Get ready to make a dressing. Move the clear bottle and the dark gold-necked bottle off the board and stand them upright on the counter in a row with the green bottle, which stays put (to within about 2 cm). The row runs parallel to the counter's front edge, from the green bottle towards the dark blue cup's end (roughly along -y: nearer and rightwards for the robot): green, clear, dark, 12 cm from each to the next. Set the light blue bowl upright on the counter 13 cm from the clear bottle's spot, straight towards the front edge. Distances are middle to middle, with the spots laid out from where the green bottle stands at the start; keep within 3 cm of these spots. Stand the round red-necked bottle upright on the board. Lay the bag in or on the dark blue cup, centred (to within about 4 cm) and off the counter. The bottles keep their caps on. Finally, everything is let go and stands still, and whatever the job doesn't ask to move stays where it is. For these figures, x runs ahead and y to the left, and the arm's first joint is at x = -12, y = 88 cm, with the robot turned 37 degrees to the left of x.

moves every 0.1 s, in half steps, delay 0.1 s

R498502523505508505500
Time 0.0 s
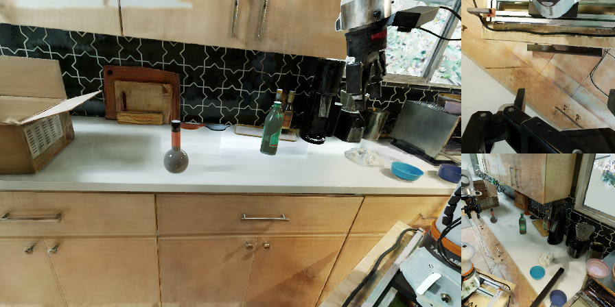C526 R585526378536593493429523434088e656465313

R497506547512518511500
R496510574517528516500
R499512592522534519500
R501512599526536519500
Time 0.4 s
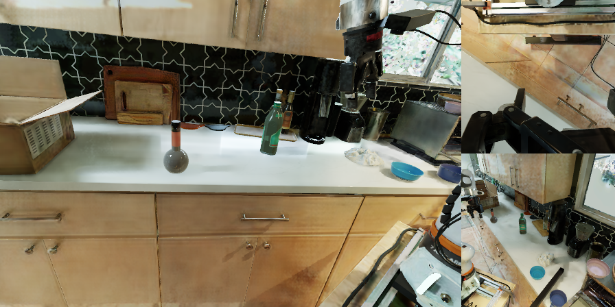C526 R584527387529596496421521442088e655465312

R502512601528536517500
R501512599530536516500
R503512597529536515500
R503512599529534515500
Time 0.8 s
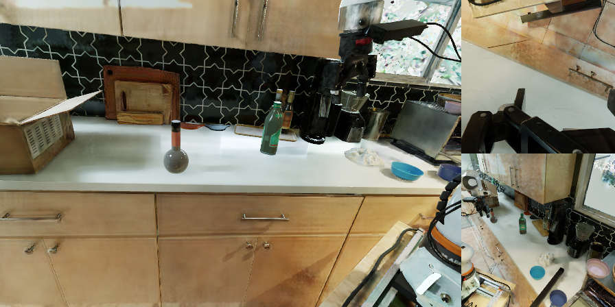C526 R583529402519598504410519460088e653464312

R503514599531534512500
R504514601531532512500
R504516601530532510500
R504518601529532508500
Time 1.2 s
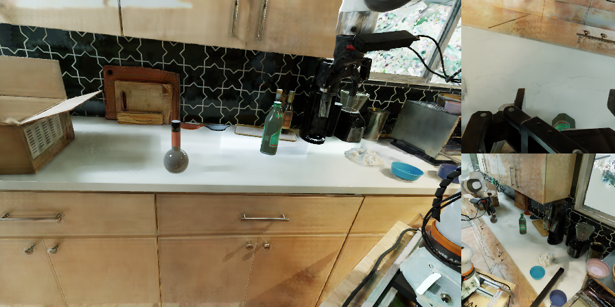C526 R583531416514598516404517478088e650464312

R504518601529532508500
R504520601529530506500
R502520601530528504500
R502522601530526502500
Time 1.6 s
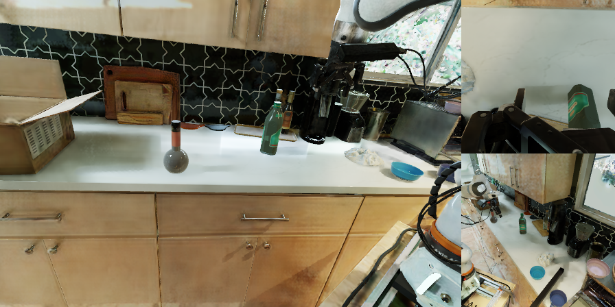C526 R583533431512595528401514494088e646463314

R502522601530526502500
R503522599530524502500
R506524600530522502492
R506526600527520501492
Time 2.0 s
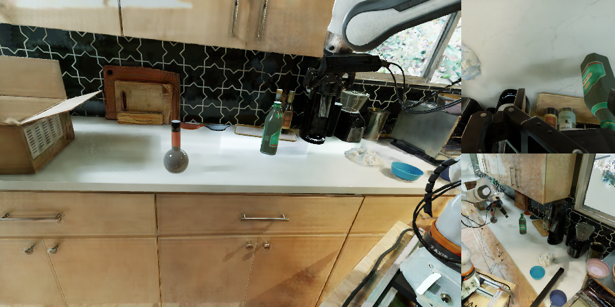C526 R584536446514590541401512508087e640461319

R507528598527520501493
R507528598527516501493
R506528600525514499493
R505528598525512499493
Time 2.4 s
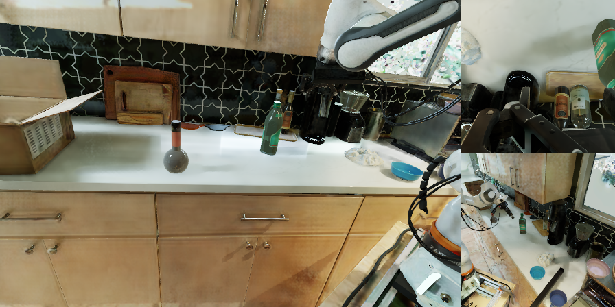C526 R586540459518584551402510518073e635460326

R504526601525510499494
R501522606525506501495
R498520609523504502500
R497518611523502502495
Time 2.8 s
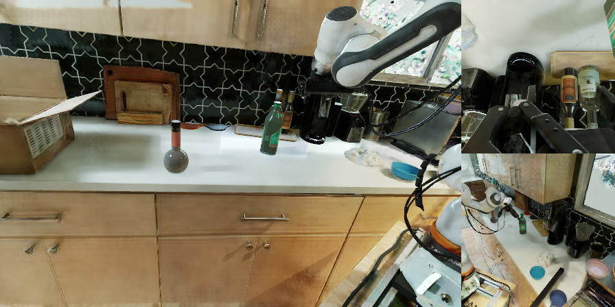C526 R588545473521577561403509523068e631459336

R495516614523500502494
R493516612523500502495
R491514615523498502495
R489512615523494502495
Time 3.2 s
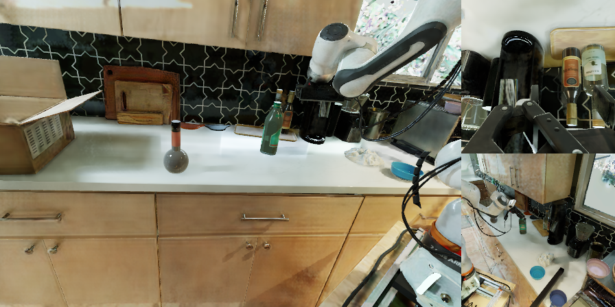C526 R590548487522568570403507524061e629460348

R487512616524492504500
R488510618524492504500
R489510620524490504500
R487510620524490504500
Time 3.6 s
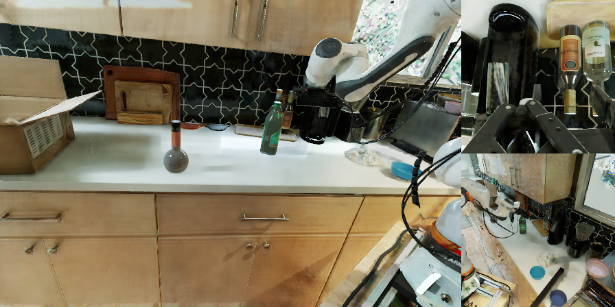C526 R590549501520559578402505521057e631462361

R487508620524488504500
R489508622526486503500
R493508621526486503500
R493508623524486504500
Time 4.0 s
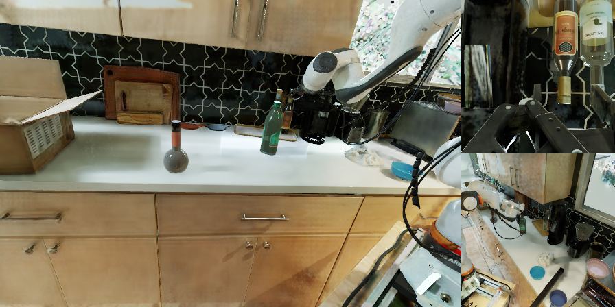C526 R590551516515549586401503515057e633466374

R490506619524486504500
R488504612522486504500
R489502591518488503500
R490502580515488502500
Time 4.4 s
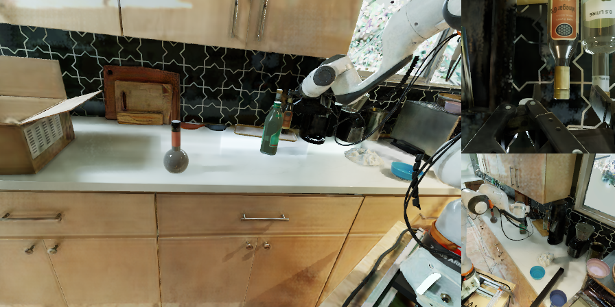C526 R590553529509540591400502509057e635472385

R489498570513490502500
R491496563513490502500
R493496554511492503500
R495496547509494502500
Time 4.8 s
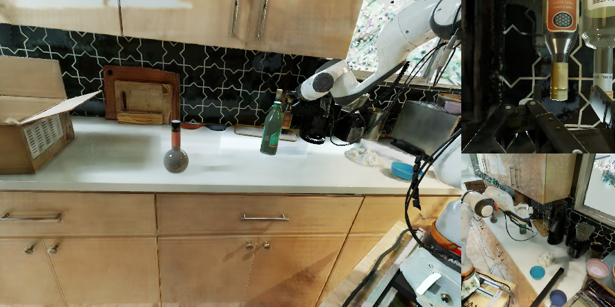C526 R590553537505535594400501505057e636476391

R496496538507494502500
R496494537507494502500
R497494534509494502500
R497494534507494502500
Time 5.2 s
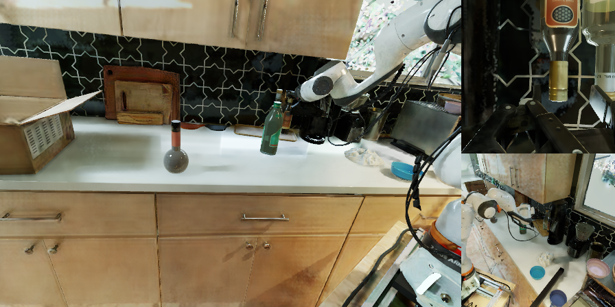C526 R589553540503532595400501503057e636478393

R497496534507494502500
R498496528504496501500
R496496522
R497494518
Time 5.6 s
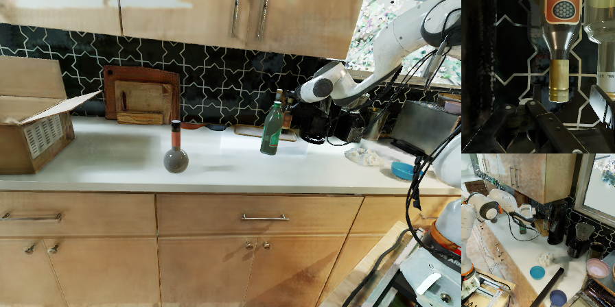C526 R590554543502530595400500502057e637479395

R496492514
R496492514
R495494512
R495496510
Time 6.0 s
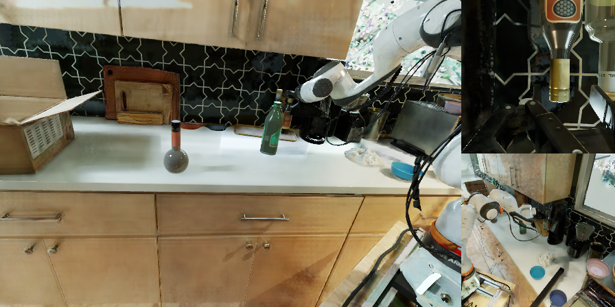C526 R590553543502530595400500502057e637480396

R496500507
R497500503
hold
hold
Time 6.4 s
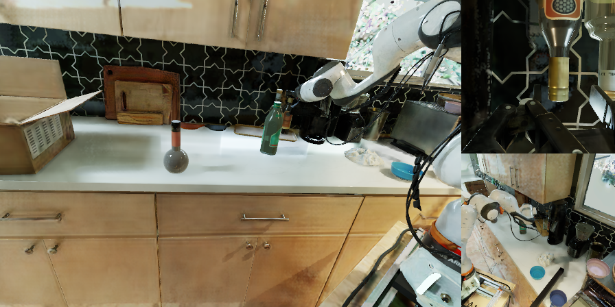C526 R589553544501530596400500501057e637481396

hold
hold
R502508520
R501518541
R502528558
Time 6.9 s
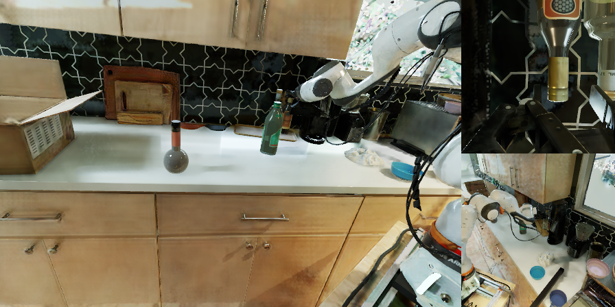C526 R589553546501529596400500501057e637482398

R500534565
R499532563
R499526554
R497518547
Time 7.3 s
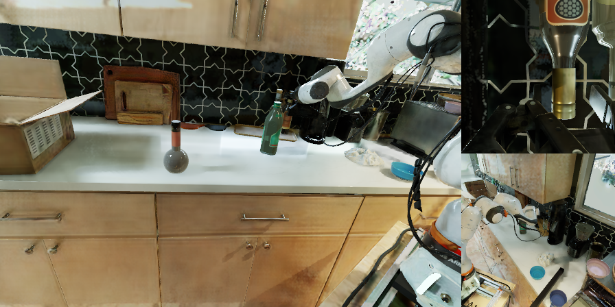C526 R590557553501529596400498501057e637488403

R496512538
R497508532
R498506530
R499506527
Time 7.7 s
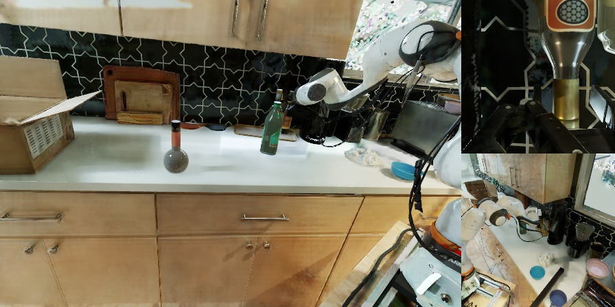C526 R589559558500529596400498501057e637493407

R501508527499502496500
R503508524
R501506518
R501504512
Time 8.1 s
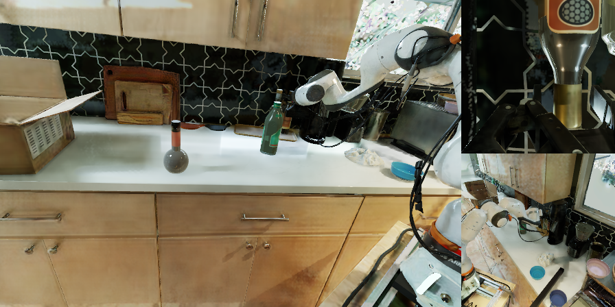C526 R589560560500529596400499501057e637495409

R502500508
R504500505
R503498503
R505500503
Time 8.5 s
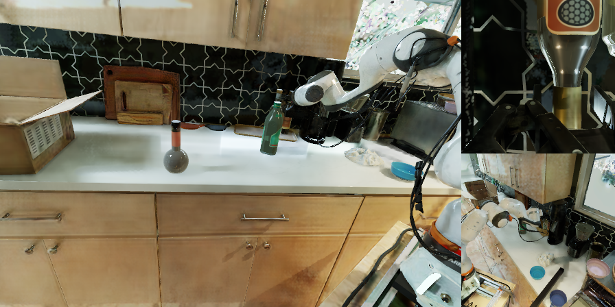C526 R589560561500529596400499501057e636496409

R503500503
hold
hold
hold
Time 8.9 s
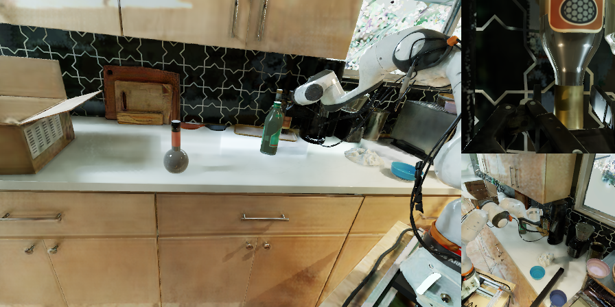C526 R589560561501530595400500501057e636496409

hold
R502500499500500500460
R500500500500500500460
R500500500500500500460
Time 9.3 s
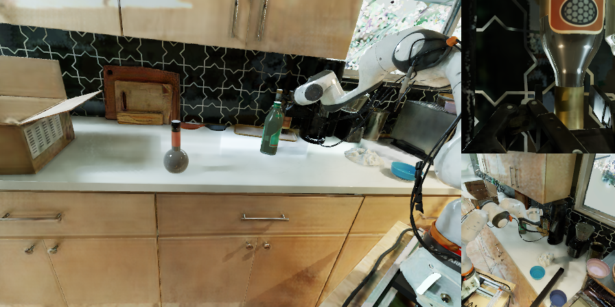C526 R589561562502530595400500502045e636497410

R500500500500500500460
R500500500500500500464
R500500500500500500473
R500500500501500502473
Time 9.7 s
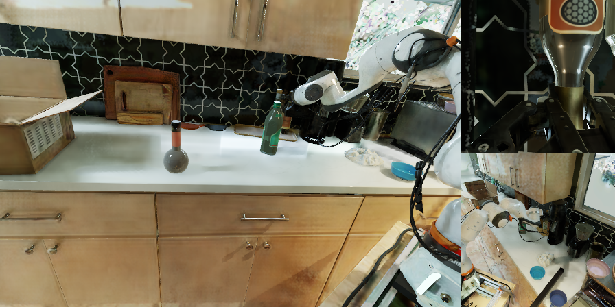C526 R589561562502530595400500502026e636496409

R500500500501500502474
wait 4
R505482490
R509466481501504502490
R523456456501508502490
R534446430502512499490
R545438410501514498490
R557436394503518497490
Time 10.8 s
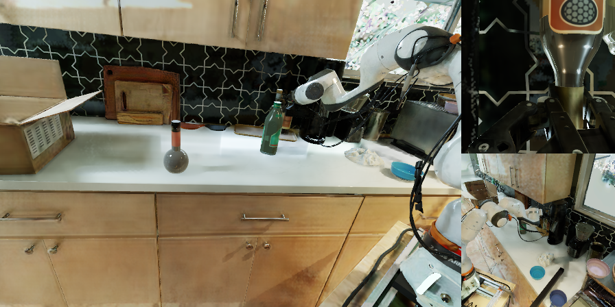C526 R590559558502532595400498503026e637492406

R564440384505522496490
R569448378505524496490
R570456374505524495490
R569458372507522494490
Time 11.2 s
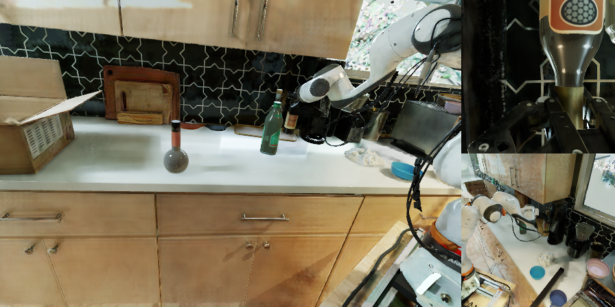C526 R596555546509532594401497510026e637482397

R567462379507520494490
R563466384507518494490
R557470394507514494490
R552476400509510493490
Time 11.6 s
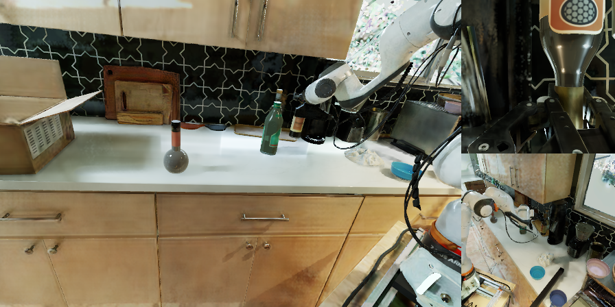C526 R601555533514533593401498516026e636473387

R555476395509508493490
R560474389509506493490
R561470387510504493490
R564470382510504493490
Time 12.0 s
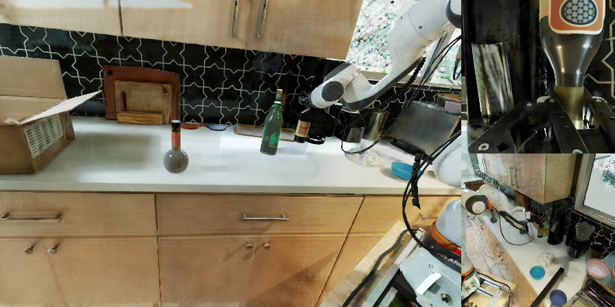C526 R606557522516535593402497518026e636468379

R561472385512504492490
R557474392510502493490
R549474409512502492490
R543480425512502492490
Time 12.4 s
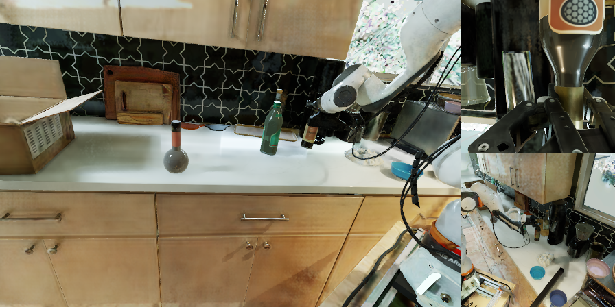C526 R611559509516535592402497518026e635464370

R537486441512502492490
R532490453512502492490
R528490461512502492490
R524486468512500492490
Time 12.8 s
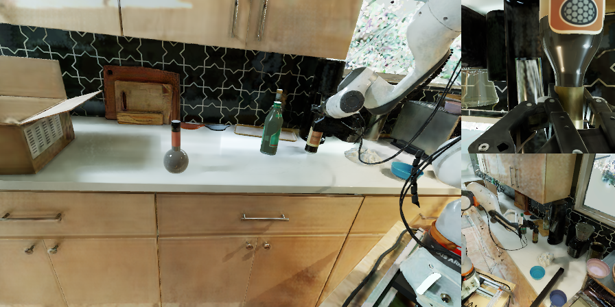C526 R614561504517535592402498519026e634463366

R521480471512500492490
R518482474510500493490
R518488476510500493490
R516494477510500493490
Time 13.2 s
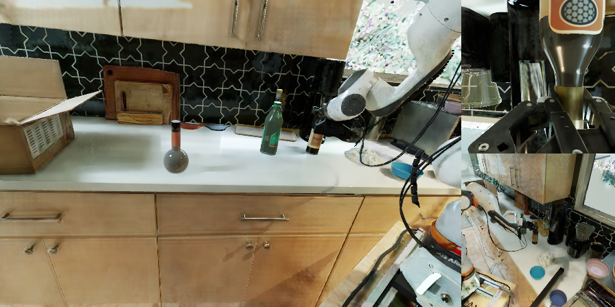C526 R615562503517534593402498519026e634462365

R516494477510500493490
R514494477509500493490
R512494478507500494490
R510494478507500494490
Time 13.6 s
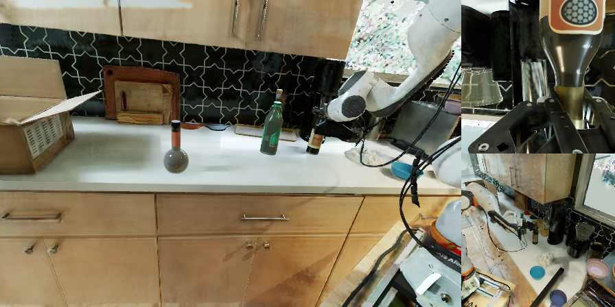C526 R615562503518533593402498520026e634462365

R510494478507500494490
R510494478507500494490
R510494478507500494490
R507494481505500495490
R503494489
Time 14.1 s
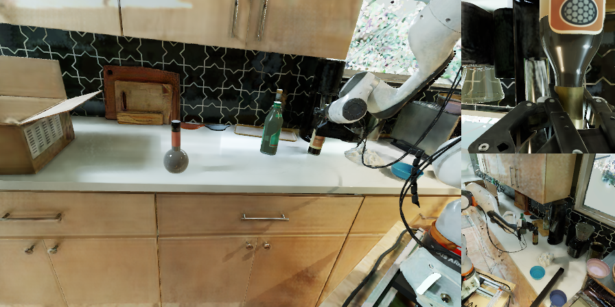C526 R617562501519530594402500520026e634462364

R499494496
R498494501
R497494505
R498494507
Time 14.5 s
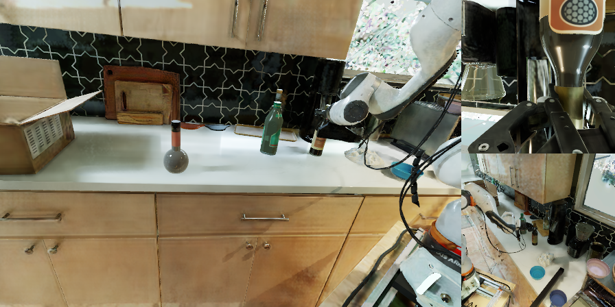C526 R617562499519529594402500520026e633462362

R498494507
R500494506
R500494506
R500494506
R500496506
R500496506
R500496506
R499498504
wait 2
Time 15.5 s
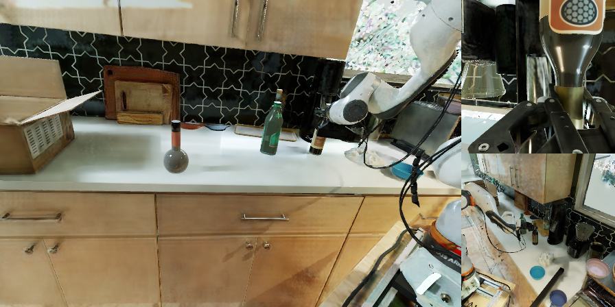C526 R617561500519529594402500520026e633462362

hold
hold
R500504500498498501530
R500502500498498501530
R500502500498498501530
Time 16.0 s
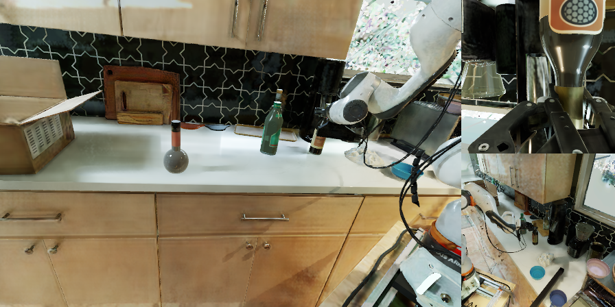C526 R617560500519528594402500520033e633462362

R499504498498498501522
R498512470494500502514
R497514445492502502505
R508520419485510504500
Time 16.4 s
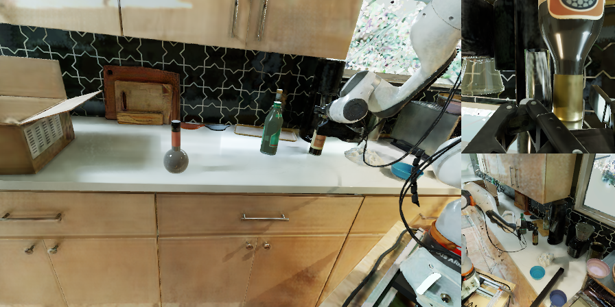C526 R616559500518528594402500519055e633461360

R521524398479518506500
R541534397469526507500
R555542403462530507500
R567550421459532510506
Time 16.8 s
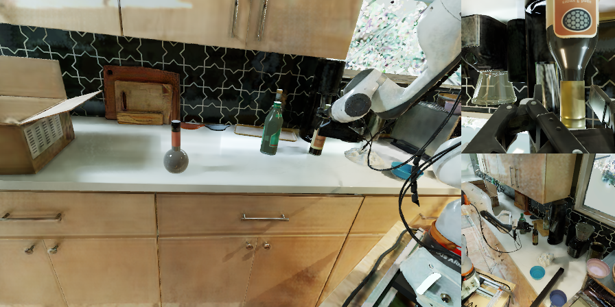C526 R619562489526539588404498529055e632460354

R578556438458534512506
R585558455456532515512
R584560468457532517507
R584558482459530518512
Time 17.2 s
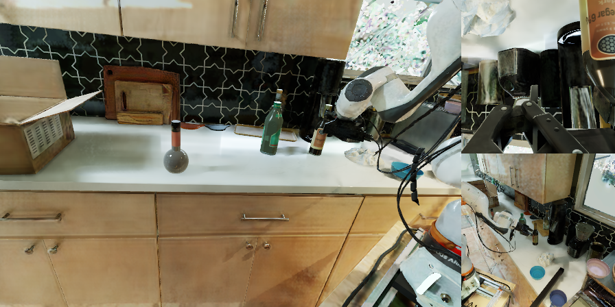C526 R631568483537557574411498546069e633459352

R580556496460528520507
R578556511462524521512
R576556524463522523506
R577558528465522524510
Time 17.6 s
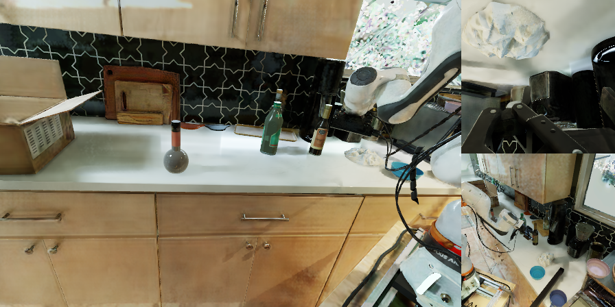C526 R644572483542571557420499560082e636460355

R575560529466520526505
R574564525468520526507
R574564520468518526500
R572564513470518527500
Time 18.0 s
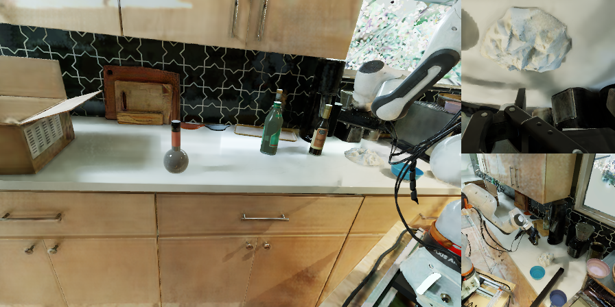C526 R656576487538582542428499569088e640461362

R568562505472516525500
R557556502474512520500
R547550497478510517500
R538546493479508514500
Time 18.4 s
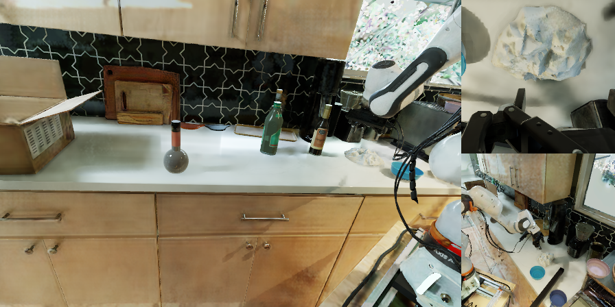C526 R666581488531590532433497574088e643463368

R530542489481508512500
R524538489482506511500
R519534488484506509500
R518534489484504509500
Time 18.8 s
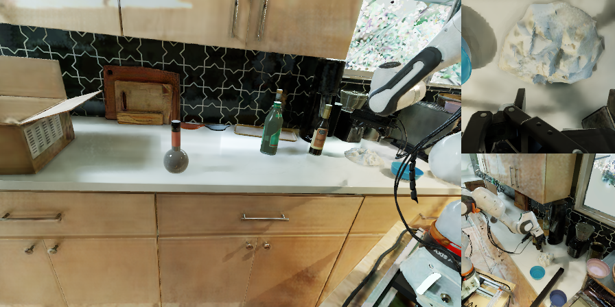C526 R670583489528592527436497577088e645464371

R513532488485504506500
R513532488485504506500
R515532485486504508500
R511530487486504508500
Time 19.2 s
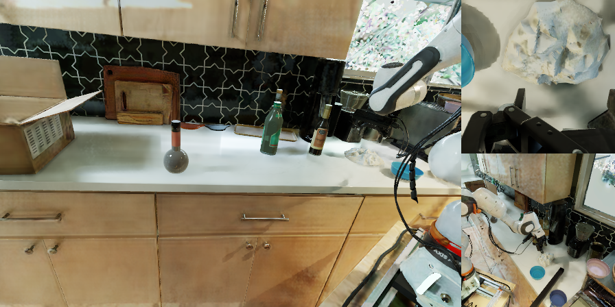C526 R672585488526593525437497578088e646465372

R509528487487502506500
R502526487487502504500
R499524488488500503500
R499524488488500503500
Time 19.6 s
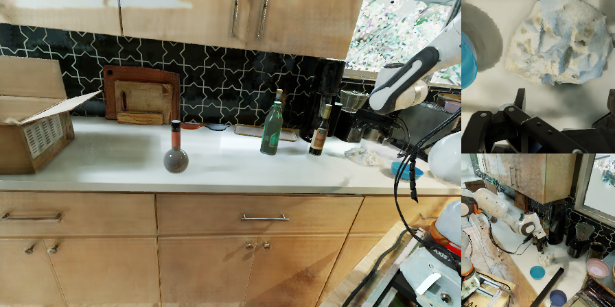C526 R674585488526594524438497578088e647465373

R498524486488500503500
R497520490490500503500
R496514495494500502500
R498508499
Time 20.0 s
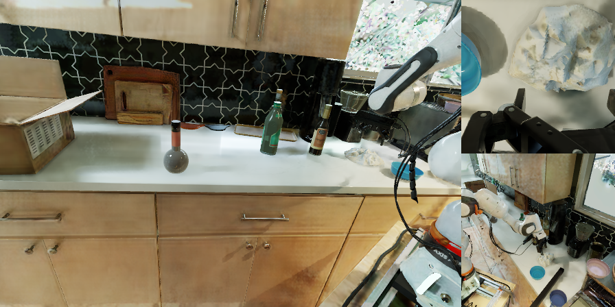C526 R674588487524595519438500578088e647466374

hold
hold
R502496499
R502496499
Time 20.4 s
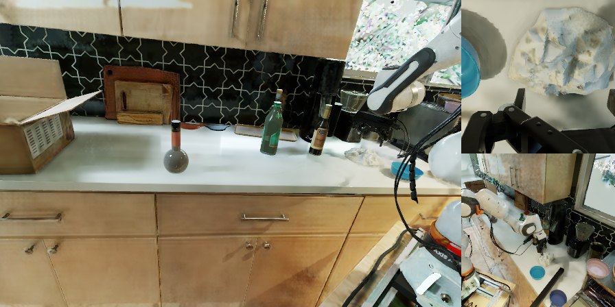C526 R673588487524595519438500578088e647466375

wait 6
R504520501
R510544505
R515572510
R520594517
R522604525
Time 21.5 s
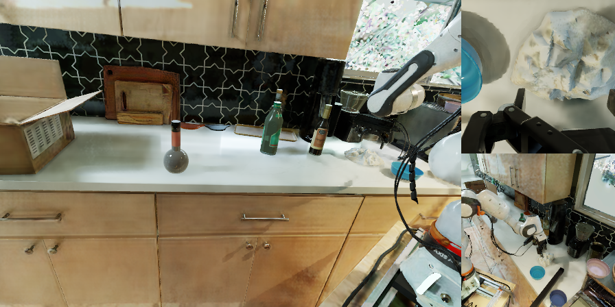C526 R675594486524596517438502578088e649468378

R519596530
R515582531506502500500
R509554531506502500460
R503530526506502500460
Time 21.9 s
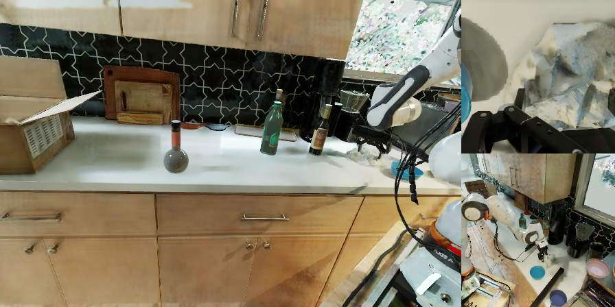C526 R678606487524596516438502578086e651472385

R500516521506500500460
R499518511504500499460
R499522504504502499460
R501524502502502499460
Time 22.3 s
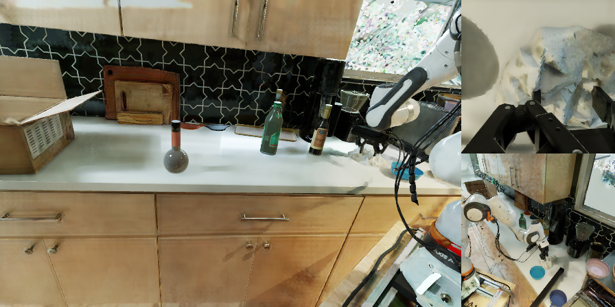C526 R678605490524595518438501578049e652473386

R500526500502502501460
R498522501502500501460
R498516501502500501460
R498514499501500502460
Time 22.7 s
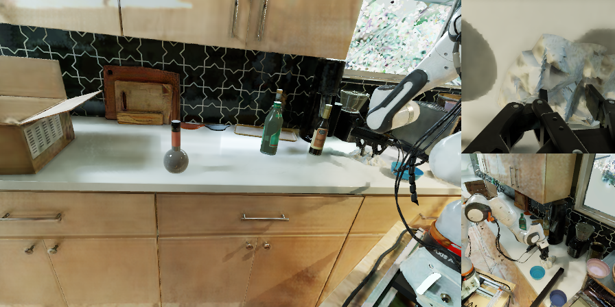C526 R678607490525595519438500579046e652474387

R497514497
R497514497
R497514497
R497514497
R505490495
R512468492
R526428488
R537386485
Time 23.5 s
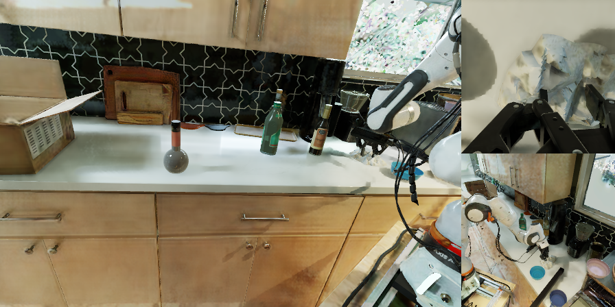C526 R680606490524595519439500579045e652473386

R537368483
R528362482
R511390480
R499420482
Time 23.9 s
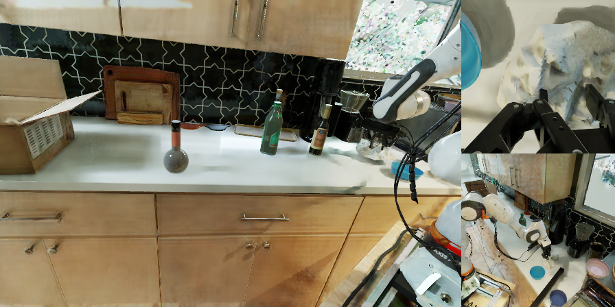C526 R687592490525595520439499580045e652470381

R491448482
R489464482
R489470482
R489470484
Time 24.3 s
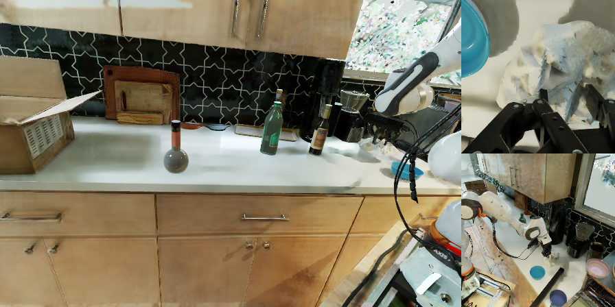C526 R687590490525595520439499579045e651468378

R489470484
R492470486
R494476487
R497486488
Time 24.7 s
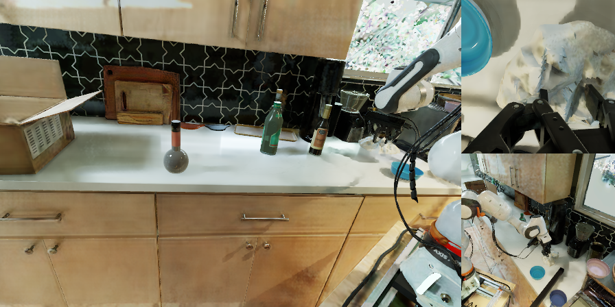C526 R686586489524595519438500579045e650467376

R498498492
R499504496
R500506500500500500460
R501506504500500500468
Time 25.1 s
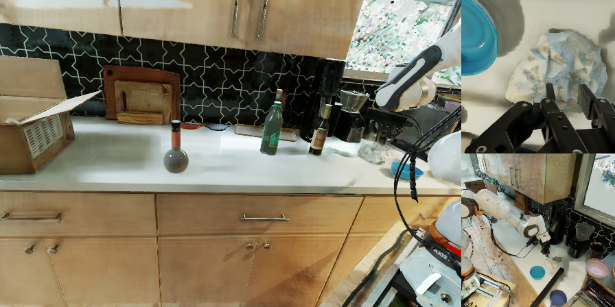C526 R685585487524595519438500579023e650466374

R502504506500500500477
R500500500500500500484
R500500500500500500493
hold
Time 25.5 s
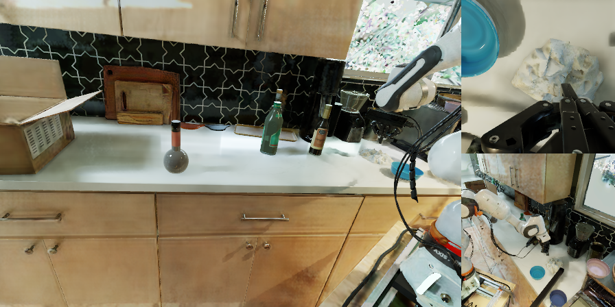C526 R685586487524595519438500579000e650466374

hold
R505500505498488501540
R513502509499476502540
R520502513497464505540
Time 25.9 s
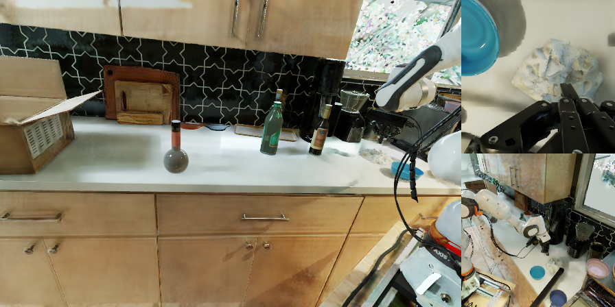C526 R686586487523596518435501576011e650466374

R526504518497458505540
R526504526499454504540
R526506534499452504540
R528508540499450504540
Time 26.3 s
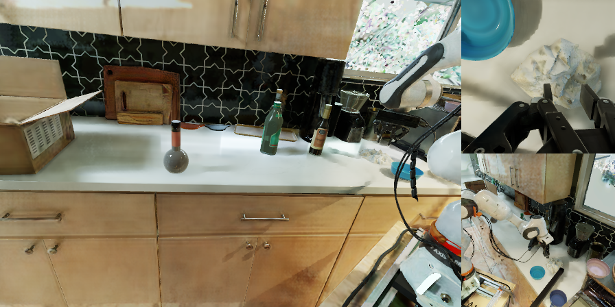C526 R689585486516597519420501560046e652466374

R529508544499448504540
R531510543497446505534
R533510543497446503525
R532510541495448504516
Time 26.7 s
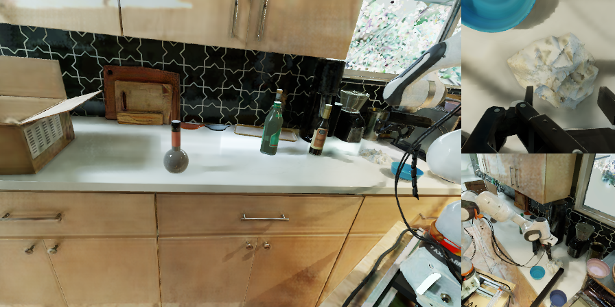C526 R693586489509597521407501536081e655468376

R530510539495448504507
R526522538495456504500
R524534539495462504500
R520560540497472503500
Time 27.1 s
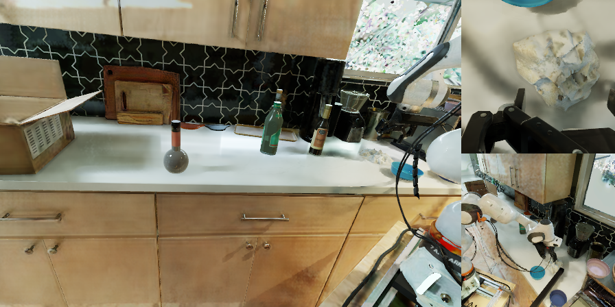C526 R696588491503598519401501513088e660471379

R517582543497478503500
R515594544499484502500
R515598546500488500500
R516596548501492498500
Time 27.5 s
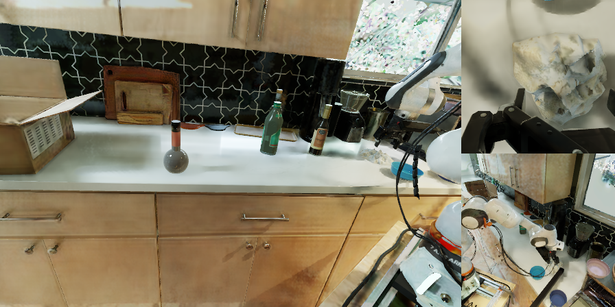C526 R696599493499599517400498503088e665476384

R517576543503496495500
R518556541503498495500
R520532534504498493460
R521516529504498493460
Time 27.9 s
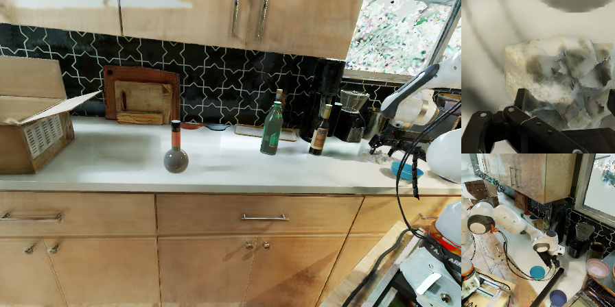C526 R696608495497599516400496502086e669481389

R522508525504498493460
R519510522502500493460
R515514516502500493460
R514518513500500494460
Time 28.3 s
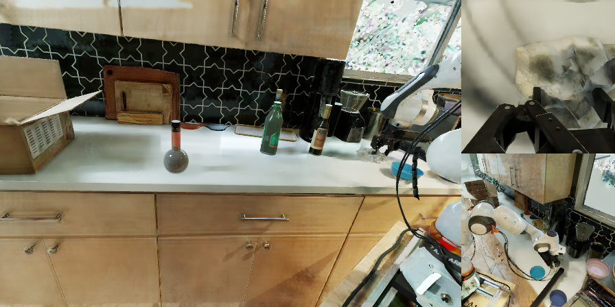C526 R697607497497598518400497501049e669481390

R513520509500500494460
R512522507499502496460
R512522505499502498460
R511522503499502498460
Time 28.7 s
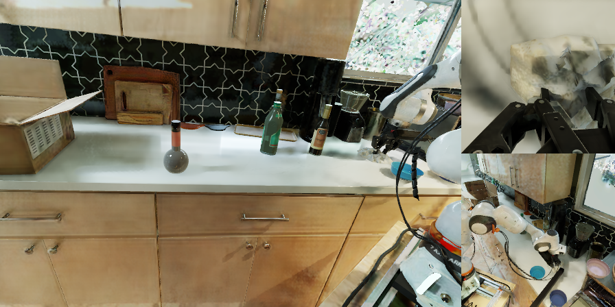C526 R697606498499598518400499500043e668482390

R511522501
R509522502
R509522502
R508522500
R513498496
R519476493
R530434487
R536392481
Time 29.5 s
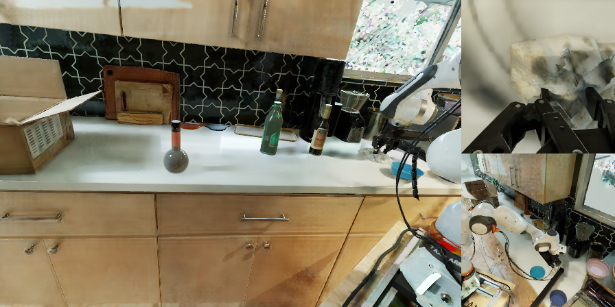C526 R699606499500598519400499501043e668481389

R535372476
R526366474
R506400477
R493436481
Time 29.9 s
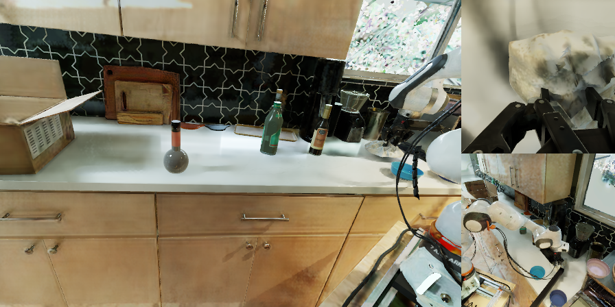C526 R706591497503598518400502501043e667477385

R484466486500500506490
R482482488500500506490
R482484488498500507490
R482484488498500507490
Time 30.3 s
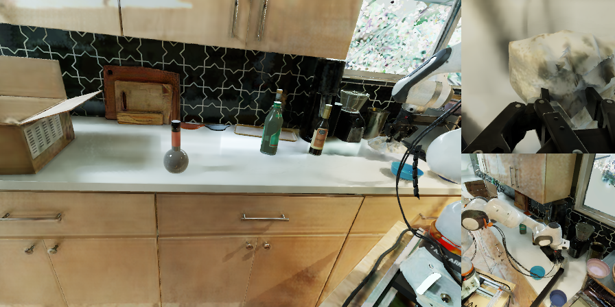C526 R706589497502598518400502502042e666475384

R487484489
R493484490
R498486492
R498494494
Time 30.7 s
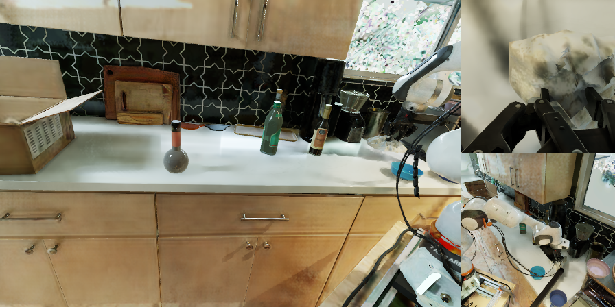C526 R704587496500598518400500501042e665475383

R498500494
R497504497
R499504498
hold
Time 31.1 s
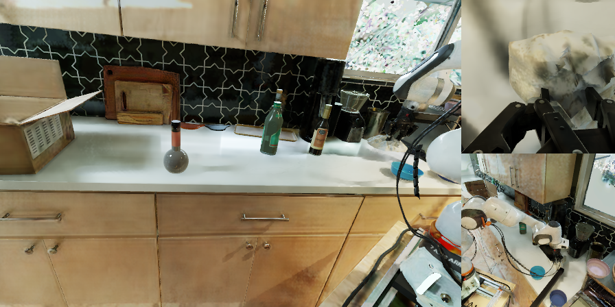C526 R704587495500599517400499501042e665474382

hold
R501500504
R501500504
R501500504
R501500504
R501500504
R519496493504512499490
R537492483506526498490
R556488469508542498490
R569486457508552498490
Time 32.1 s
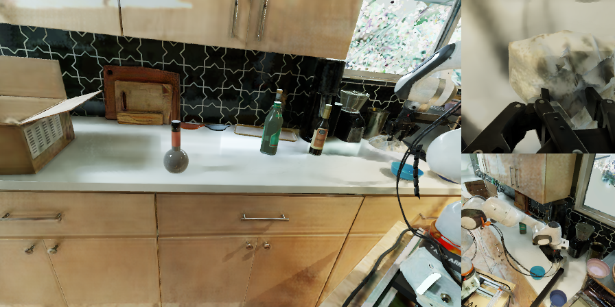C526 R707586494501598519400499509042e665473381

R572484452508558498490
R569484451507560496490
R567484450507560496490
R564486448507560496490
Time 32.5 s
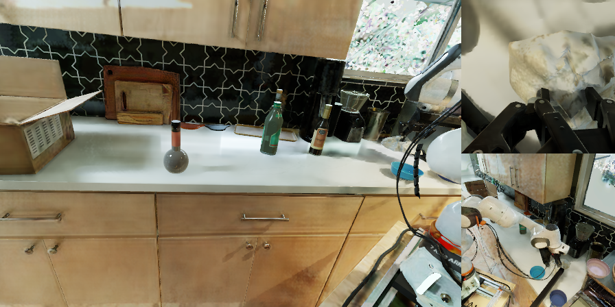C526 R719583487507597521407499537042e664471378

R560488447509558493490
R557490446508556491490
R554494443509552489490
R555496438509550487490
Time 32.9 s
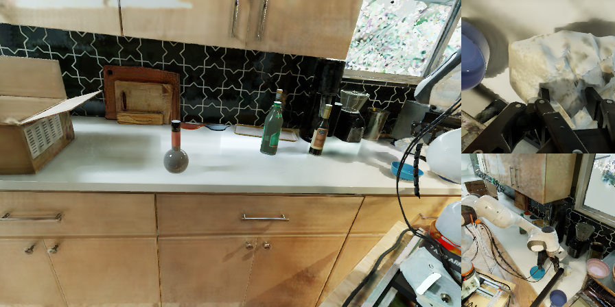C526 R729582480515596522421498561042e663469375

R561498437507550488490
R567500435505550488490
R572498440505550488490
R575498443505550488490
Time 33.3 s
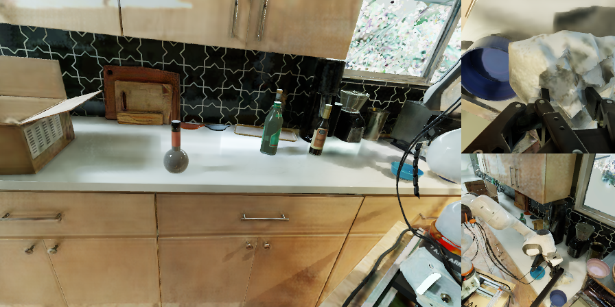C526 R739581470524595520439499579042e662468372

R576504447504548491490
R575508449504546491490
R553508468502534491490
R547522476502528491490
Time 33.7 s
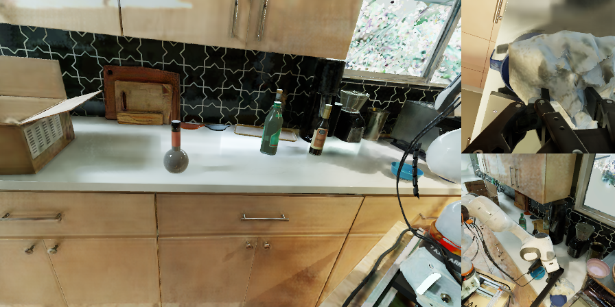C526 R750581461532594515458499591042e662468371

R539532485500524494490
R540538487500524494490
R533534493500518494490
R529534500500512494490
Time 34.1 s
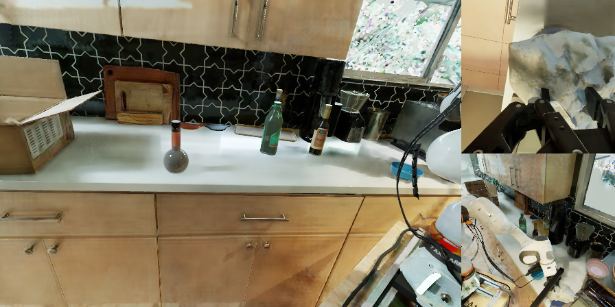C526 R755584457534593512469499595042e664468372

R523534506500508494490
R521532507498506494490
R519532507498504494490
R519530507498504494490
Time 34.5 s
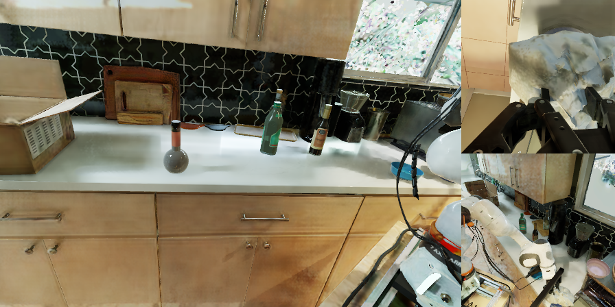C526 R756588456534593511473499596042e665470374

R519528509498504494490
R517524510498504494490
R515522510498502494490
R516520512498502494490
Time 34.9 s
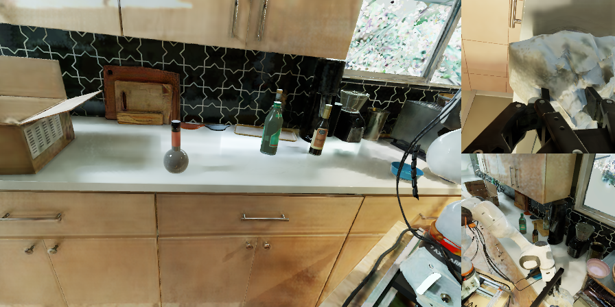C526 R756590455535593511474499597042e666471375

R516516512498500494490
R514514513498500494490
R514510513498500494490
R514510513498500494490
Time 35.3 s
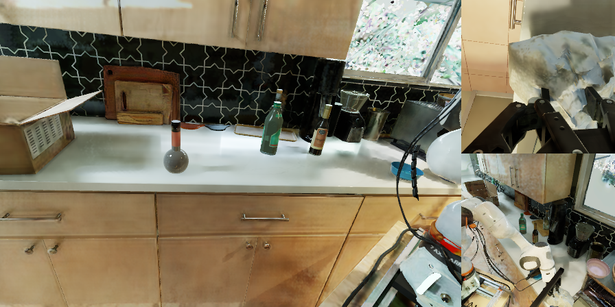C526 R757591455535593511474499597042e666471376

R514510513498500494490
R514510513498500494490
R514508513
R511508509
R508506506
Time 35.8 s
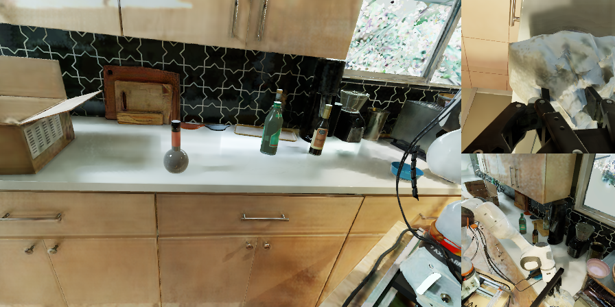C526 R758592457537592510474500597042e666472377

R505506503
R502504499
R499504496
R499504496
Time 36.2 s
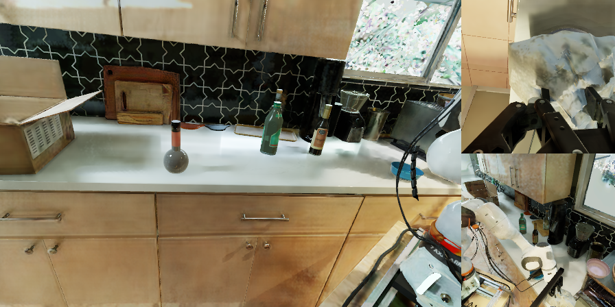C526 R759592457537592510474500597042e667472378

R499504496
R499504496
R499504496
R499504496
R499504496
R499504496
R499504496500500500540
R499502496500500500540
R499502496500500500540
R498498499500500500539
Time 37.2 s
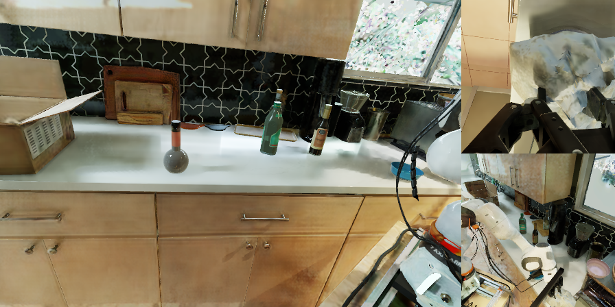C526 R759593456537592509474500597057e667473378

R497490503502500499531
R495488505502500499522
R482470501502498499513
R468454499502496501505
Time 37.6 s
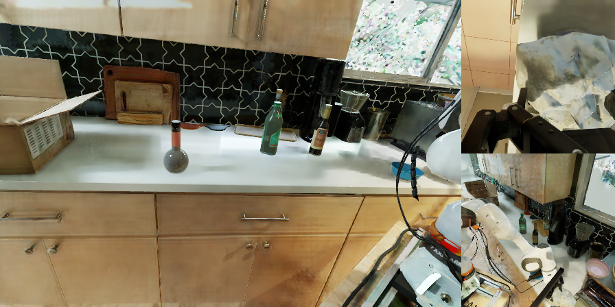C526 R759593456537592509474500597088e667472378

R438450489502492506500
R415450479501490512500
R398454469501486516500
R387470462500484521495
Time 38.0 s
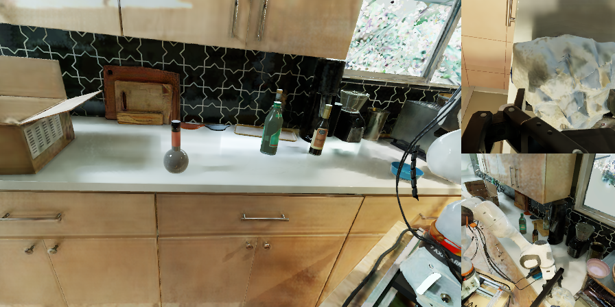C526 R752589457535593512471498596088e664469374

R383482456498482523495
R383492454498480523500
R385498454499480525482
R385500454499480525483
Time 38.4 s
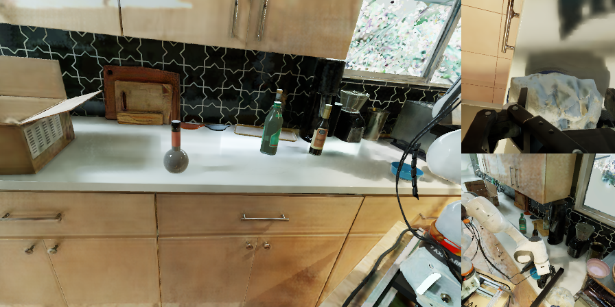C526 R737589453525596515464495593081e658465368

R387498455499480527486
R391494454500482529474
R402488455501484531479
R418484461502486529481
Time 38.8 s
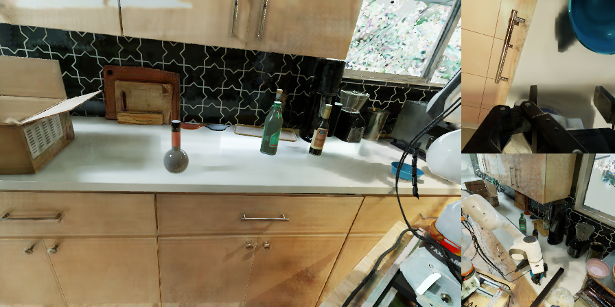C526 R723592449512598516458490590055e655463364

R430482466505488526485
R437482470507488523493
R445484474506490521495
R450484477506490519500
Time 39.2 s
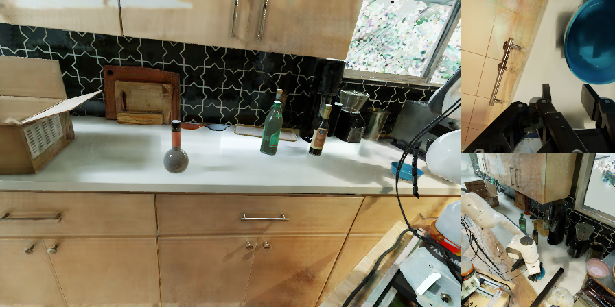C526 R716592445501598518455485588039e652462360

R457482481505490517500
R460482484507492517500
R467482487506494513500
R467482487506494513500
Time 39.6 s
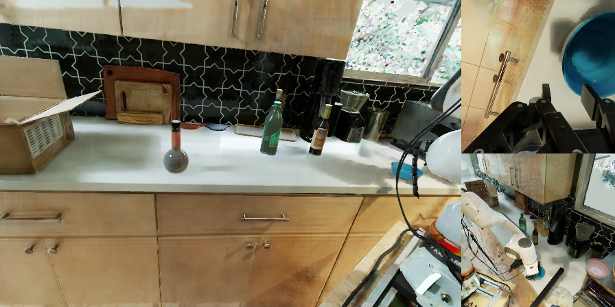C526 R713592443495598519454481587040e651461359

R467482487506492513500
R467482487506492513500
R474482489505494511500
R479482491505496509500
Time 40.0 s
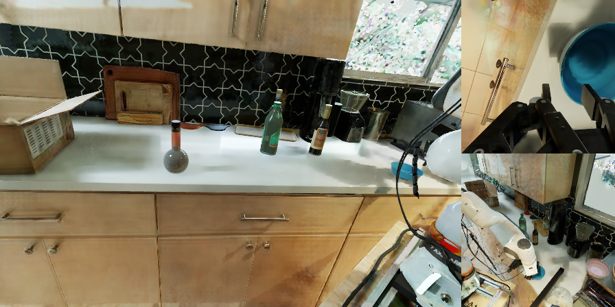C526 R710593442492598519453480586040e651461358

R481480493507496509500
R482480495506496507500
R484480494506496507500
R484480494504496507500
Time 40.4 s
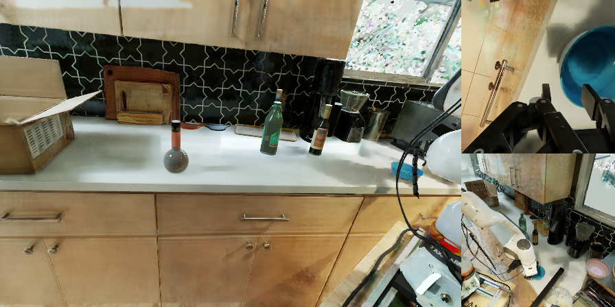C526 R710592442491598520453478586040e650461358

R486482494504498505500
R491488496
R495494497
hold
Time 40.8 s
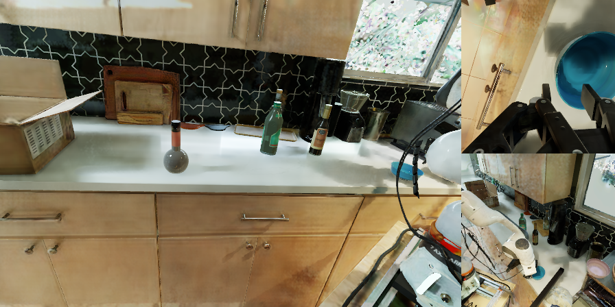C526 R708590441488597521453476585040e649460356

hold
R501504502
R502504501
R503504503
R503504503
R503504503
R503504503
R503504503
R503504503
R503502503
R503502503
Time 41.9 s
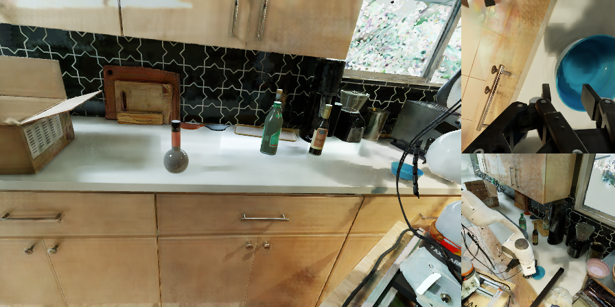C526 R708590441488597521453476585040e649460356

R503500503
R504500505
R504498505
R501522510
R498542513
R498544513
R496550514
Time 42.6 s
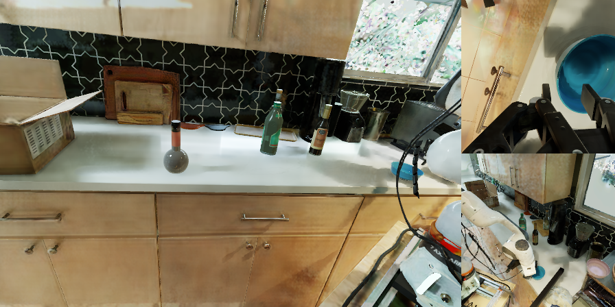C526 R707593441488597521454476585040e650461358

R496546516
R496540516
R496534516
R498528515
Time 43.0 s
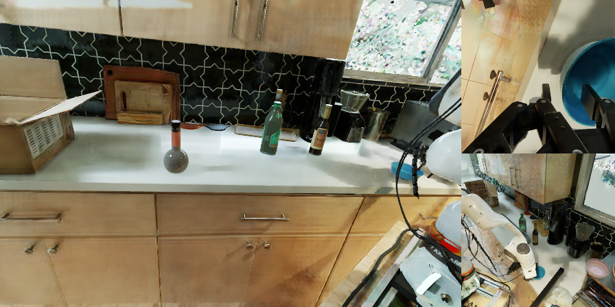C526 R707600442487597520454476585040e653462362

R499522513
R499520513
R499518513
R497520511
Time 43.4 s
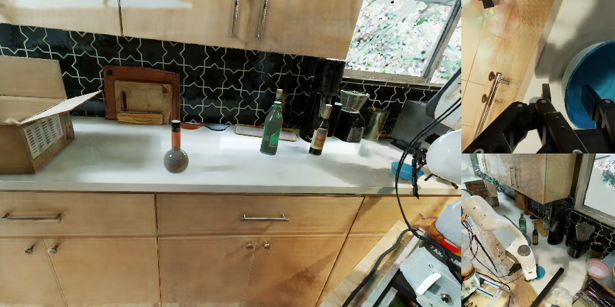C526 R707603443487597520454476585040e655463365

R497518511
R498512509
R500508508
R500502508
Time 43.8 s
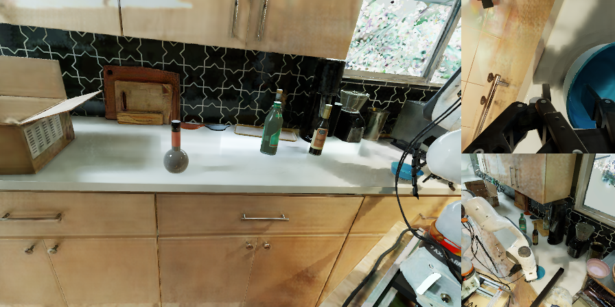C526 R706605444487597520454476585040e655464366

R500500508
R500500506
R500500506
R499500504
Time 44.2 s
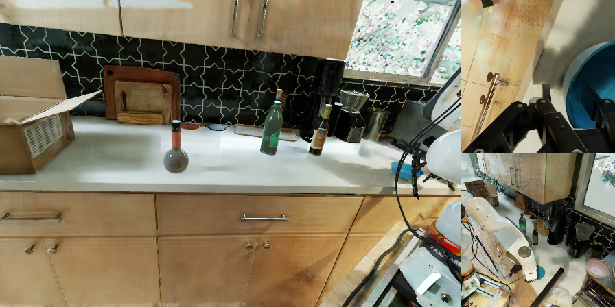C526 R707605444488597521453476585040e655464367

hold
hold
hold
hold
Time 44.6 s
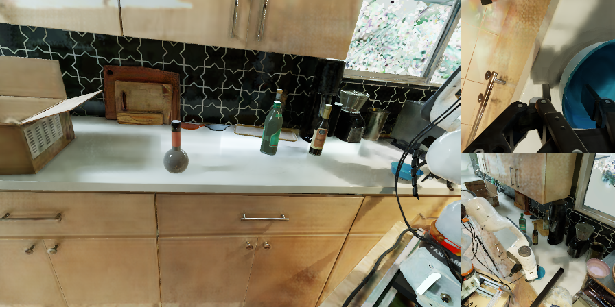C526 R707605445488597521453476585040e655464367

hold
hold
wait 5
R498500499500500500460
R498500499500500500460
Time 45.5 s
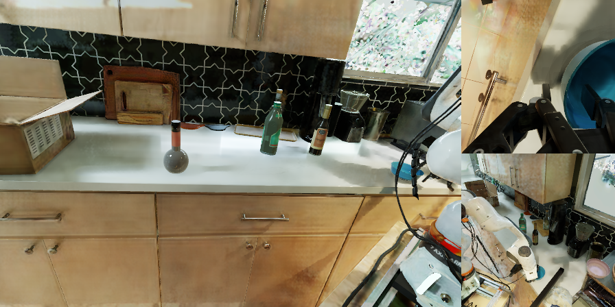C526 R707605445489597521453476585038e655464367

R498500499500500500462
R498500499500500500471
R499500498500500500481
R500500500500500500490
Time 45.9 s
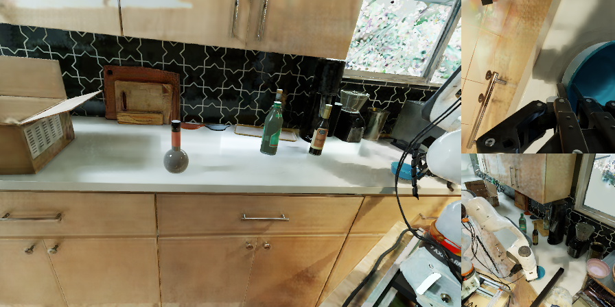C526 R706605445488597521453476585004e655464367

hold
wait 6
R488486501500498500496
R478472502500494500496
R450466508500486500496
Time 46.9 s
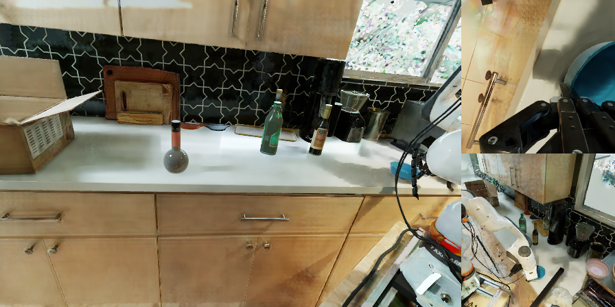C526 R706605445488597521452476585003e654464366

R424460509500480500496
R407460508499476502496
R395466505499472502496
R394470501496470501496
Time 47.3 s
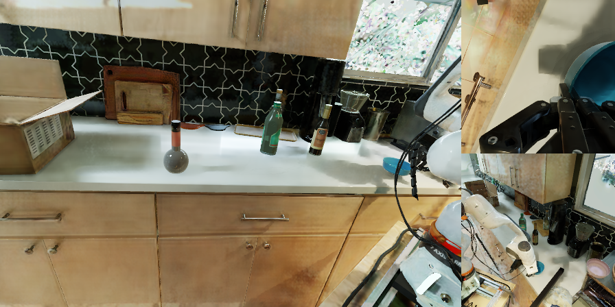C526 R695601449487597522445475579003e651463364

R396476501496470501496
R396480501496470501496
R396484501496470501496
R398486500496470501496
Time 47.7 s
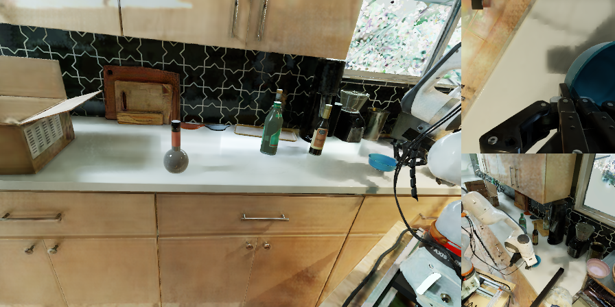C526 R680600451484597519434475571003e647461361

R398486500496470501496
R401486501496470501496
R403486503496470501496
R403486503496470499496
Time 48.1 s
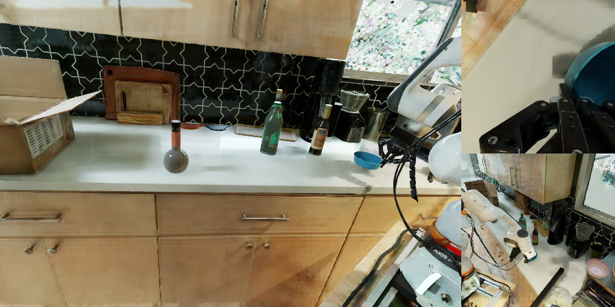C526 R665599453481597517425475561003e643461360

R405488502496470499496
R419490500496474499496
R434492496496478499496
R438492495496482499496
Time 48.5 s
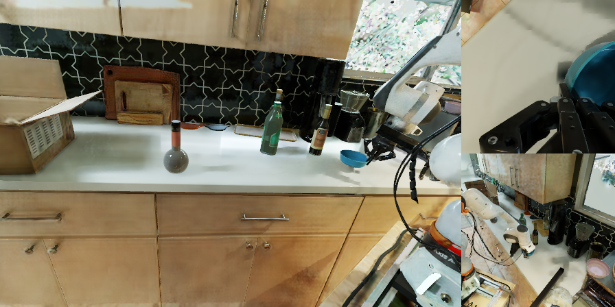C526 R652599455479597514418475552003e641461360

R434492494498482499496
R419490494498480499496
R407490495498480499496
R403488495498480499496
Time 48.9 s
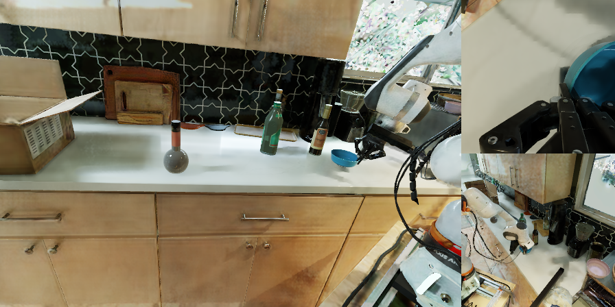C526 R641599456478597512414475544003e639461360

R401488497498482499496
R402486499498482499496
R404486500498484499496
R404490505498484499496
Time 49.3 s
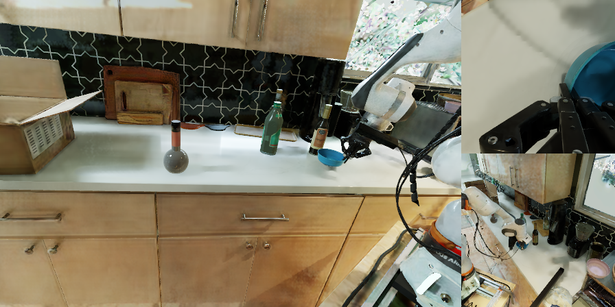C526 R626599455476597509409475534003e637461360

R405492509498484499496
R412496511498486499496
R433498513498490499496
R446508514498492499496
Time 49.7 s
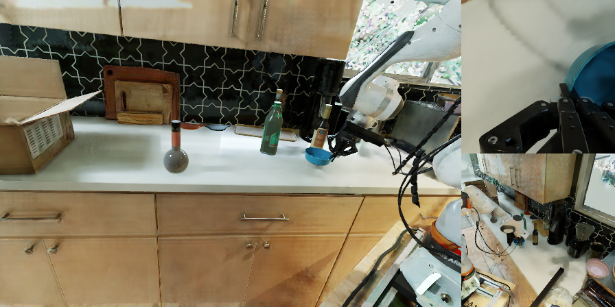C526 R613598455475597508407474526003e635461360

R454514515497494497496
R459518516497494497496
R461518517
R468514518
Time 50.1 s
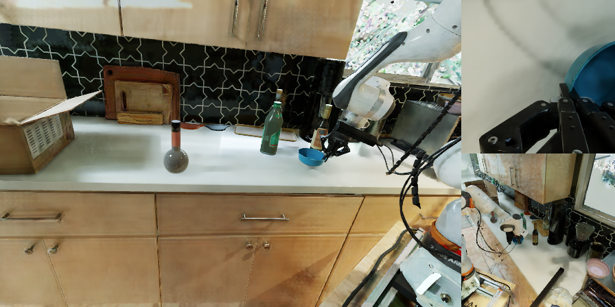C526 R607600455475597506406475522003e634462362

R476514517499498498496
R482516516
R484518515
R484518515
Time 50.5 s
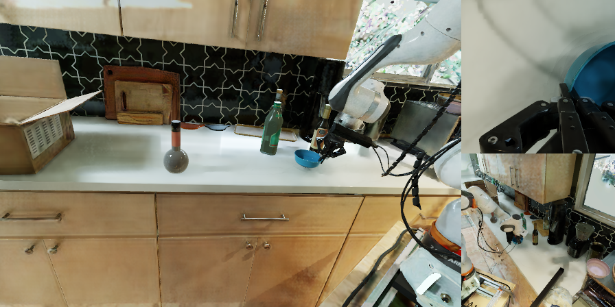C526 R605603455475597506406475521003e634462365

R484518515
R485514515
R487508514
R489504513
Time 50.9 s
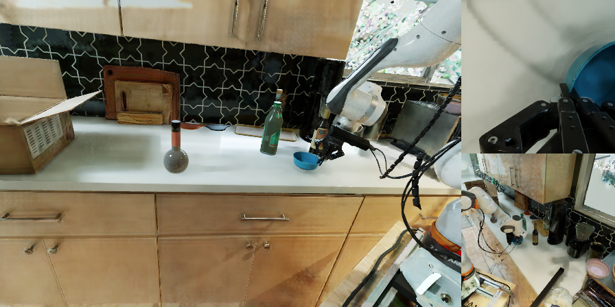C526 R604605455476597506405475521003e634463367

R489500513
R489498513
R489498513
R491500513
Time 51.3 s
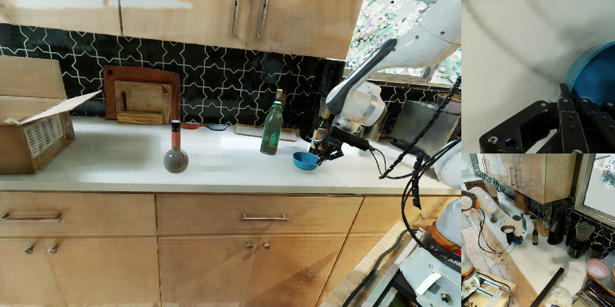C526 R603605456476597506405475521003e634463368

R496502507
R501502504
R504502501
R504500501
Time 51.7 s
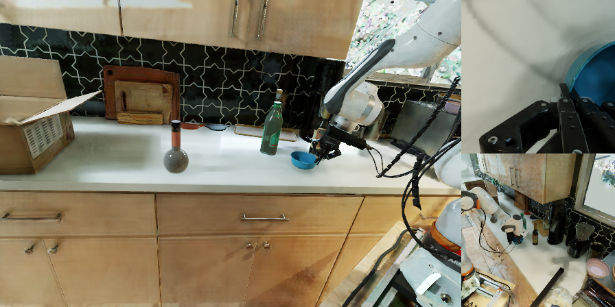C526 R602605457476597505405475521003e634464369

hold
hold
hold
hold
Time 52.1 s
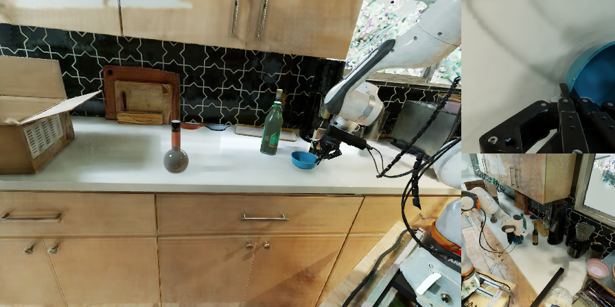C526 R603605457476597506405475521003e634464369

R499498498500498500536
R501498498500498500536
R501498498500498500535
R501496498500500500526
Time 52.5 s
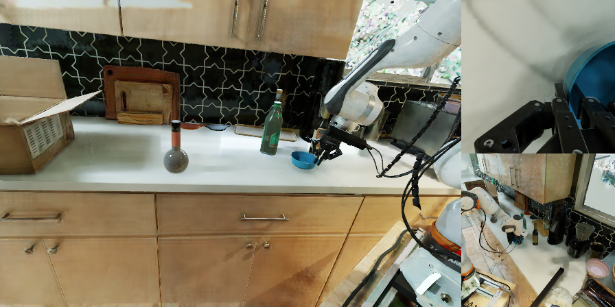C526 R603605457476597506405475521022e634464369

R500476494500496500517
R500456492502492499509
R482438482505480496500
R465424471507468496500
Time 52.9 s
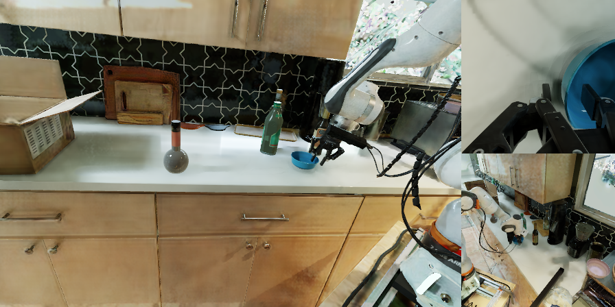C526 R602602457477597506405476519040e633463366

R442428458509456493500
R429438450510450493500
R422452445513446494500
R421466443515444494500
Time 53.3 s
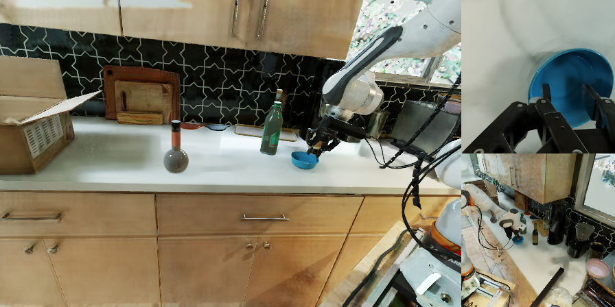C526 R591593454478597507403478496040e631461359

R422474445515444496505
R422476454517444495505
R419478465520446498507
R418478474523448500500
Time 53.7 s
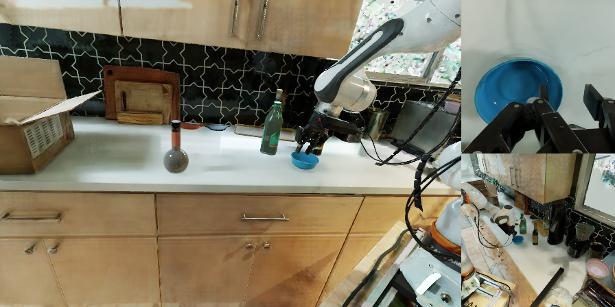C526 R578590448477597508407481469045e629460354

R415480481523450502506
R413482487522450504500
R409482493521452507505
R404482500519454509500
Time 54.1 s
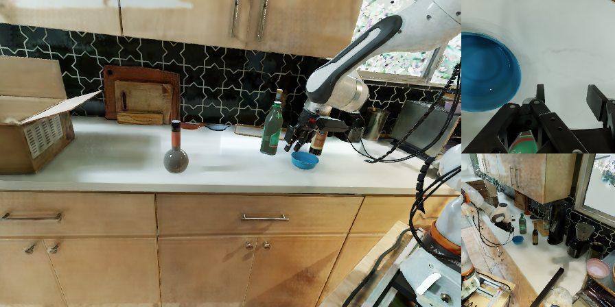C526 R565587445475596512418486445051e628460353

R398484506518456513505
R395486509518456513500
R394490514517458516505
R392492516517458516500
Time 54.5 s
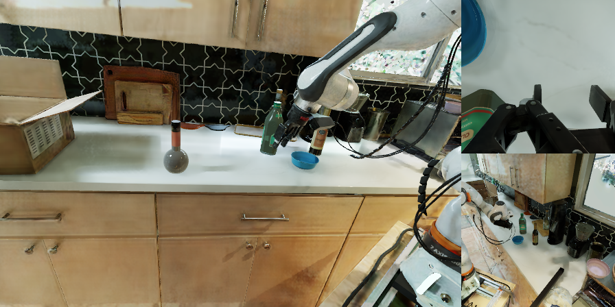C526 R551584446468594515433489427056e626461356

R390492517516458518500
R390492517514458519500
R390492515514460519500
R389490513514460521500
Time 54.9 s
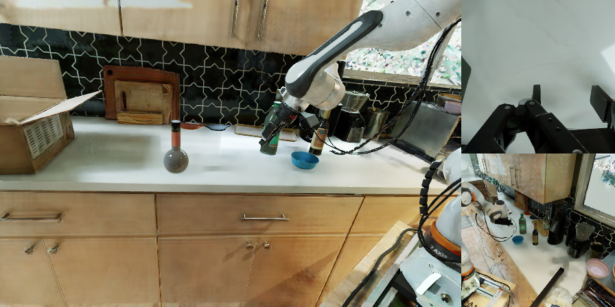C526 R537582447458590514450490414058e624463361

R388490507514462521506
R389490505512462521506
R390490500512462521506
R389490498512462521500
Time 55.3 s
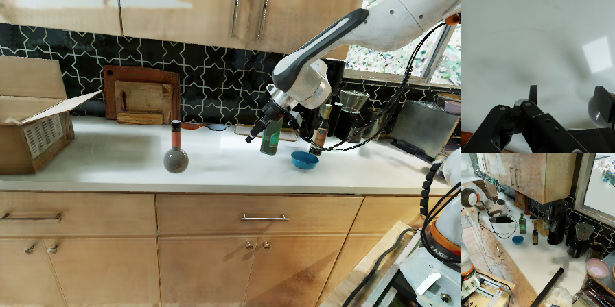C526 R522580446448585510469492405064e621466368

R391490496510464522500
R390488494509464524500
R393488489507466525500
R394488487507464525500
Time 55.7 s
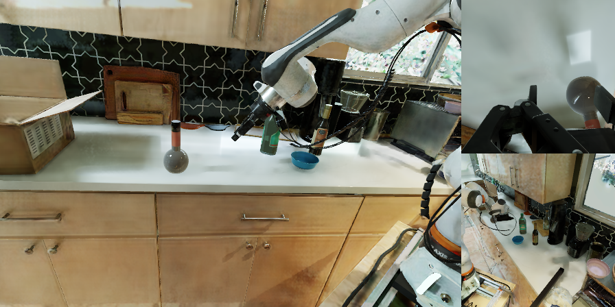C526 R507578444440580504487495401065e619469374

R395488482505464524500
R394486478503464524500
R395486474501466525500
R399486475501468525500
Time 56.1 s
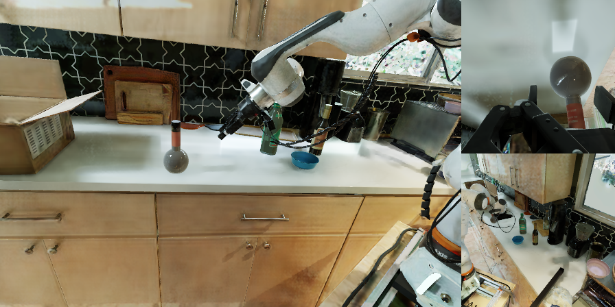C526 R493576440433574496504498400065e616474381

R424490480499476519500
R432492482499478517500
R441492482498480515500
R442492479500480515500
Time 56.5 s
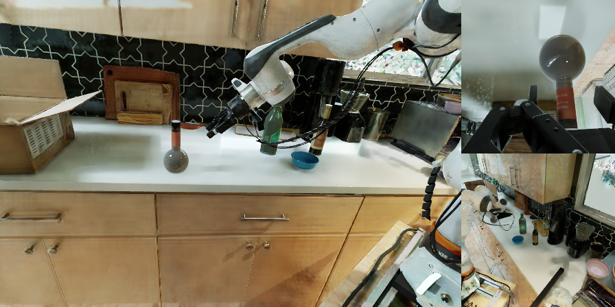C526 R484574437428569489514498401065e615478386

R446494480499482513500
R457498481499486511500
R462500484500488508500
R466500485500488508500
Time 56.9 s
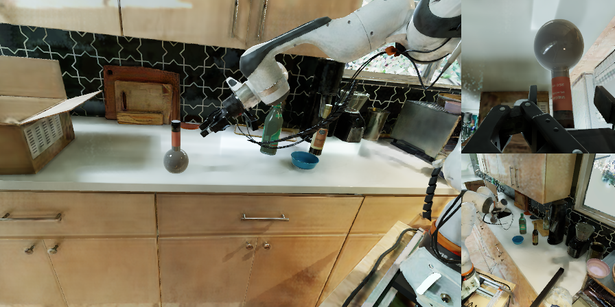C526 R479573436426566485519499402065e613480389

R468500484500488508500
R468500484500488508500
R468500484500488506500
R471500485500488506500
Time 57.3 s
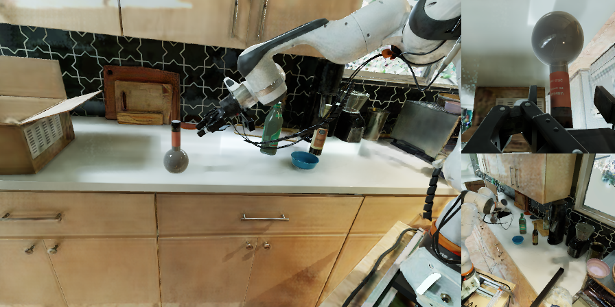C526 R476573434425564482522499403065e613482391

R476502488501490504500
R483504490501492504500
R487504491501492502500
R489504491501492502500
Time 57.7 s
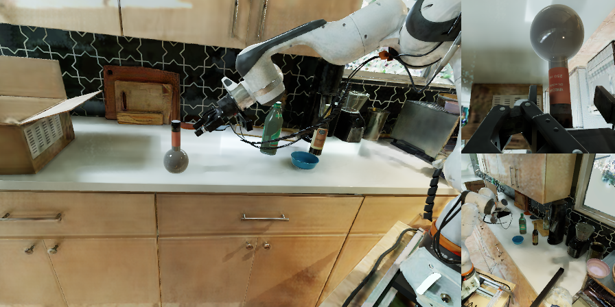C526 R475572434424563481524499403065e612483391

R489504491502494501500
R492506494
R495506497
R498504501
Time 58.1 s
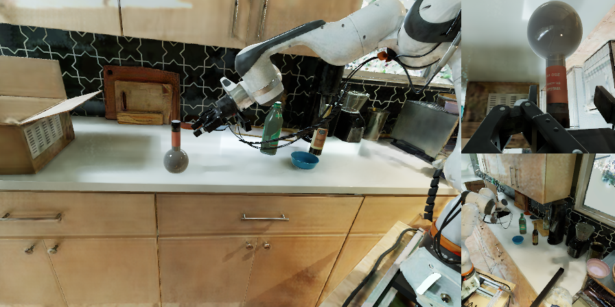C526 R473573432425562479526500404065e611483392

R501502504
hold
hold
hold
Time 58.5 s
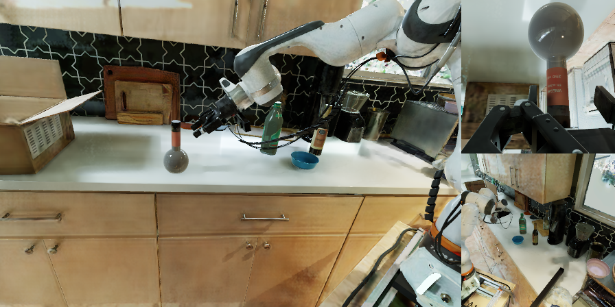C526 R473573433425563480526500404065e611484392

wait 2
R479506491
R458514485498500501500
R441520482
R437524485
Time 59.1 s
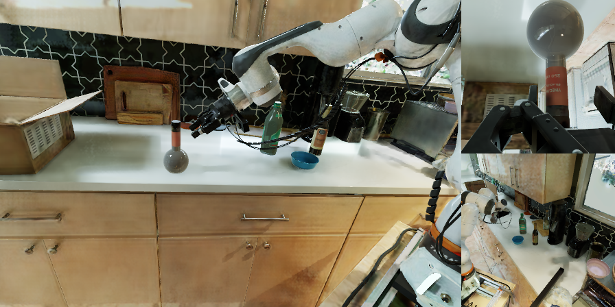C526 R470574431425562478528500404065e609485392

R442526494
R451522502
R465516510
R470512511500506500500
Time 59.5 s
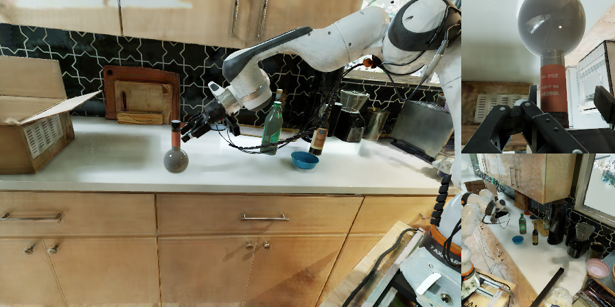C526 R463577427425562476530499405065e604489393

R474510512500506500500
R476510511500506500500
R476512509502506499500
R475512507501506498500
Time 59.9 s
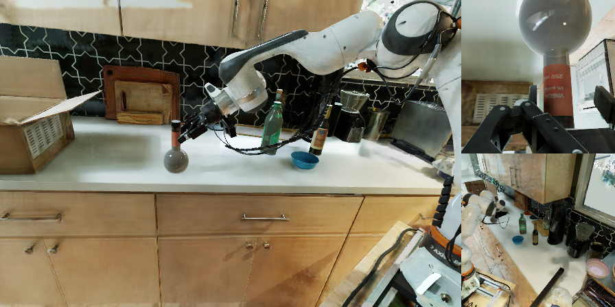C526 R460578427425561476530499405065e602491393

R475512507501508498500
R477508507501508498500
R482506509501508498500
R489504512501508498500
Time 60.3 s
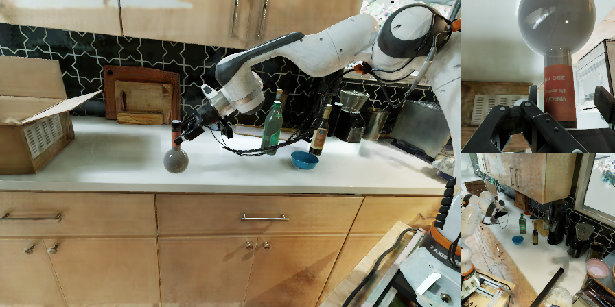C526 R458579426425561476530499405065e600493393

R492504515501508498500
R494504514500508500500
R495504512500508500500
R494504508
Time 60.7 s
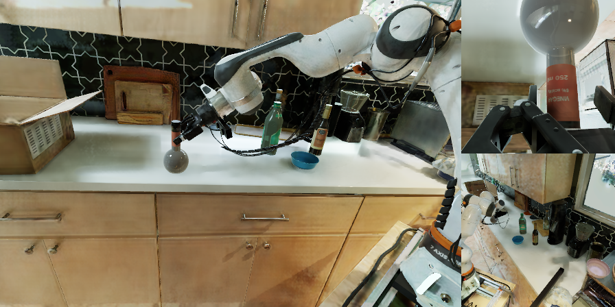C526 R457579428425562477529500404065e600493393

R495500504
R496498499
R497496497
R499496498
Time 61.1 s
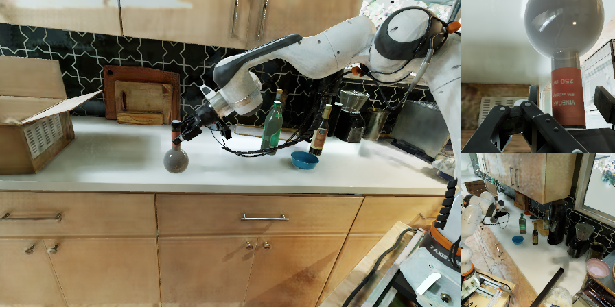C526 R457579428424562479527500404065e599494394

hold
hold
R504500501
hold
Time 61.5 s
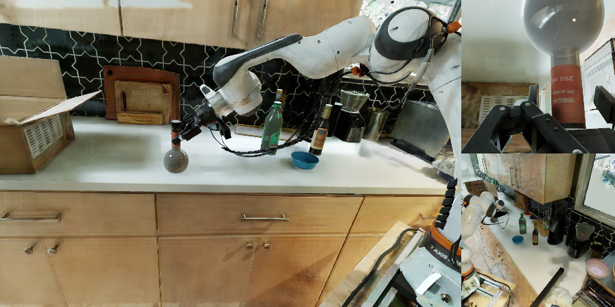C526 R456579428424561479527499404065e599494394

hold
hold
hold
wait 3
R502500499501498498460
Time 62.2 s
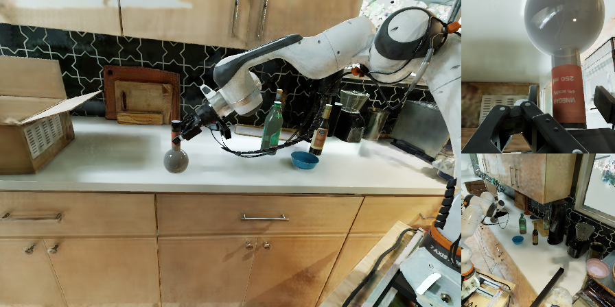C526 R456579428424561479526499404065e600494394

R502500499501498498460
R502500499501498498460
R501500498499500498460
R501500498499500498460
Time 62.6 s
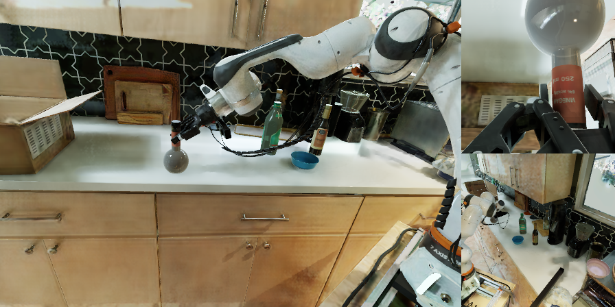C526 R456579428424561479527500404041e600494394

R502500499499500498460
R501500498499500498460
R501500498499500498460
hold
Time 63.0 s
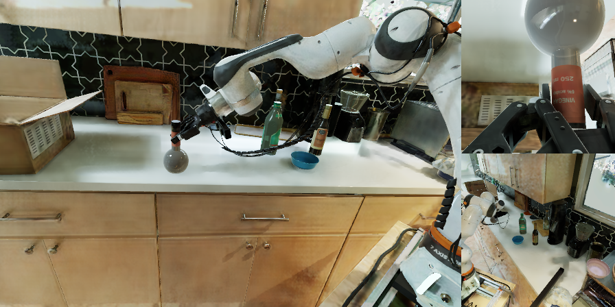C526 R456579428424561479527500404040e599494394

hold
hold
hold
R507486509498502501490
R512472519500506500490
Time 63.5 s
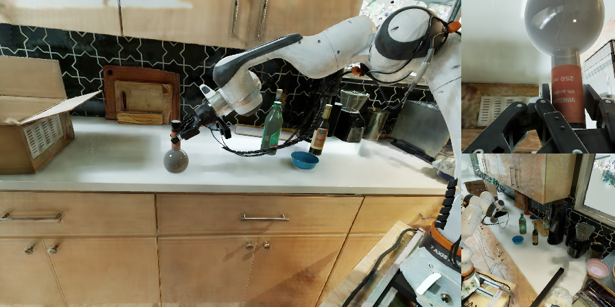C526 R457579428425562479527499404040e599493394

R525464545500514500490
R536456569501522502490
R544452581501526502490
R548454588501530504490
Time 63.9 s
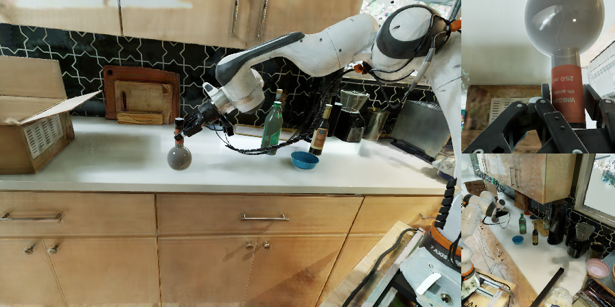C526 R460577435424563483521498402040e601492393

R551460590503532503490
R550466588503534503490
R550472586503534503490
R548474588503534503490
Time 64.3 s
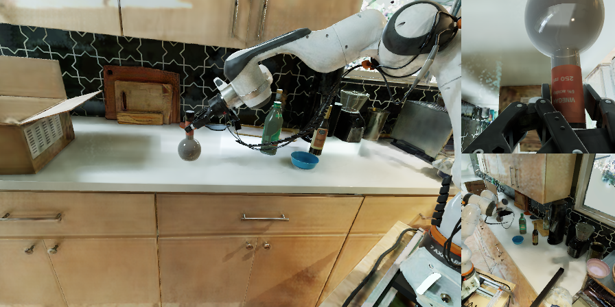C526 R467574449423563494507498400040e604490394

R548476588503534503490
R549478590501534504490
R549478590501534504490
R547478591503532503490
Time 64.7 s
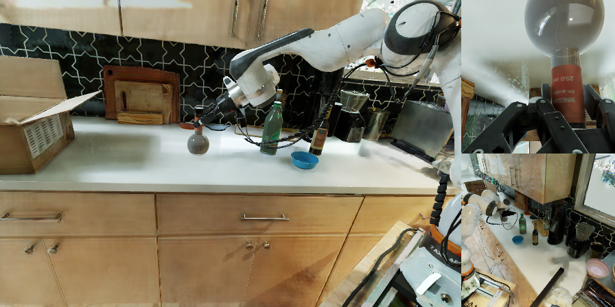C526 R474574462423563505492498400040e606489394

R543476592504532505490
R540474595504530505490
R536472598502530506490
R532470603502526506490
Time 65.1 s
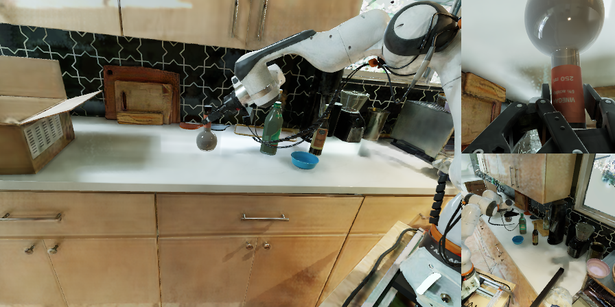C526 R482574474425564515480498402040e607489395

R526472607504524507490
R518474605504522507490
R509478605504516507490
R504484609504510505490
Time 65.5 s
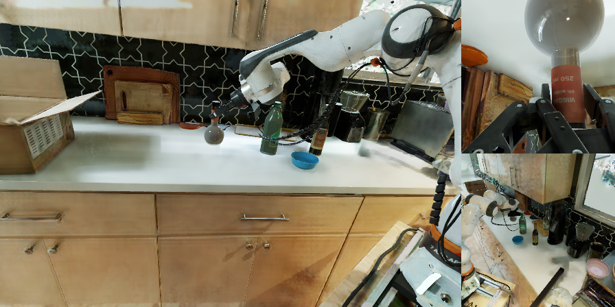C526 R488571488427564523469499405040e608491397

R500490610504506505490
R511492611504506505490
R521492608502508508490
R528492604502510508490
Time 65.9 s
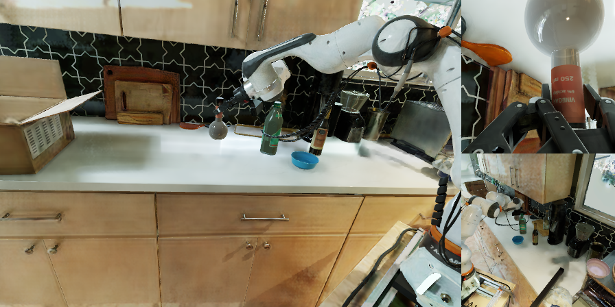C526 R492571501428564525467500406040e607495400

R537490600502512508490
R545490597502512508490
R550490596502512506490
R556490594502514506490
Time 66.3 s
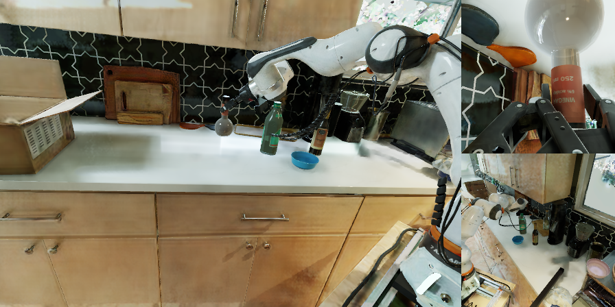C526 R500571513429564529461500408040e608498403

R558490594502514506490
R559490589502516508490
R560492587502516508490
R564492586502516506490
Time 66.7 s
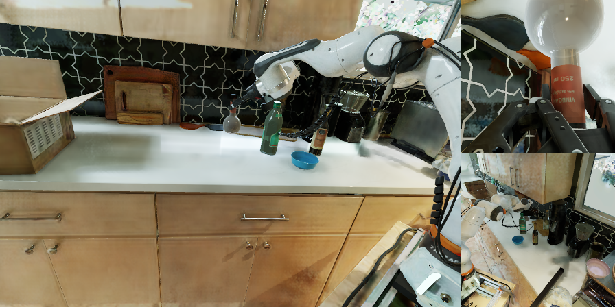C526 R510570523431564534455500411040e610500405

R564494586502516506490
R567496587504516505490
R567498587504516505490
R566502585502516506490
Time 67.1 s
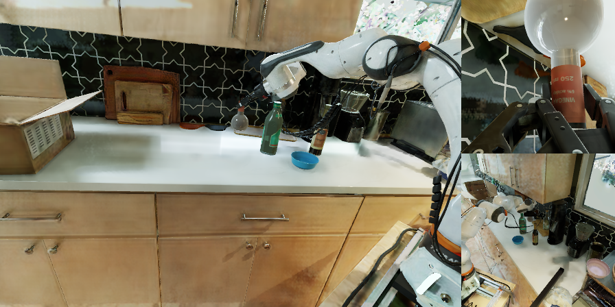C526 R521570533435564540448500415040e612502407

R566508585502516508490
R560512580502514508490
R553516574504512507490
R544516566504510505490
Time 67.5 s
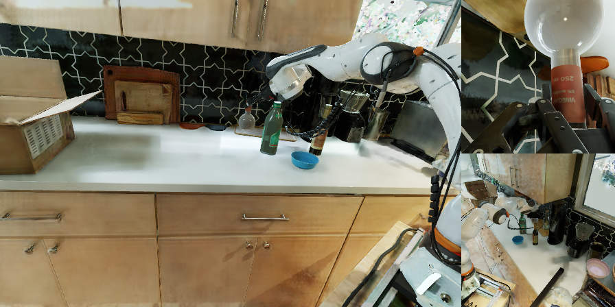C526 R530572542437564544442500418040e614505410

R530510554504508505490
R521512546504508505490
R515512539504506507490
R514514535504506507490
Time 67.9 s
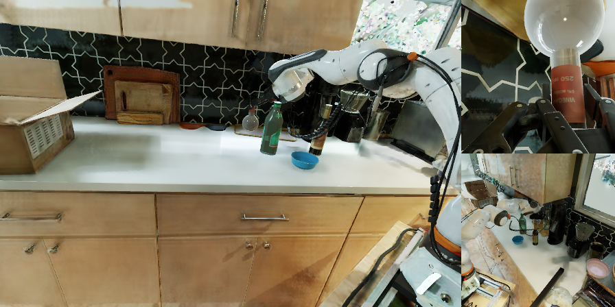C526 R534574546439565546440500420040e615509411

R514514535504506507490
R517514537504506507490
R517512537504506507490
R514506535506506507490
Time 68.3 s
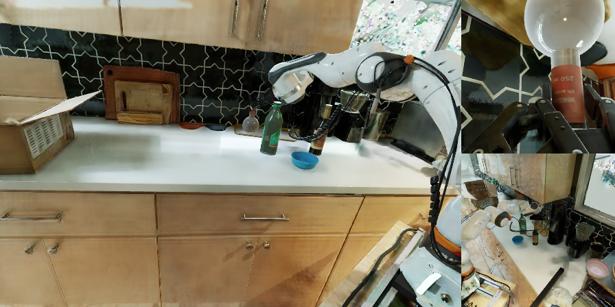C526 R535577547439565546439499420040e615511412

R513506532506504507490
R511506530506504507490
R508504529505504505490
R508502527505504505490
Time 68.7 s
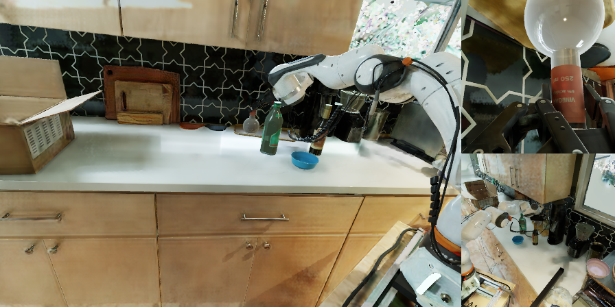C526 R536578548439565546439499421040e615512413

R507502525505504505490
R507502525505504505490
R507502525505504505490
R509502524505504505490
R509502523505504505490
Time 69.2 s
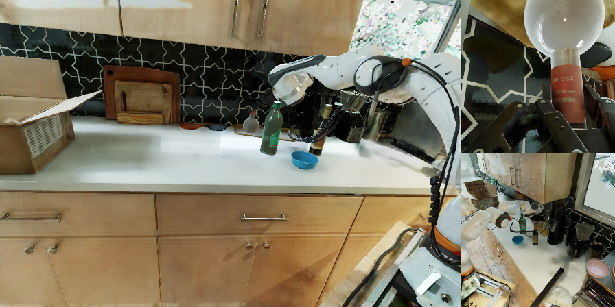C526 R536578549439564547439499421040e615513413

R507502517504502505490
R503502512
R499502504
hold
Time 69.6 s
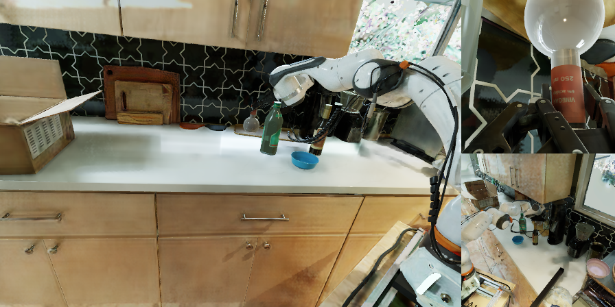C526 R537578552438562548437498422040e616515414

R497502497
R499502496
R499502496
R499502496
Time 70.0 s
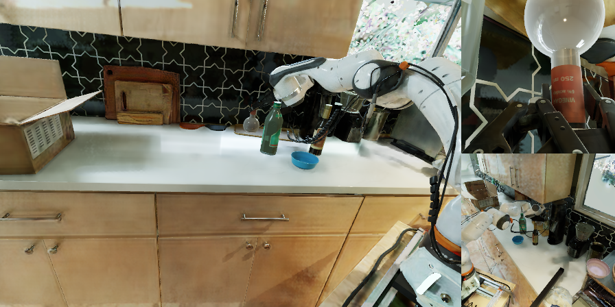C526 R537578552438562549438499422040e616516414

R499502496
R499502496
R499502496
R499502496
R499502496499500498525
R501502496499500498525
R501500496499500498525
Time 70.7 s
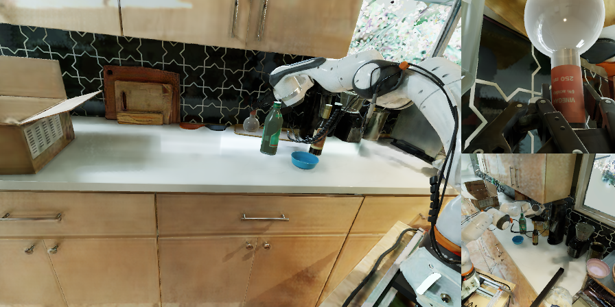C526 R537578552438562549438499422046e616516414

R501500496499500498520
R518496482499502498511
R535490471
R557478452498510499500
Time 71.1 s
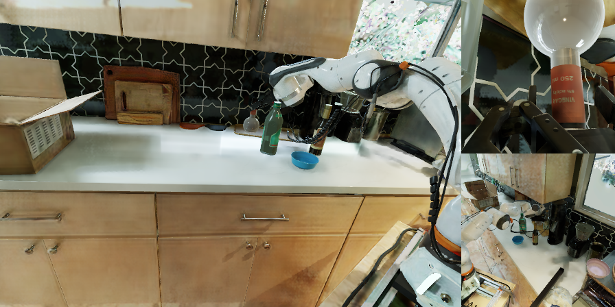C526 R537578551439562549437500422066e617513414

R574466437498516499500
R581460427496520499500
R583456418495528497500
R585456413493538496500
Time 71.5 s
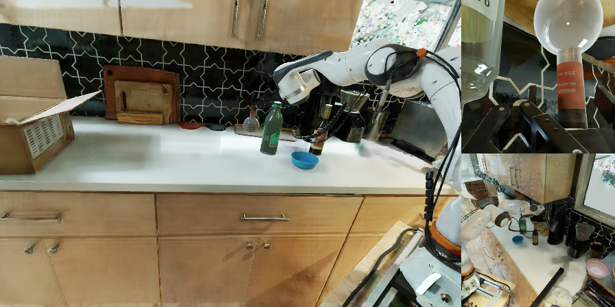C526 R546572548443560556430500429066e620503410

R585452418495546497495
R584450424496554501495
R580452444499550504492
R574456462504544505500
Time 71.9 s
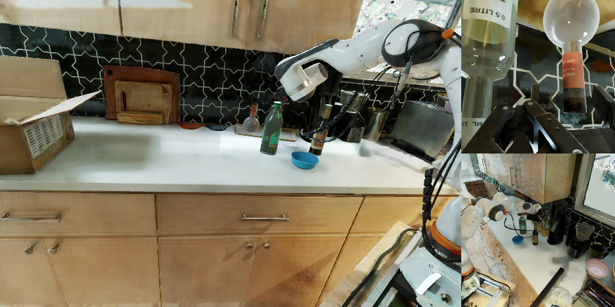C526 R555564541457559568416501446061e621491403

R579458486506536507495
R588460504509532508500
R584466509507524509500
R573474508505518509500
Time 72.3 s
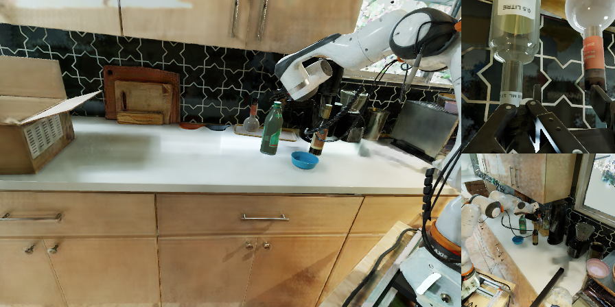C526 R564557541466553578409502459056e622487400

R560480506502512506500
R544486502501508504500
R533490499502506499500
R522494496
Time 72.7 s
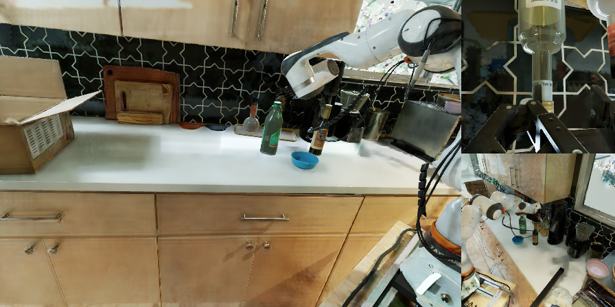C526 R571554543469551580407499464056e626487401

R520496496
R522494498502502499500
R527492499
R529492500502504499500
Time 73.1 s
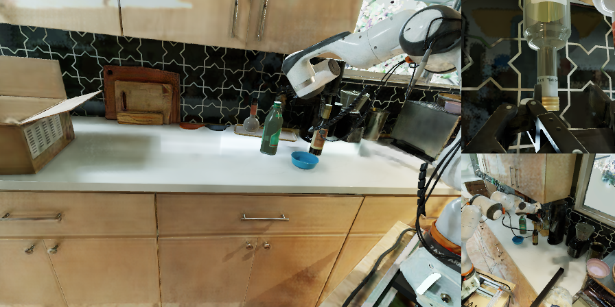C526 R573552544469550581406499465056e627486401

R525500499
R518504497
R511504495
R509504493
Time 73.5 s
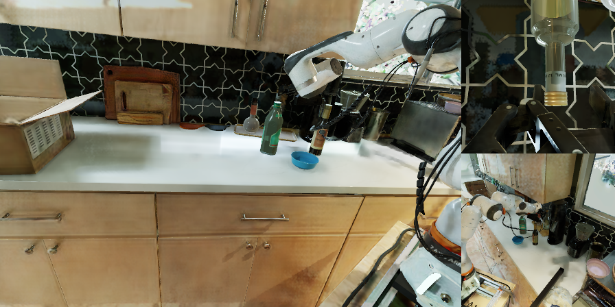C526 R575552545470549582406499466056e629486401

R509504493
R509504493
R507502494
R505500496
R503498497
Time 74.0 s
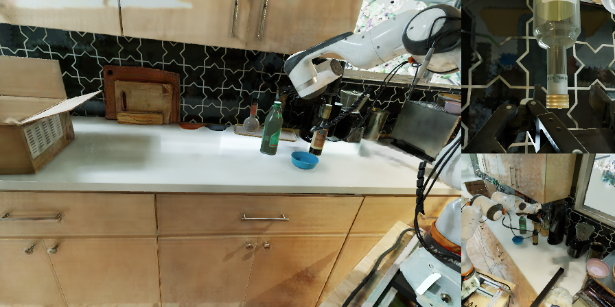C526 R576553544471550582406500467056e629486401

R501496498
R499496498
hold
hold
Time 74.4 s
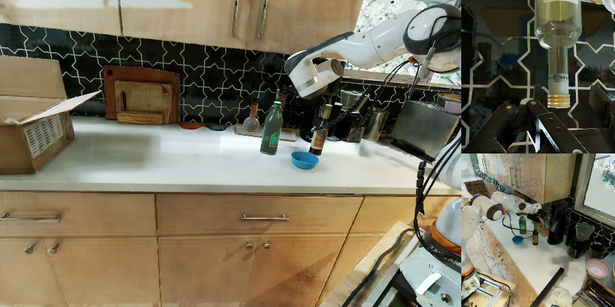C526 R576552544471550582406500467056e629486401

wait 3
R493516519
R485530535501498502500
R479542552
R475548565501496504500
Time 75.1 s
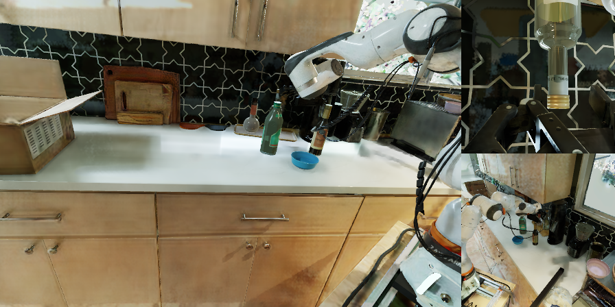C526 R575554544471550582406500466056e629487402

R474546570
R477536565503496503500
R480528560
R480520554
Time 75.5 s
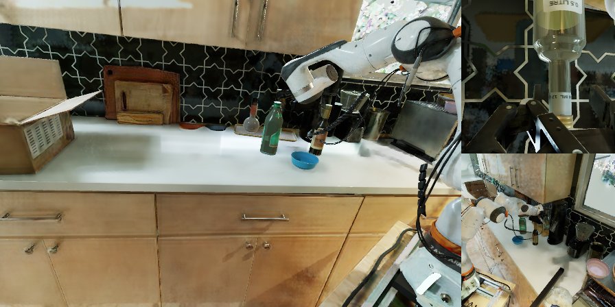C526 R574560550469550581406500465056e627493406

R481516549
R482516545
R481516541505498503500
R482518540
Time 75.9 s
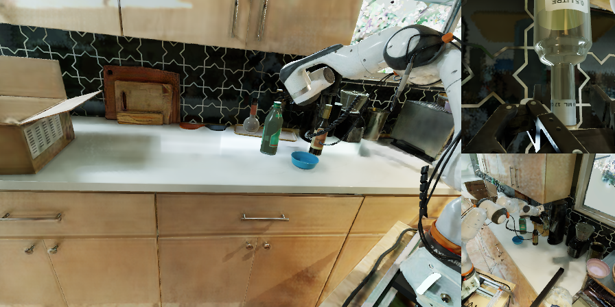C526 R572561553469550581407500464056e626496408

R484518540
R486516537
R486510531
R487508527
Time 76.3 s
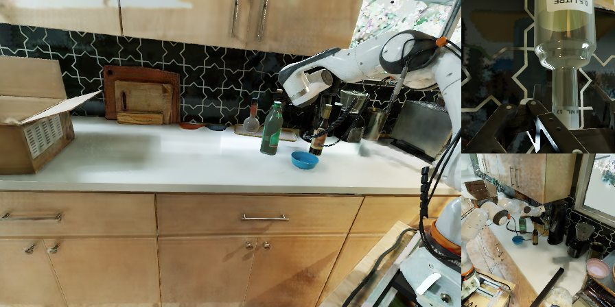C526 R572563555469549581407500464056e625499409

R488506524
R490506522
R490506522
R493504521
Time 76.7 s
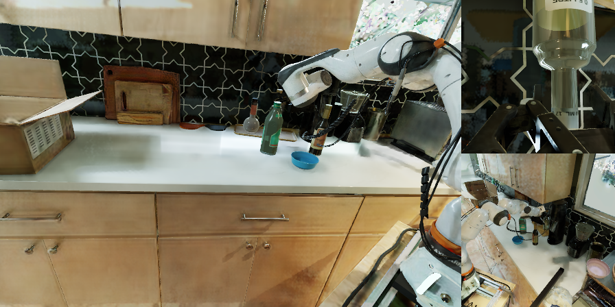C526 R571564556468549581407499464056e624500410

R497500518
R499494513
R500492506
R501492502
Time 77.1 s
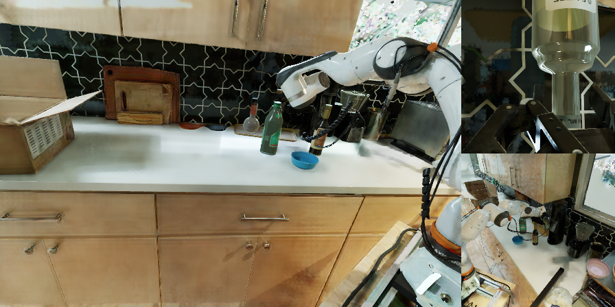C526 R570564559468548582407500464056e624503411

R499496498
hold
R501502496
R501502496
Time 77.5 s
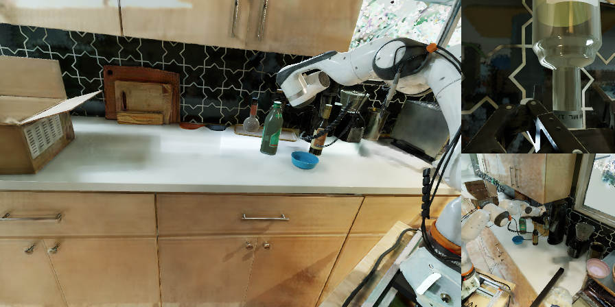C526 R570563559468547582407499464056e623503411

R503502495
R503502495
R501502496
R501502496
R501502496
R501502496
R501502496498498499460
R501502496498498499460
R501500498499498498460
R501496498500500500460
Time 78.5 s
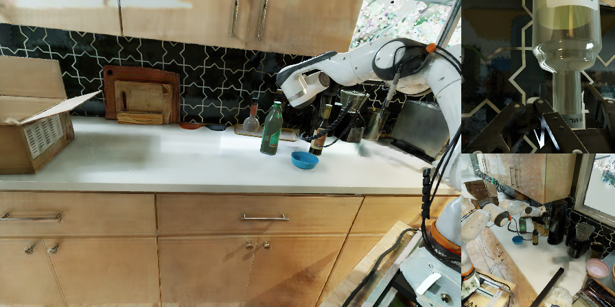C526 R570564559468548581407500463035e623503411

R501494496500500500465
R501494496500500500471
R501494496500500500471
R501494498500500500471
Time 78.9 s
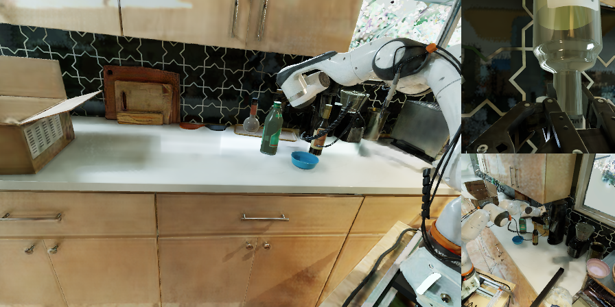C526 R570564559468548581407500463029e623503411

R501494498
R502494499
R502494499
R502494501
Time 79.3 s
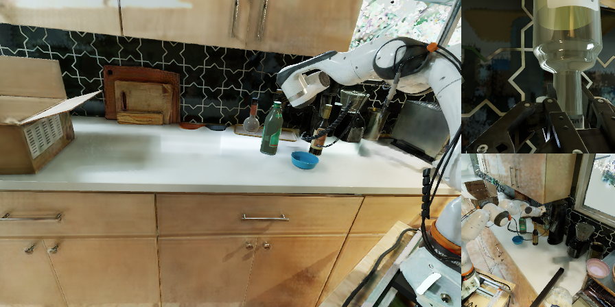C526 R570564558468549581407500463029e623502411

R500478492
R497460482
R492450459
R488438437
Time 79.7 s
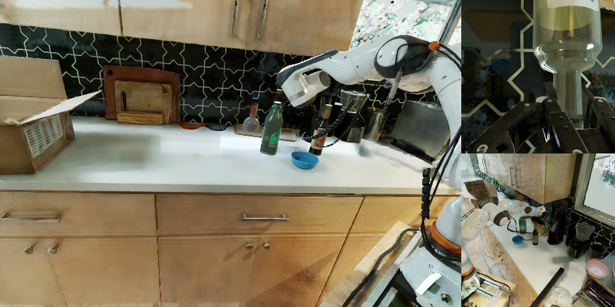C526 R570564556467549581407500463029e624499409

R488440420
R487444410
R488452401
R490458399
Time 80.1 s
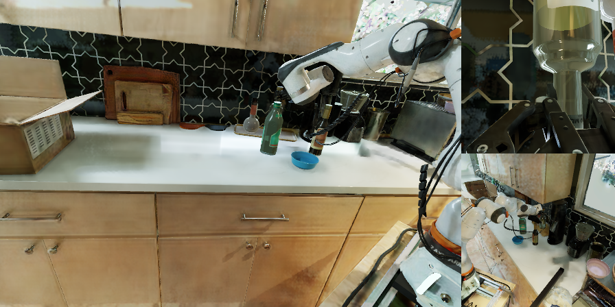C526 R567558545467550580407498462029e627491405

R490460401
R495460402506502498490
R497458401506502500490
R503458410506500500490
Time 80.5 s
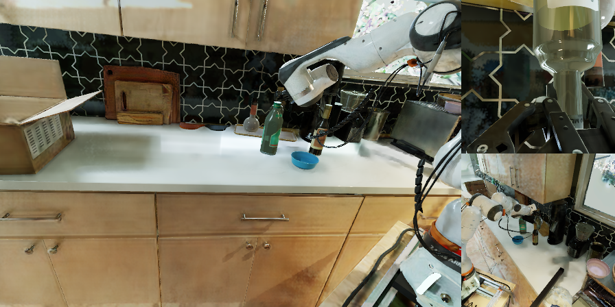C526 R565558530467551580407498463029e632484399

R509458416506498500490
R520460438508496500490
R527460455508496500490
R529460469509494502490e536470467
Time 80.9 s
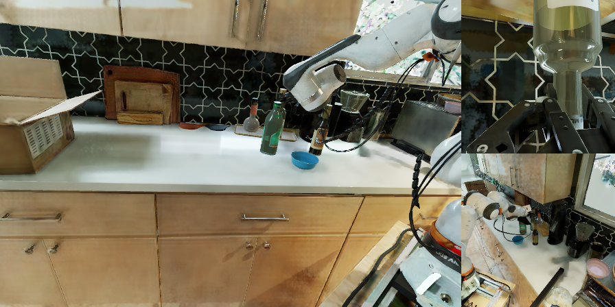C526 R567558518465552578408499460029e637478394

R527460478511494503490
R524458481511494503490
R519458480509494504490
R515452481510492505490
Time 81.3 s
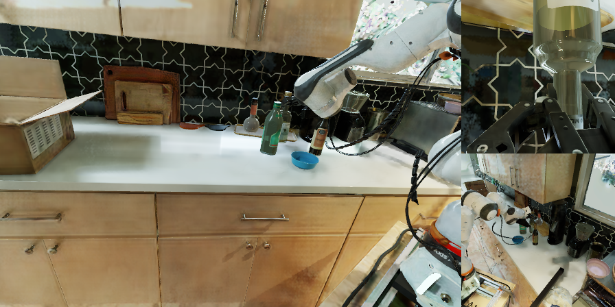C526 R572560513462553576410499456029e643476391

R513448482512492505490
R514446484512492505490
R515448485512492505490
R513446486512490507490
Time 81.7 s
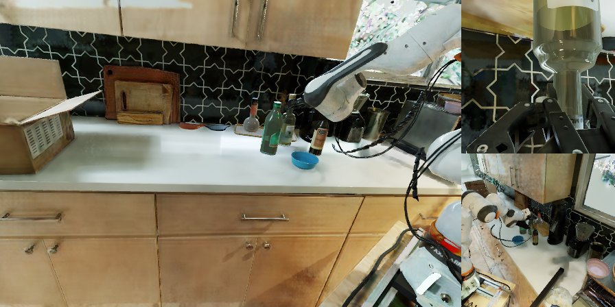C526 R576561507458553574413499451029e650474388

R511446487512490507490
R511446487510488507490e554498478
R509446489511488509490
R511450487511486509490
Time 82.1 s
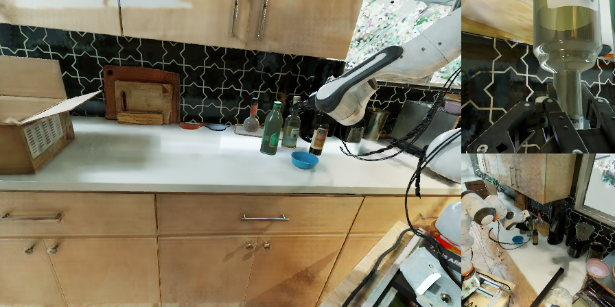C526 R579562500454554571416500446029e657473385

R513454486511486509490
R510460491512488511490
R506462498512490513490
R500462508514490513490
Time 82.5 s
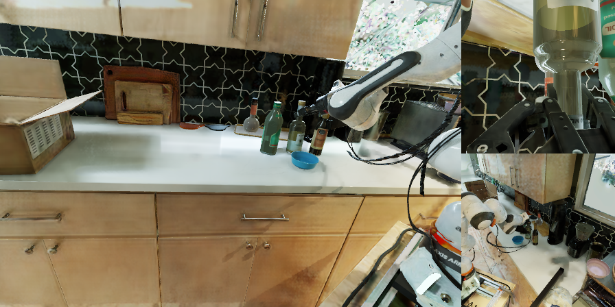C526 R584566493450555567420500441029e664474382

R496458514514492513490
R494462516513494511490
R492466517513496509490
R490472517513496509490
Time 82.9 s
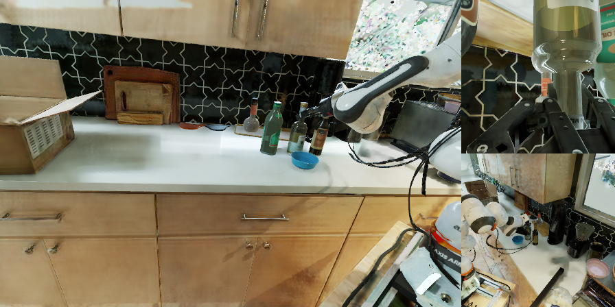C526 R584566493448553567421499439029e669476382

R490478517511496509490
R490484517510496507490
R493490519510496507490
R495490518509498508490
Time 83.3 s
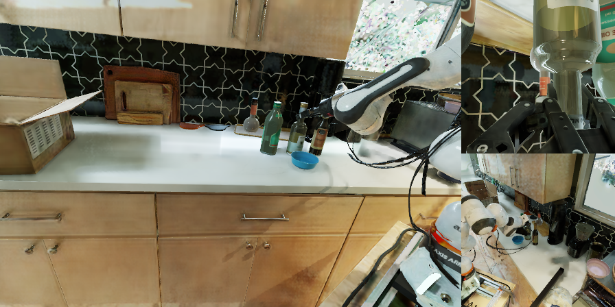C526 R584566492447552567422499438029e670477383

R495490518508498506490
R495490518508498506490
R493490519507498504490
R495490518507498504490
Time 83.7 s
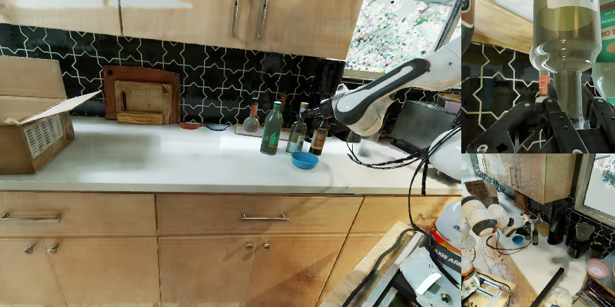C526 R584566492446551567422499438029e671478384

R495490518507498504490
R495490520505498505490
R497490520505500505490
R497490520
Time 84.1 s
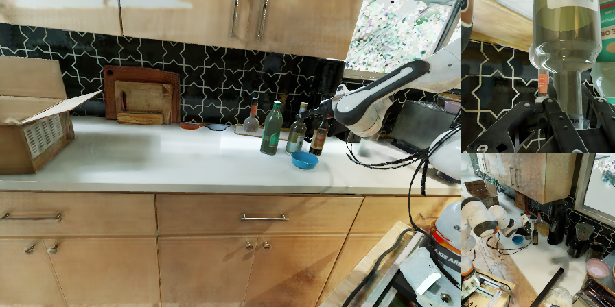C526 R584566492445550567422499437029e672479385

R499490517
R498490515
R499490513
R501490510
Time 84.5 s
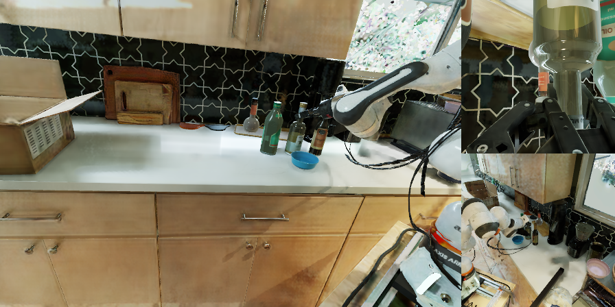C526 R583566494444548568422499437029e673480386

R502490508
R502490506
R502490506
R501490504
R501490504
R499490504
R499490504
R499490504
R499490504
R499490502
R499490502
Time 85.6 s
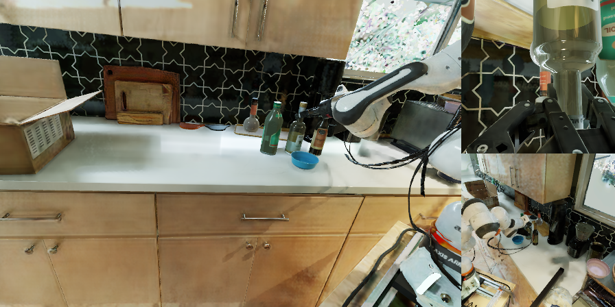C526 R584566494445548568422499437029e673481386

R498492501
R498494499
R498494499
R498496499
R498496499
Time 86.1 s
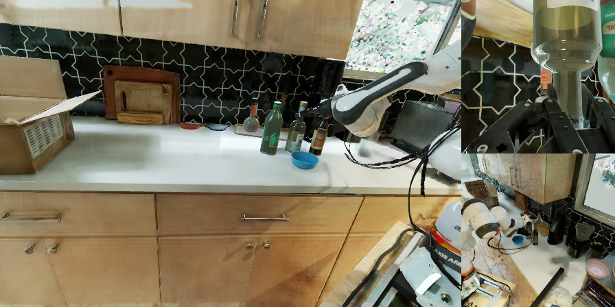C526 R583565495444548568422499437029e673481386

hold
hold
hold
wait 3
R502500499498500501527
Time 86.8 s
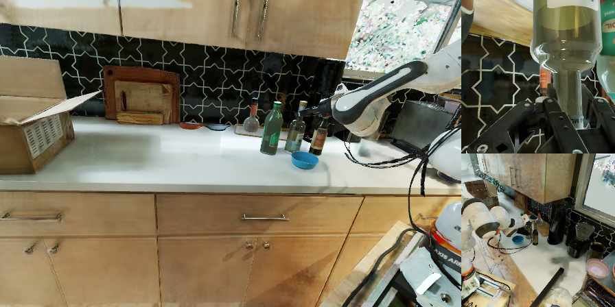C526 R583564495444548568422500437029e673480386

R502500499498500501527
R502500499498500501527
R503506495498500499520
R515510479496500499511
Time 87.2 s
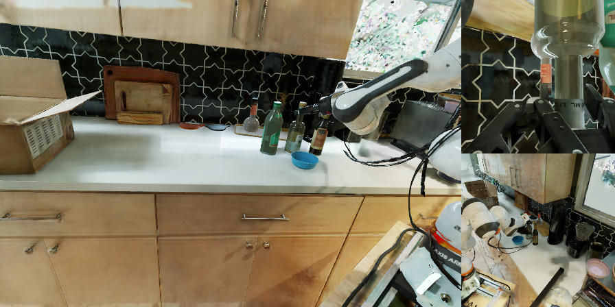C526 R583562496444546569422500437053e673480385

R524506466
R532498453
R534496444
R533494441495498497508
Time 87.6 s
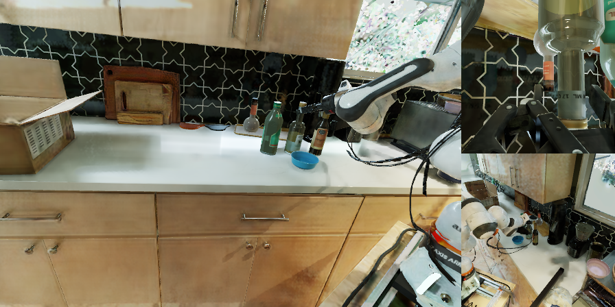C526 R587559493445545570421500438056e676479381

R529496442495496497508
R528496444495496495521
R523496450495496497514
R517498458497496497512
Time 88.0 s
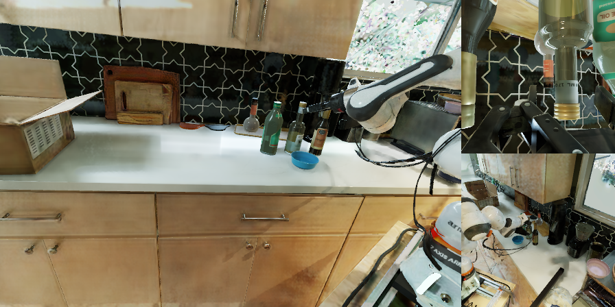C526 R591556487445546570421499438074e679476374

R514500463497496497514
R509500466498496499510
R508500471498496499509
R507498473
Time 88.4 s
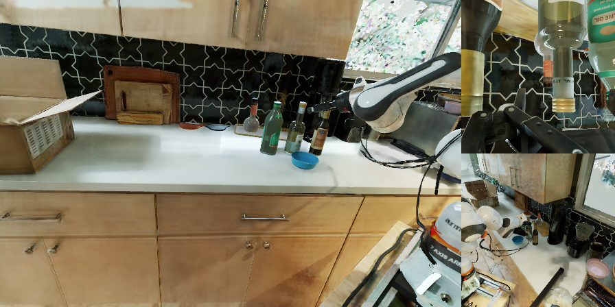C526 R594555484446547569421500439088e680474368

R507498473
R505498476
R504498478
R501500481
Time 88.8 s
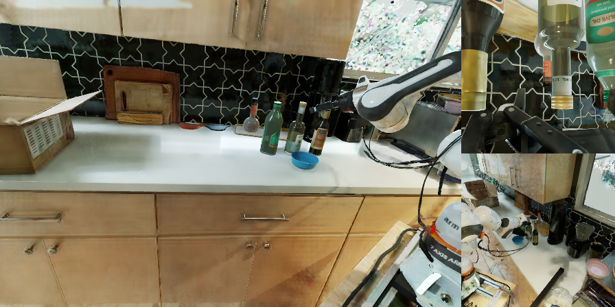C526 R595554482446548569421500439088e681474366

R498500484
R496500487
R495500489
R495502489
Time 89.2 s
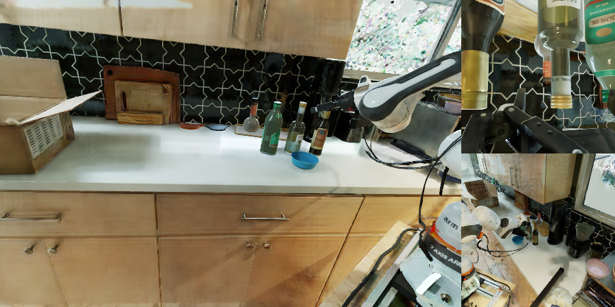C526 R596554481446548569421500439088e681474364

R495502489
R497500490
R498500494
hold
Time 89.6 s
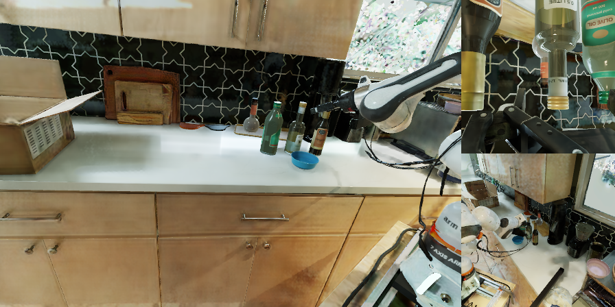C526 R595555480445548568422500437088e682474364

hold
hold
hold
hold
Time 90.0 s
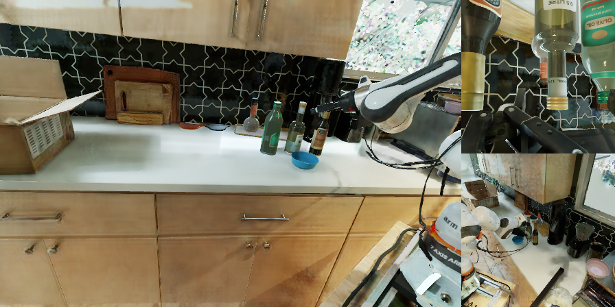C526 R595554480445548568422500437088e682474364

hold
hold
hold
hold
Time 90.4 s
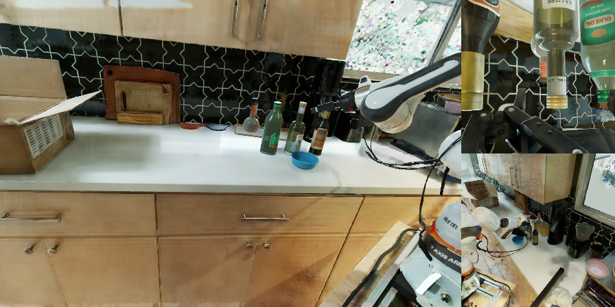C526 R595554480445548568422499437088e683474364

hold
hold
hold
hold
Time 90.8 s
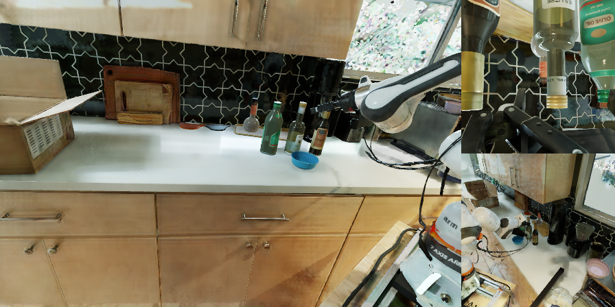C526 R595554480445548568422499437088e683474364

hold
hold
hold
hold
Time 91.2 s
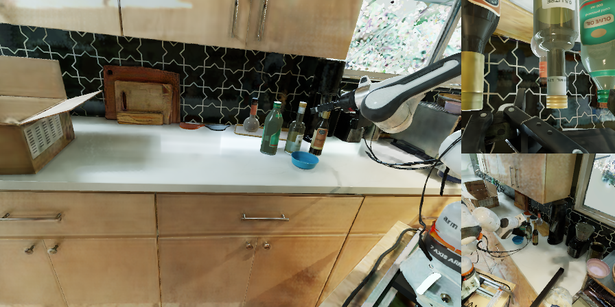C526 R595554480445548568422499437088e683474364

hold
hold
hold
hold
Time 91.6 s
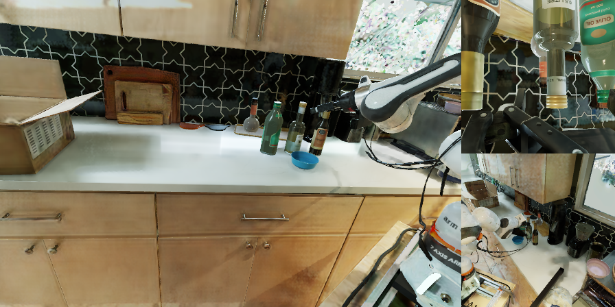C526 R595554480445548568422499437088e683474364

done
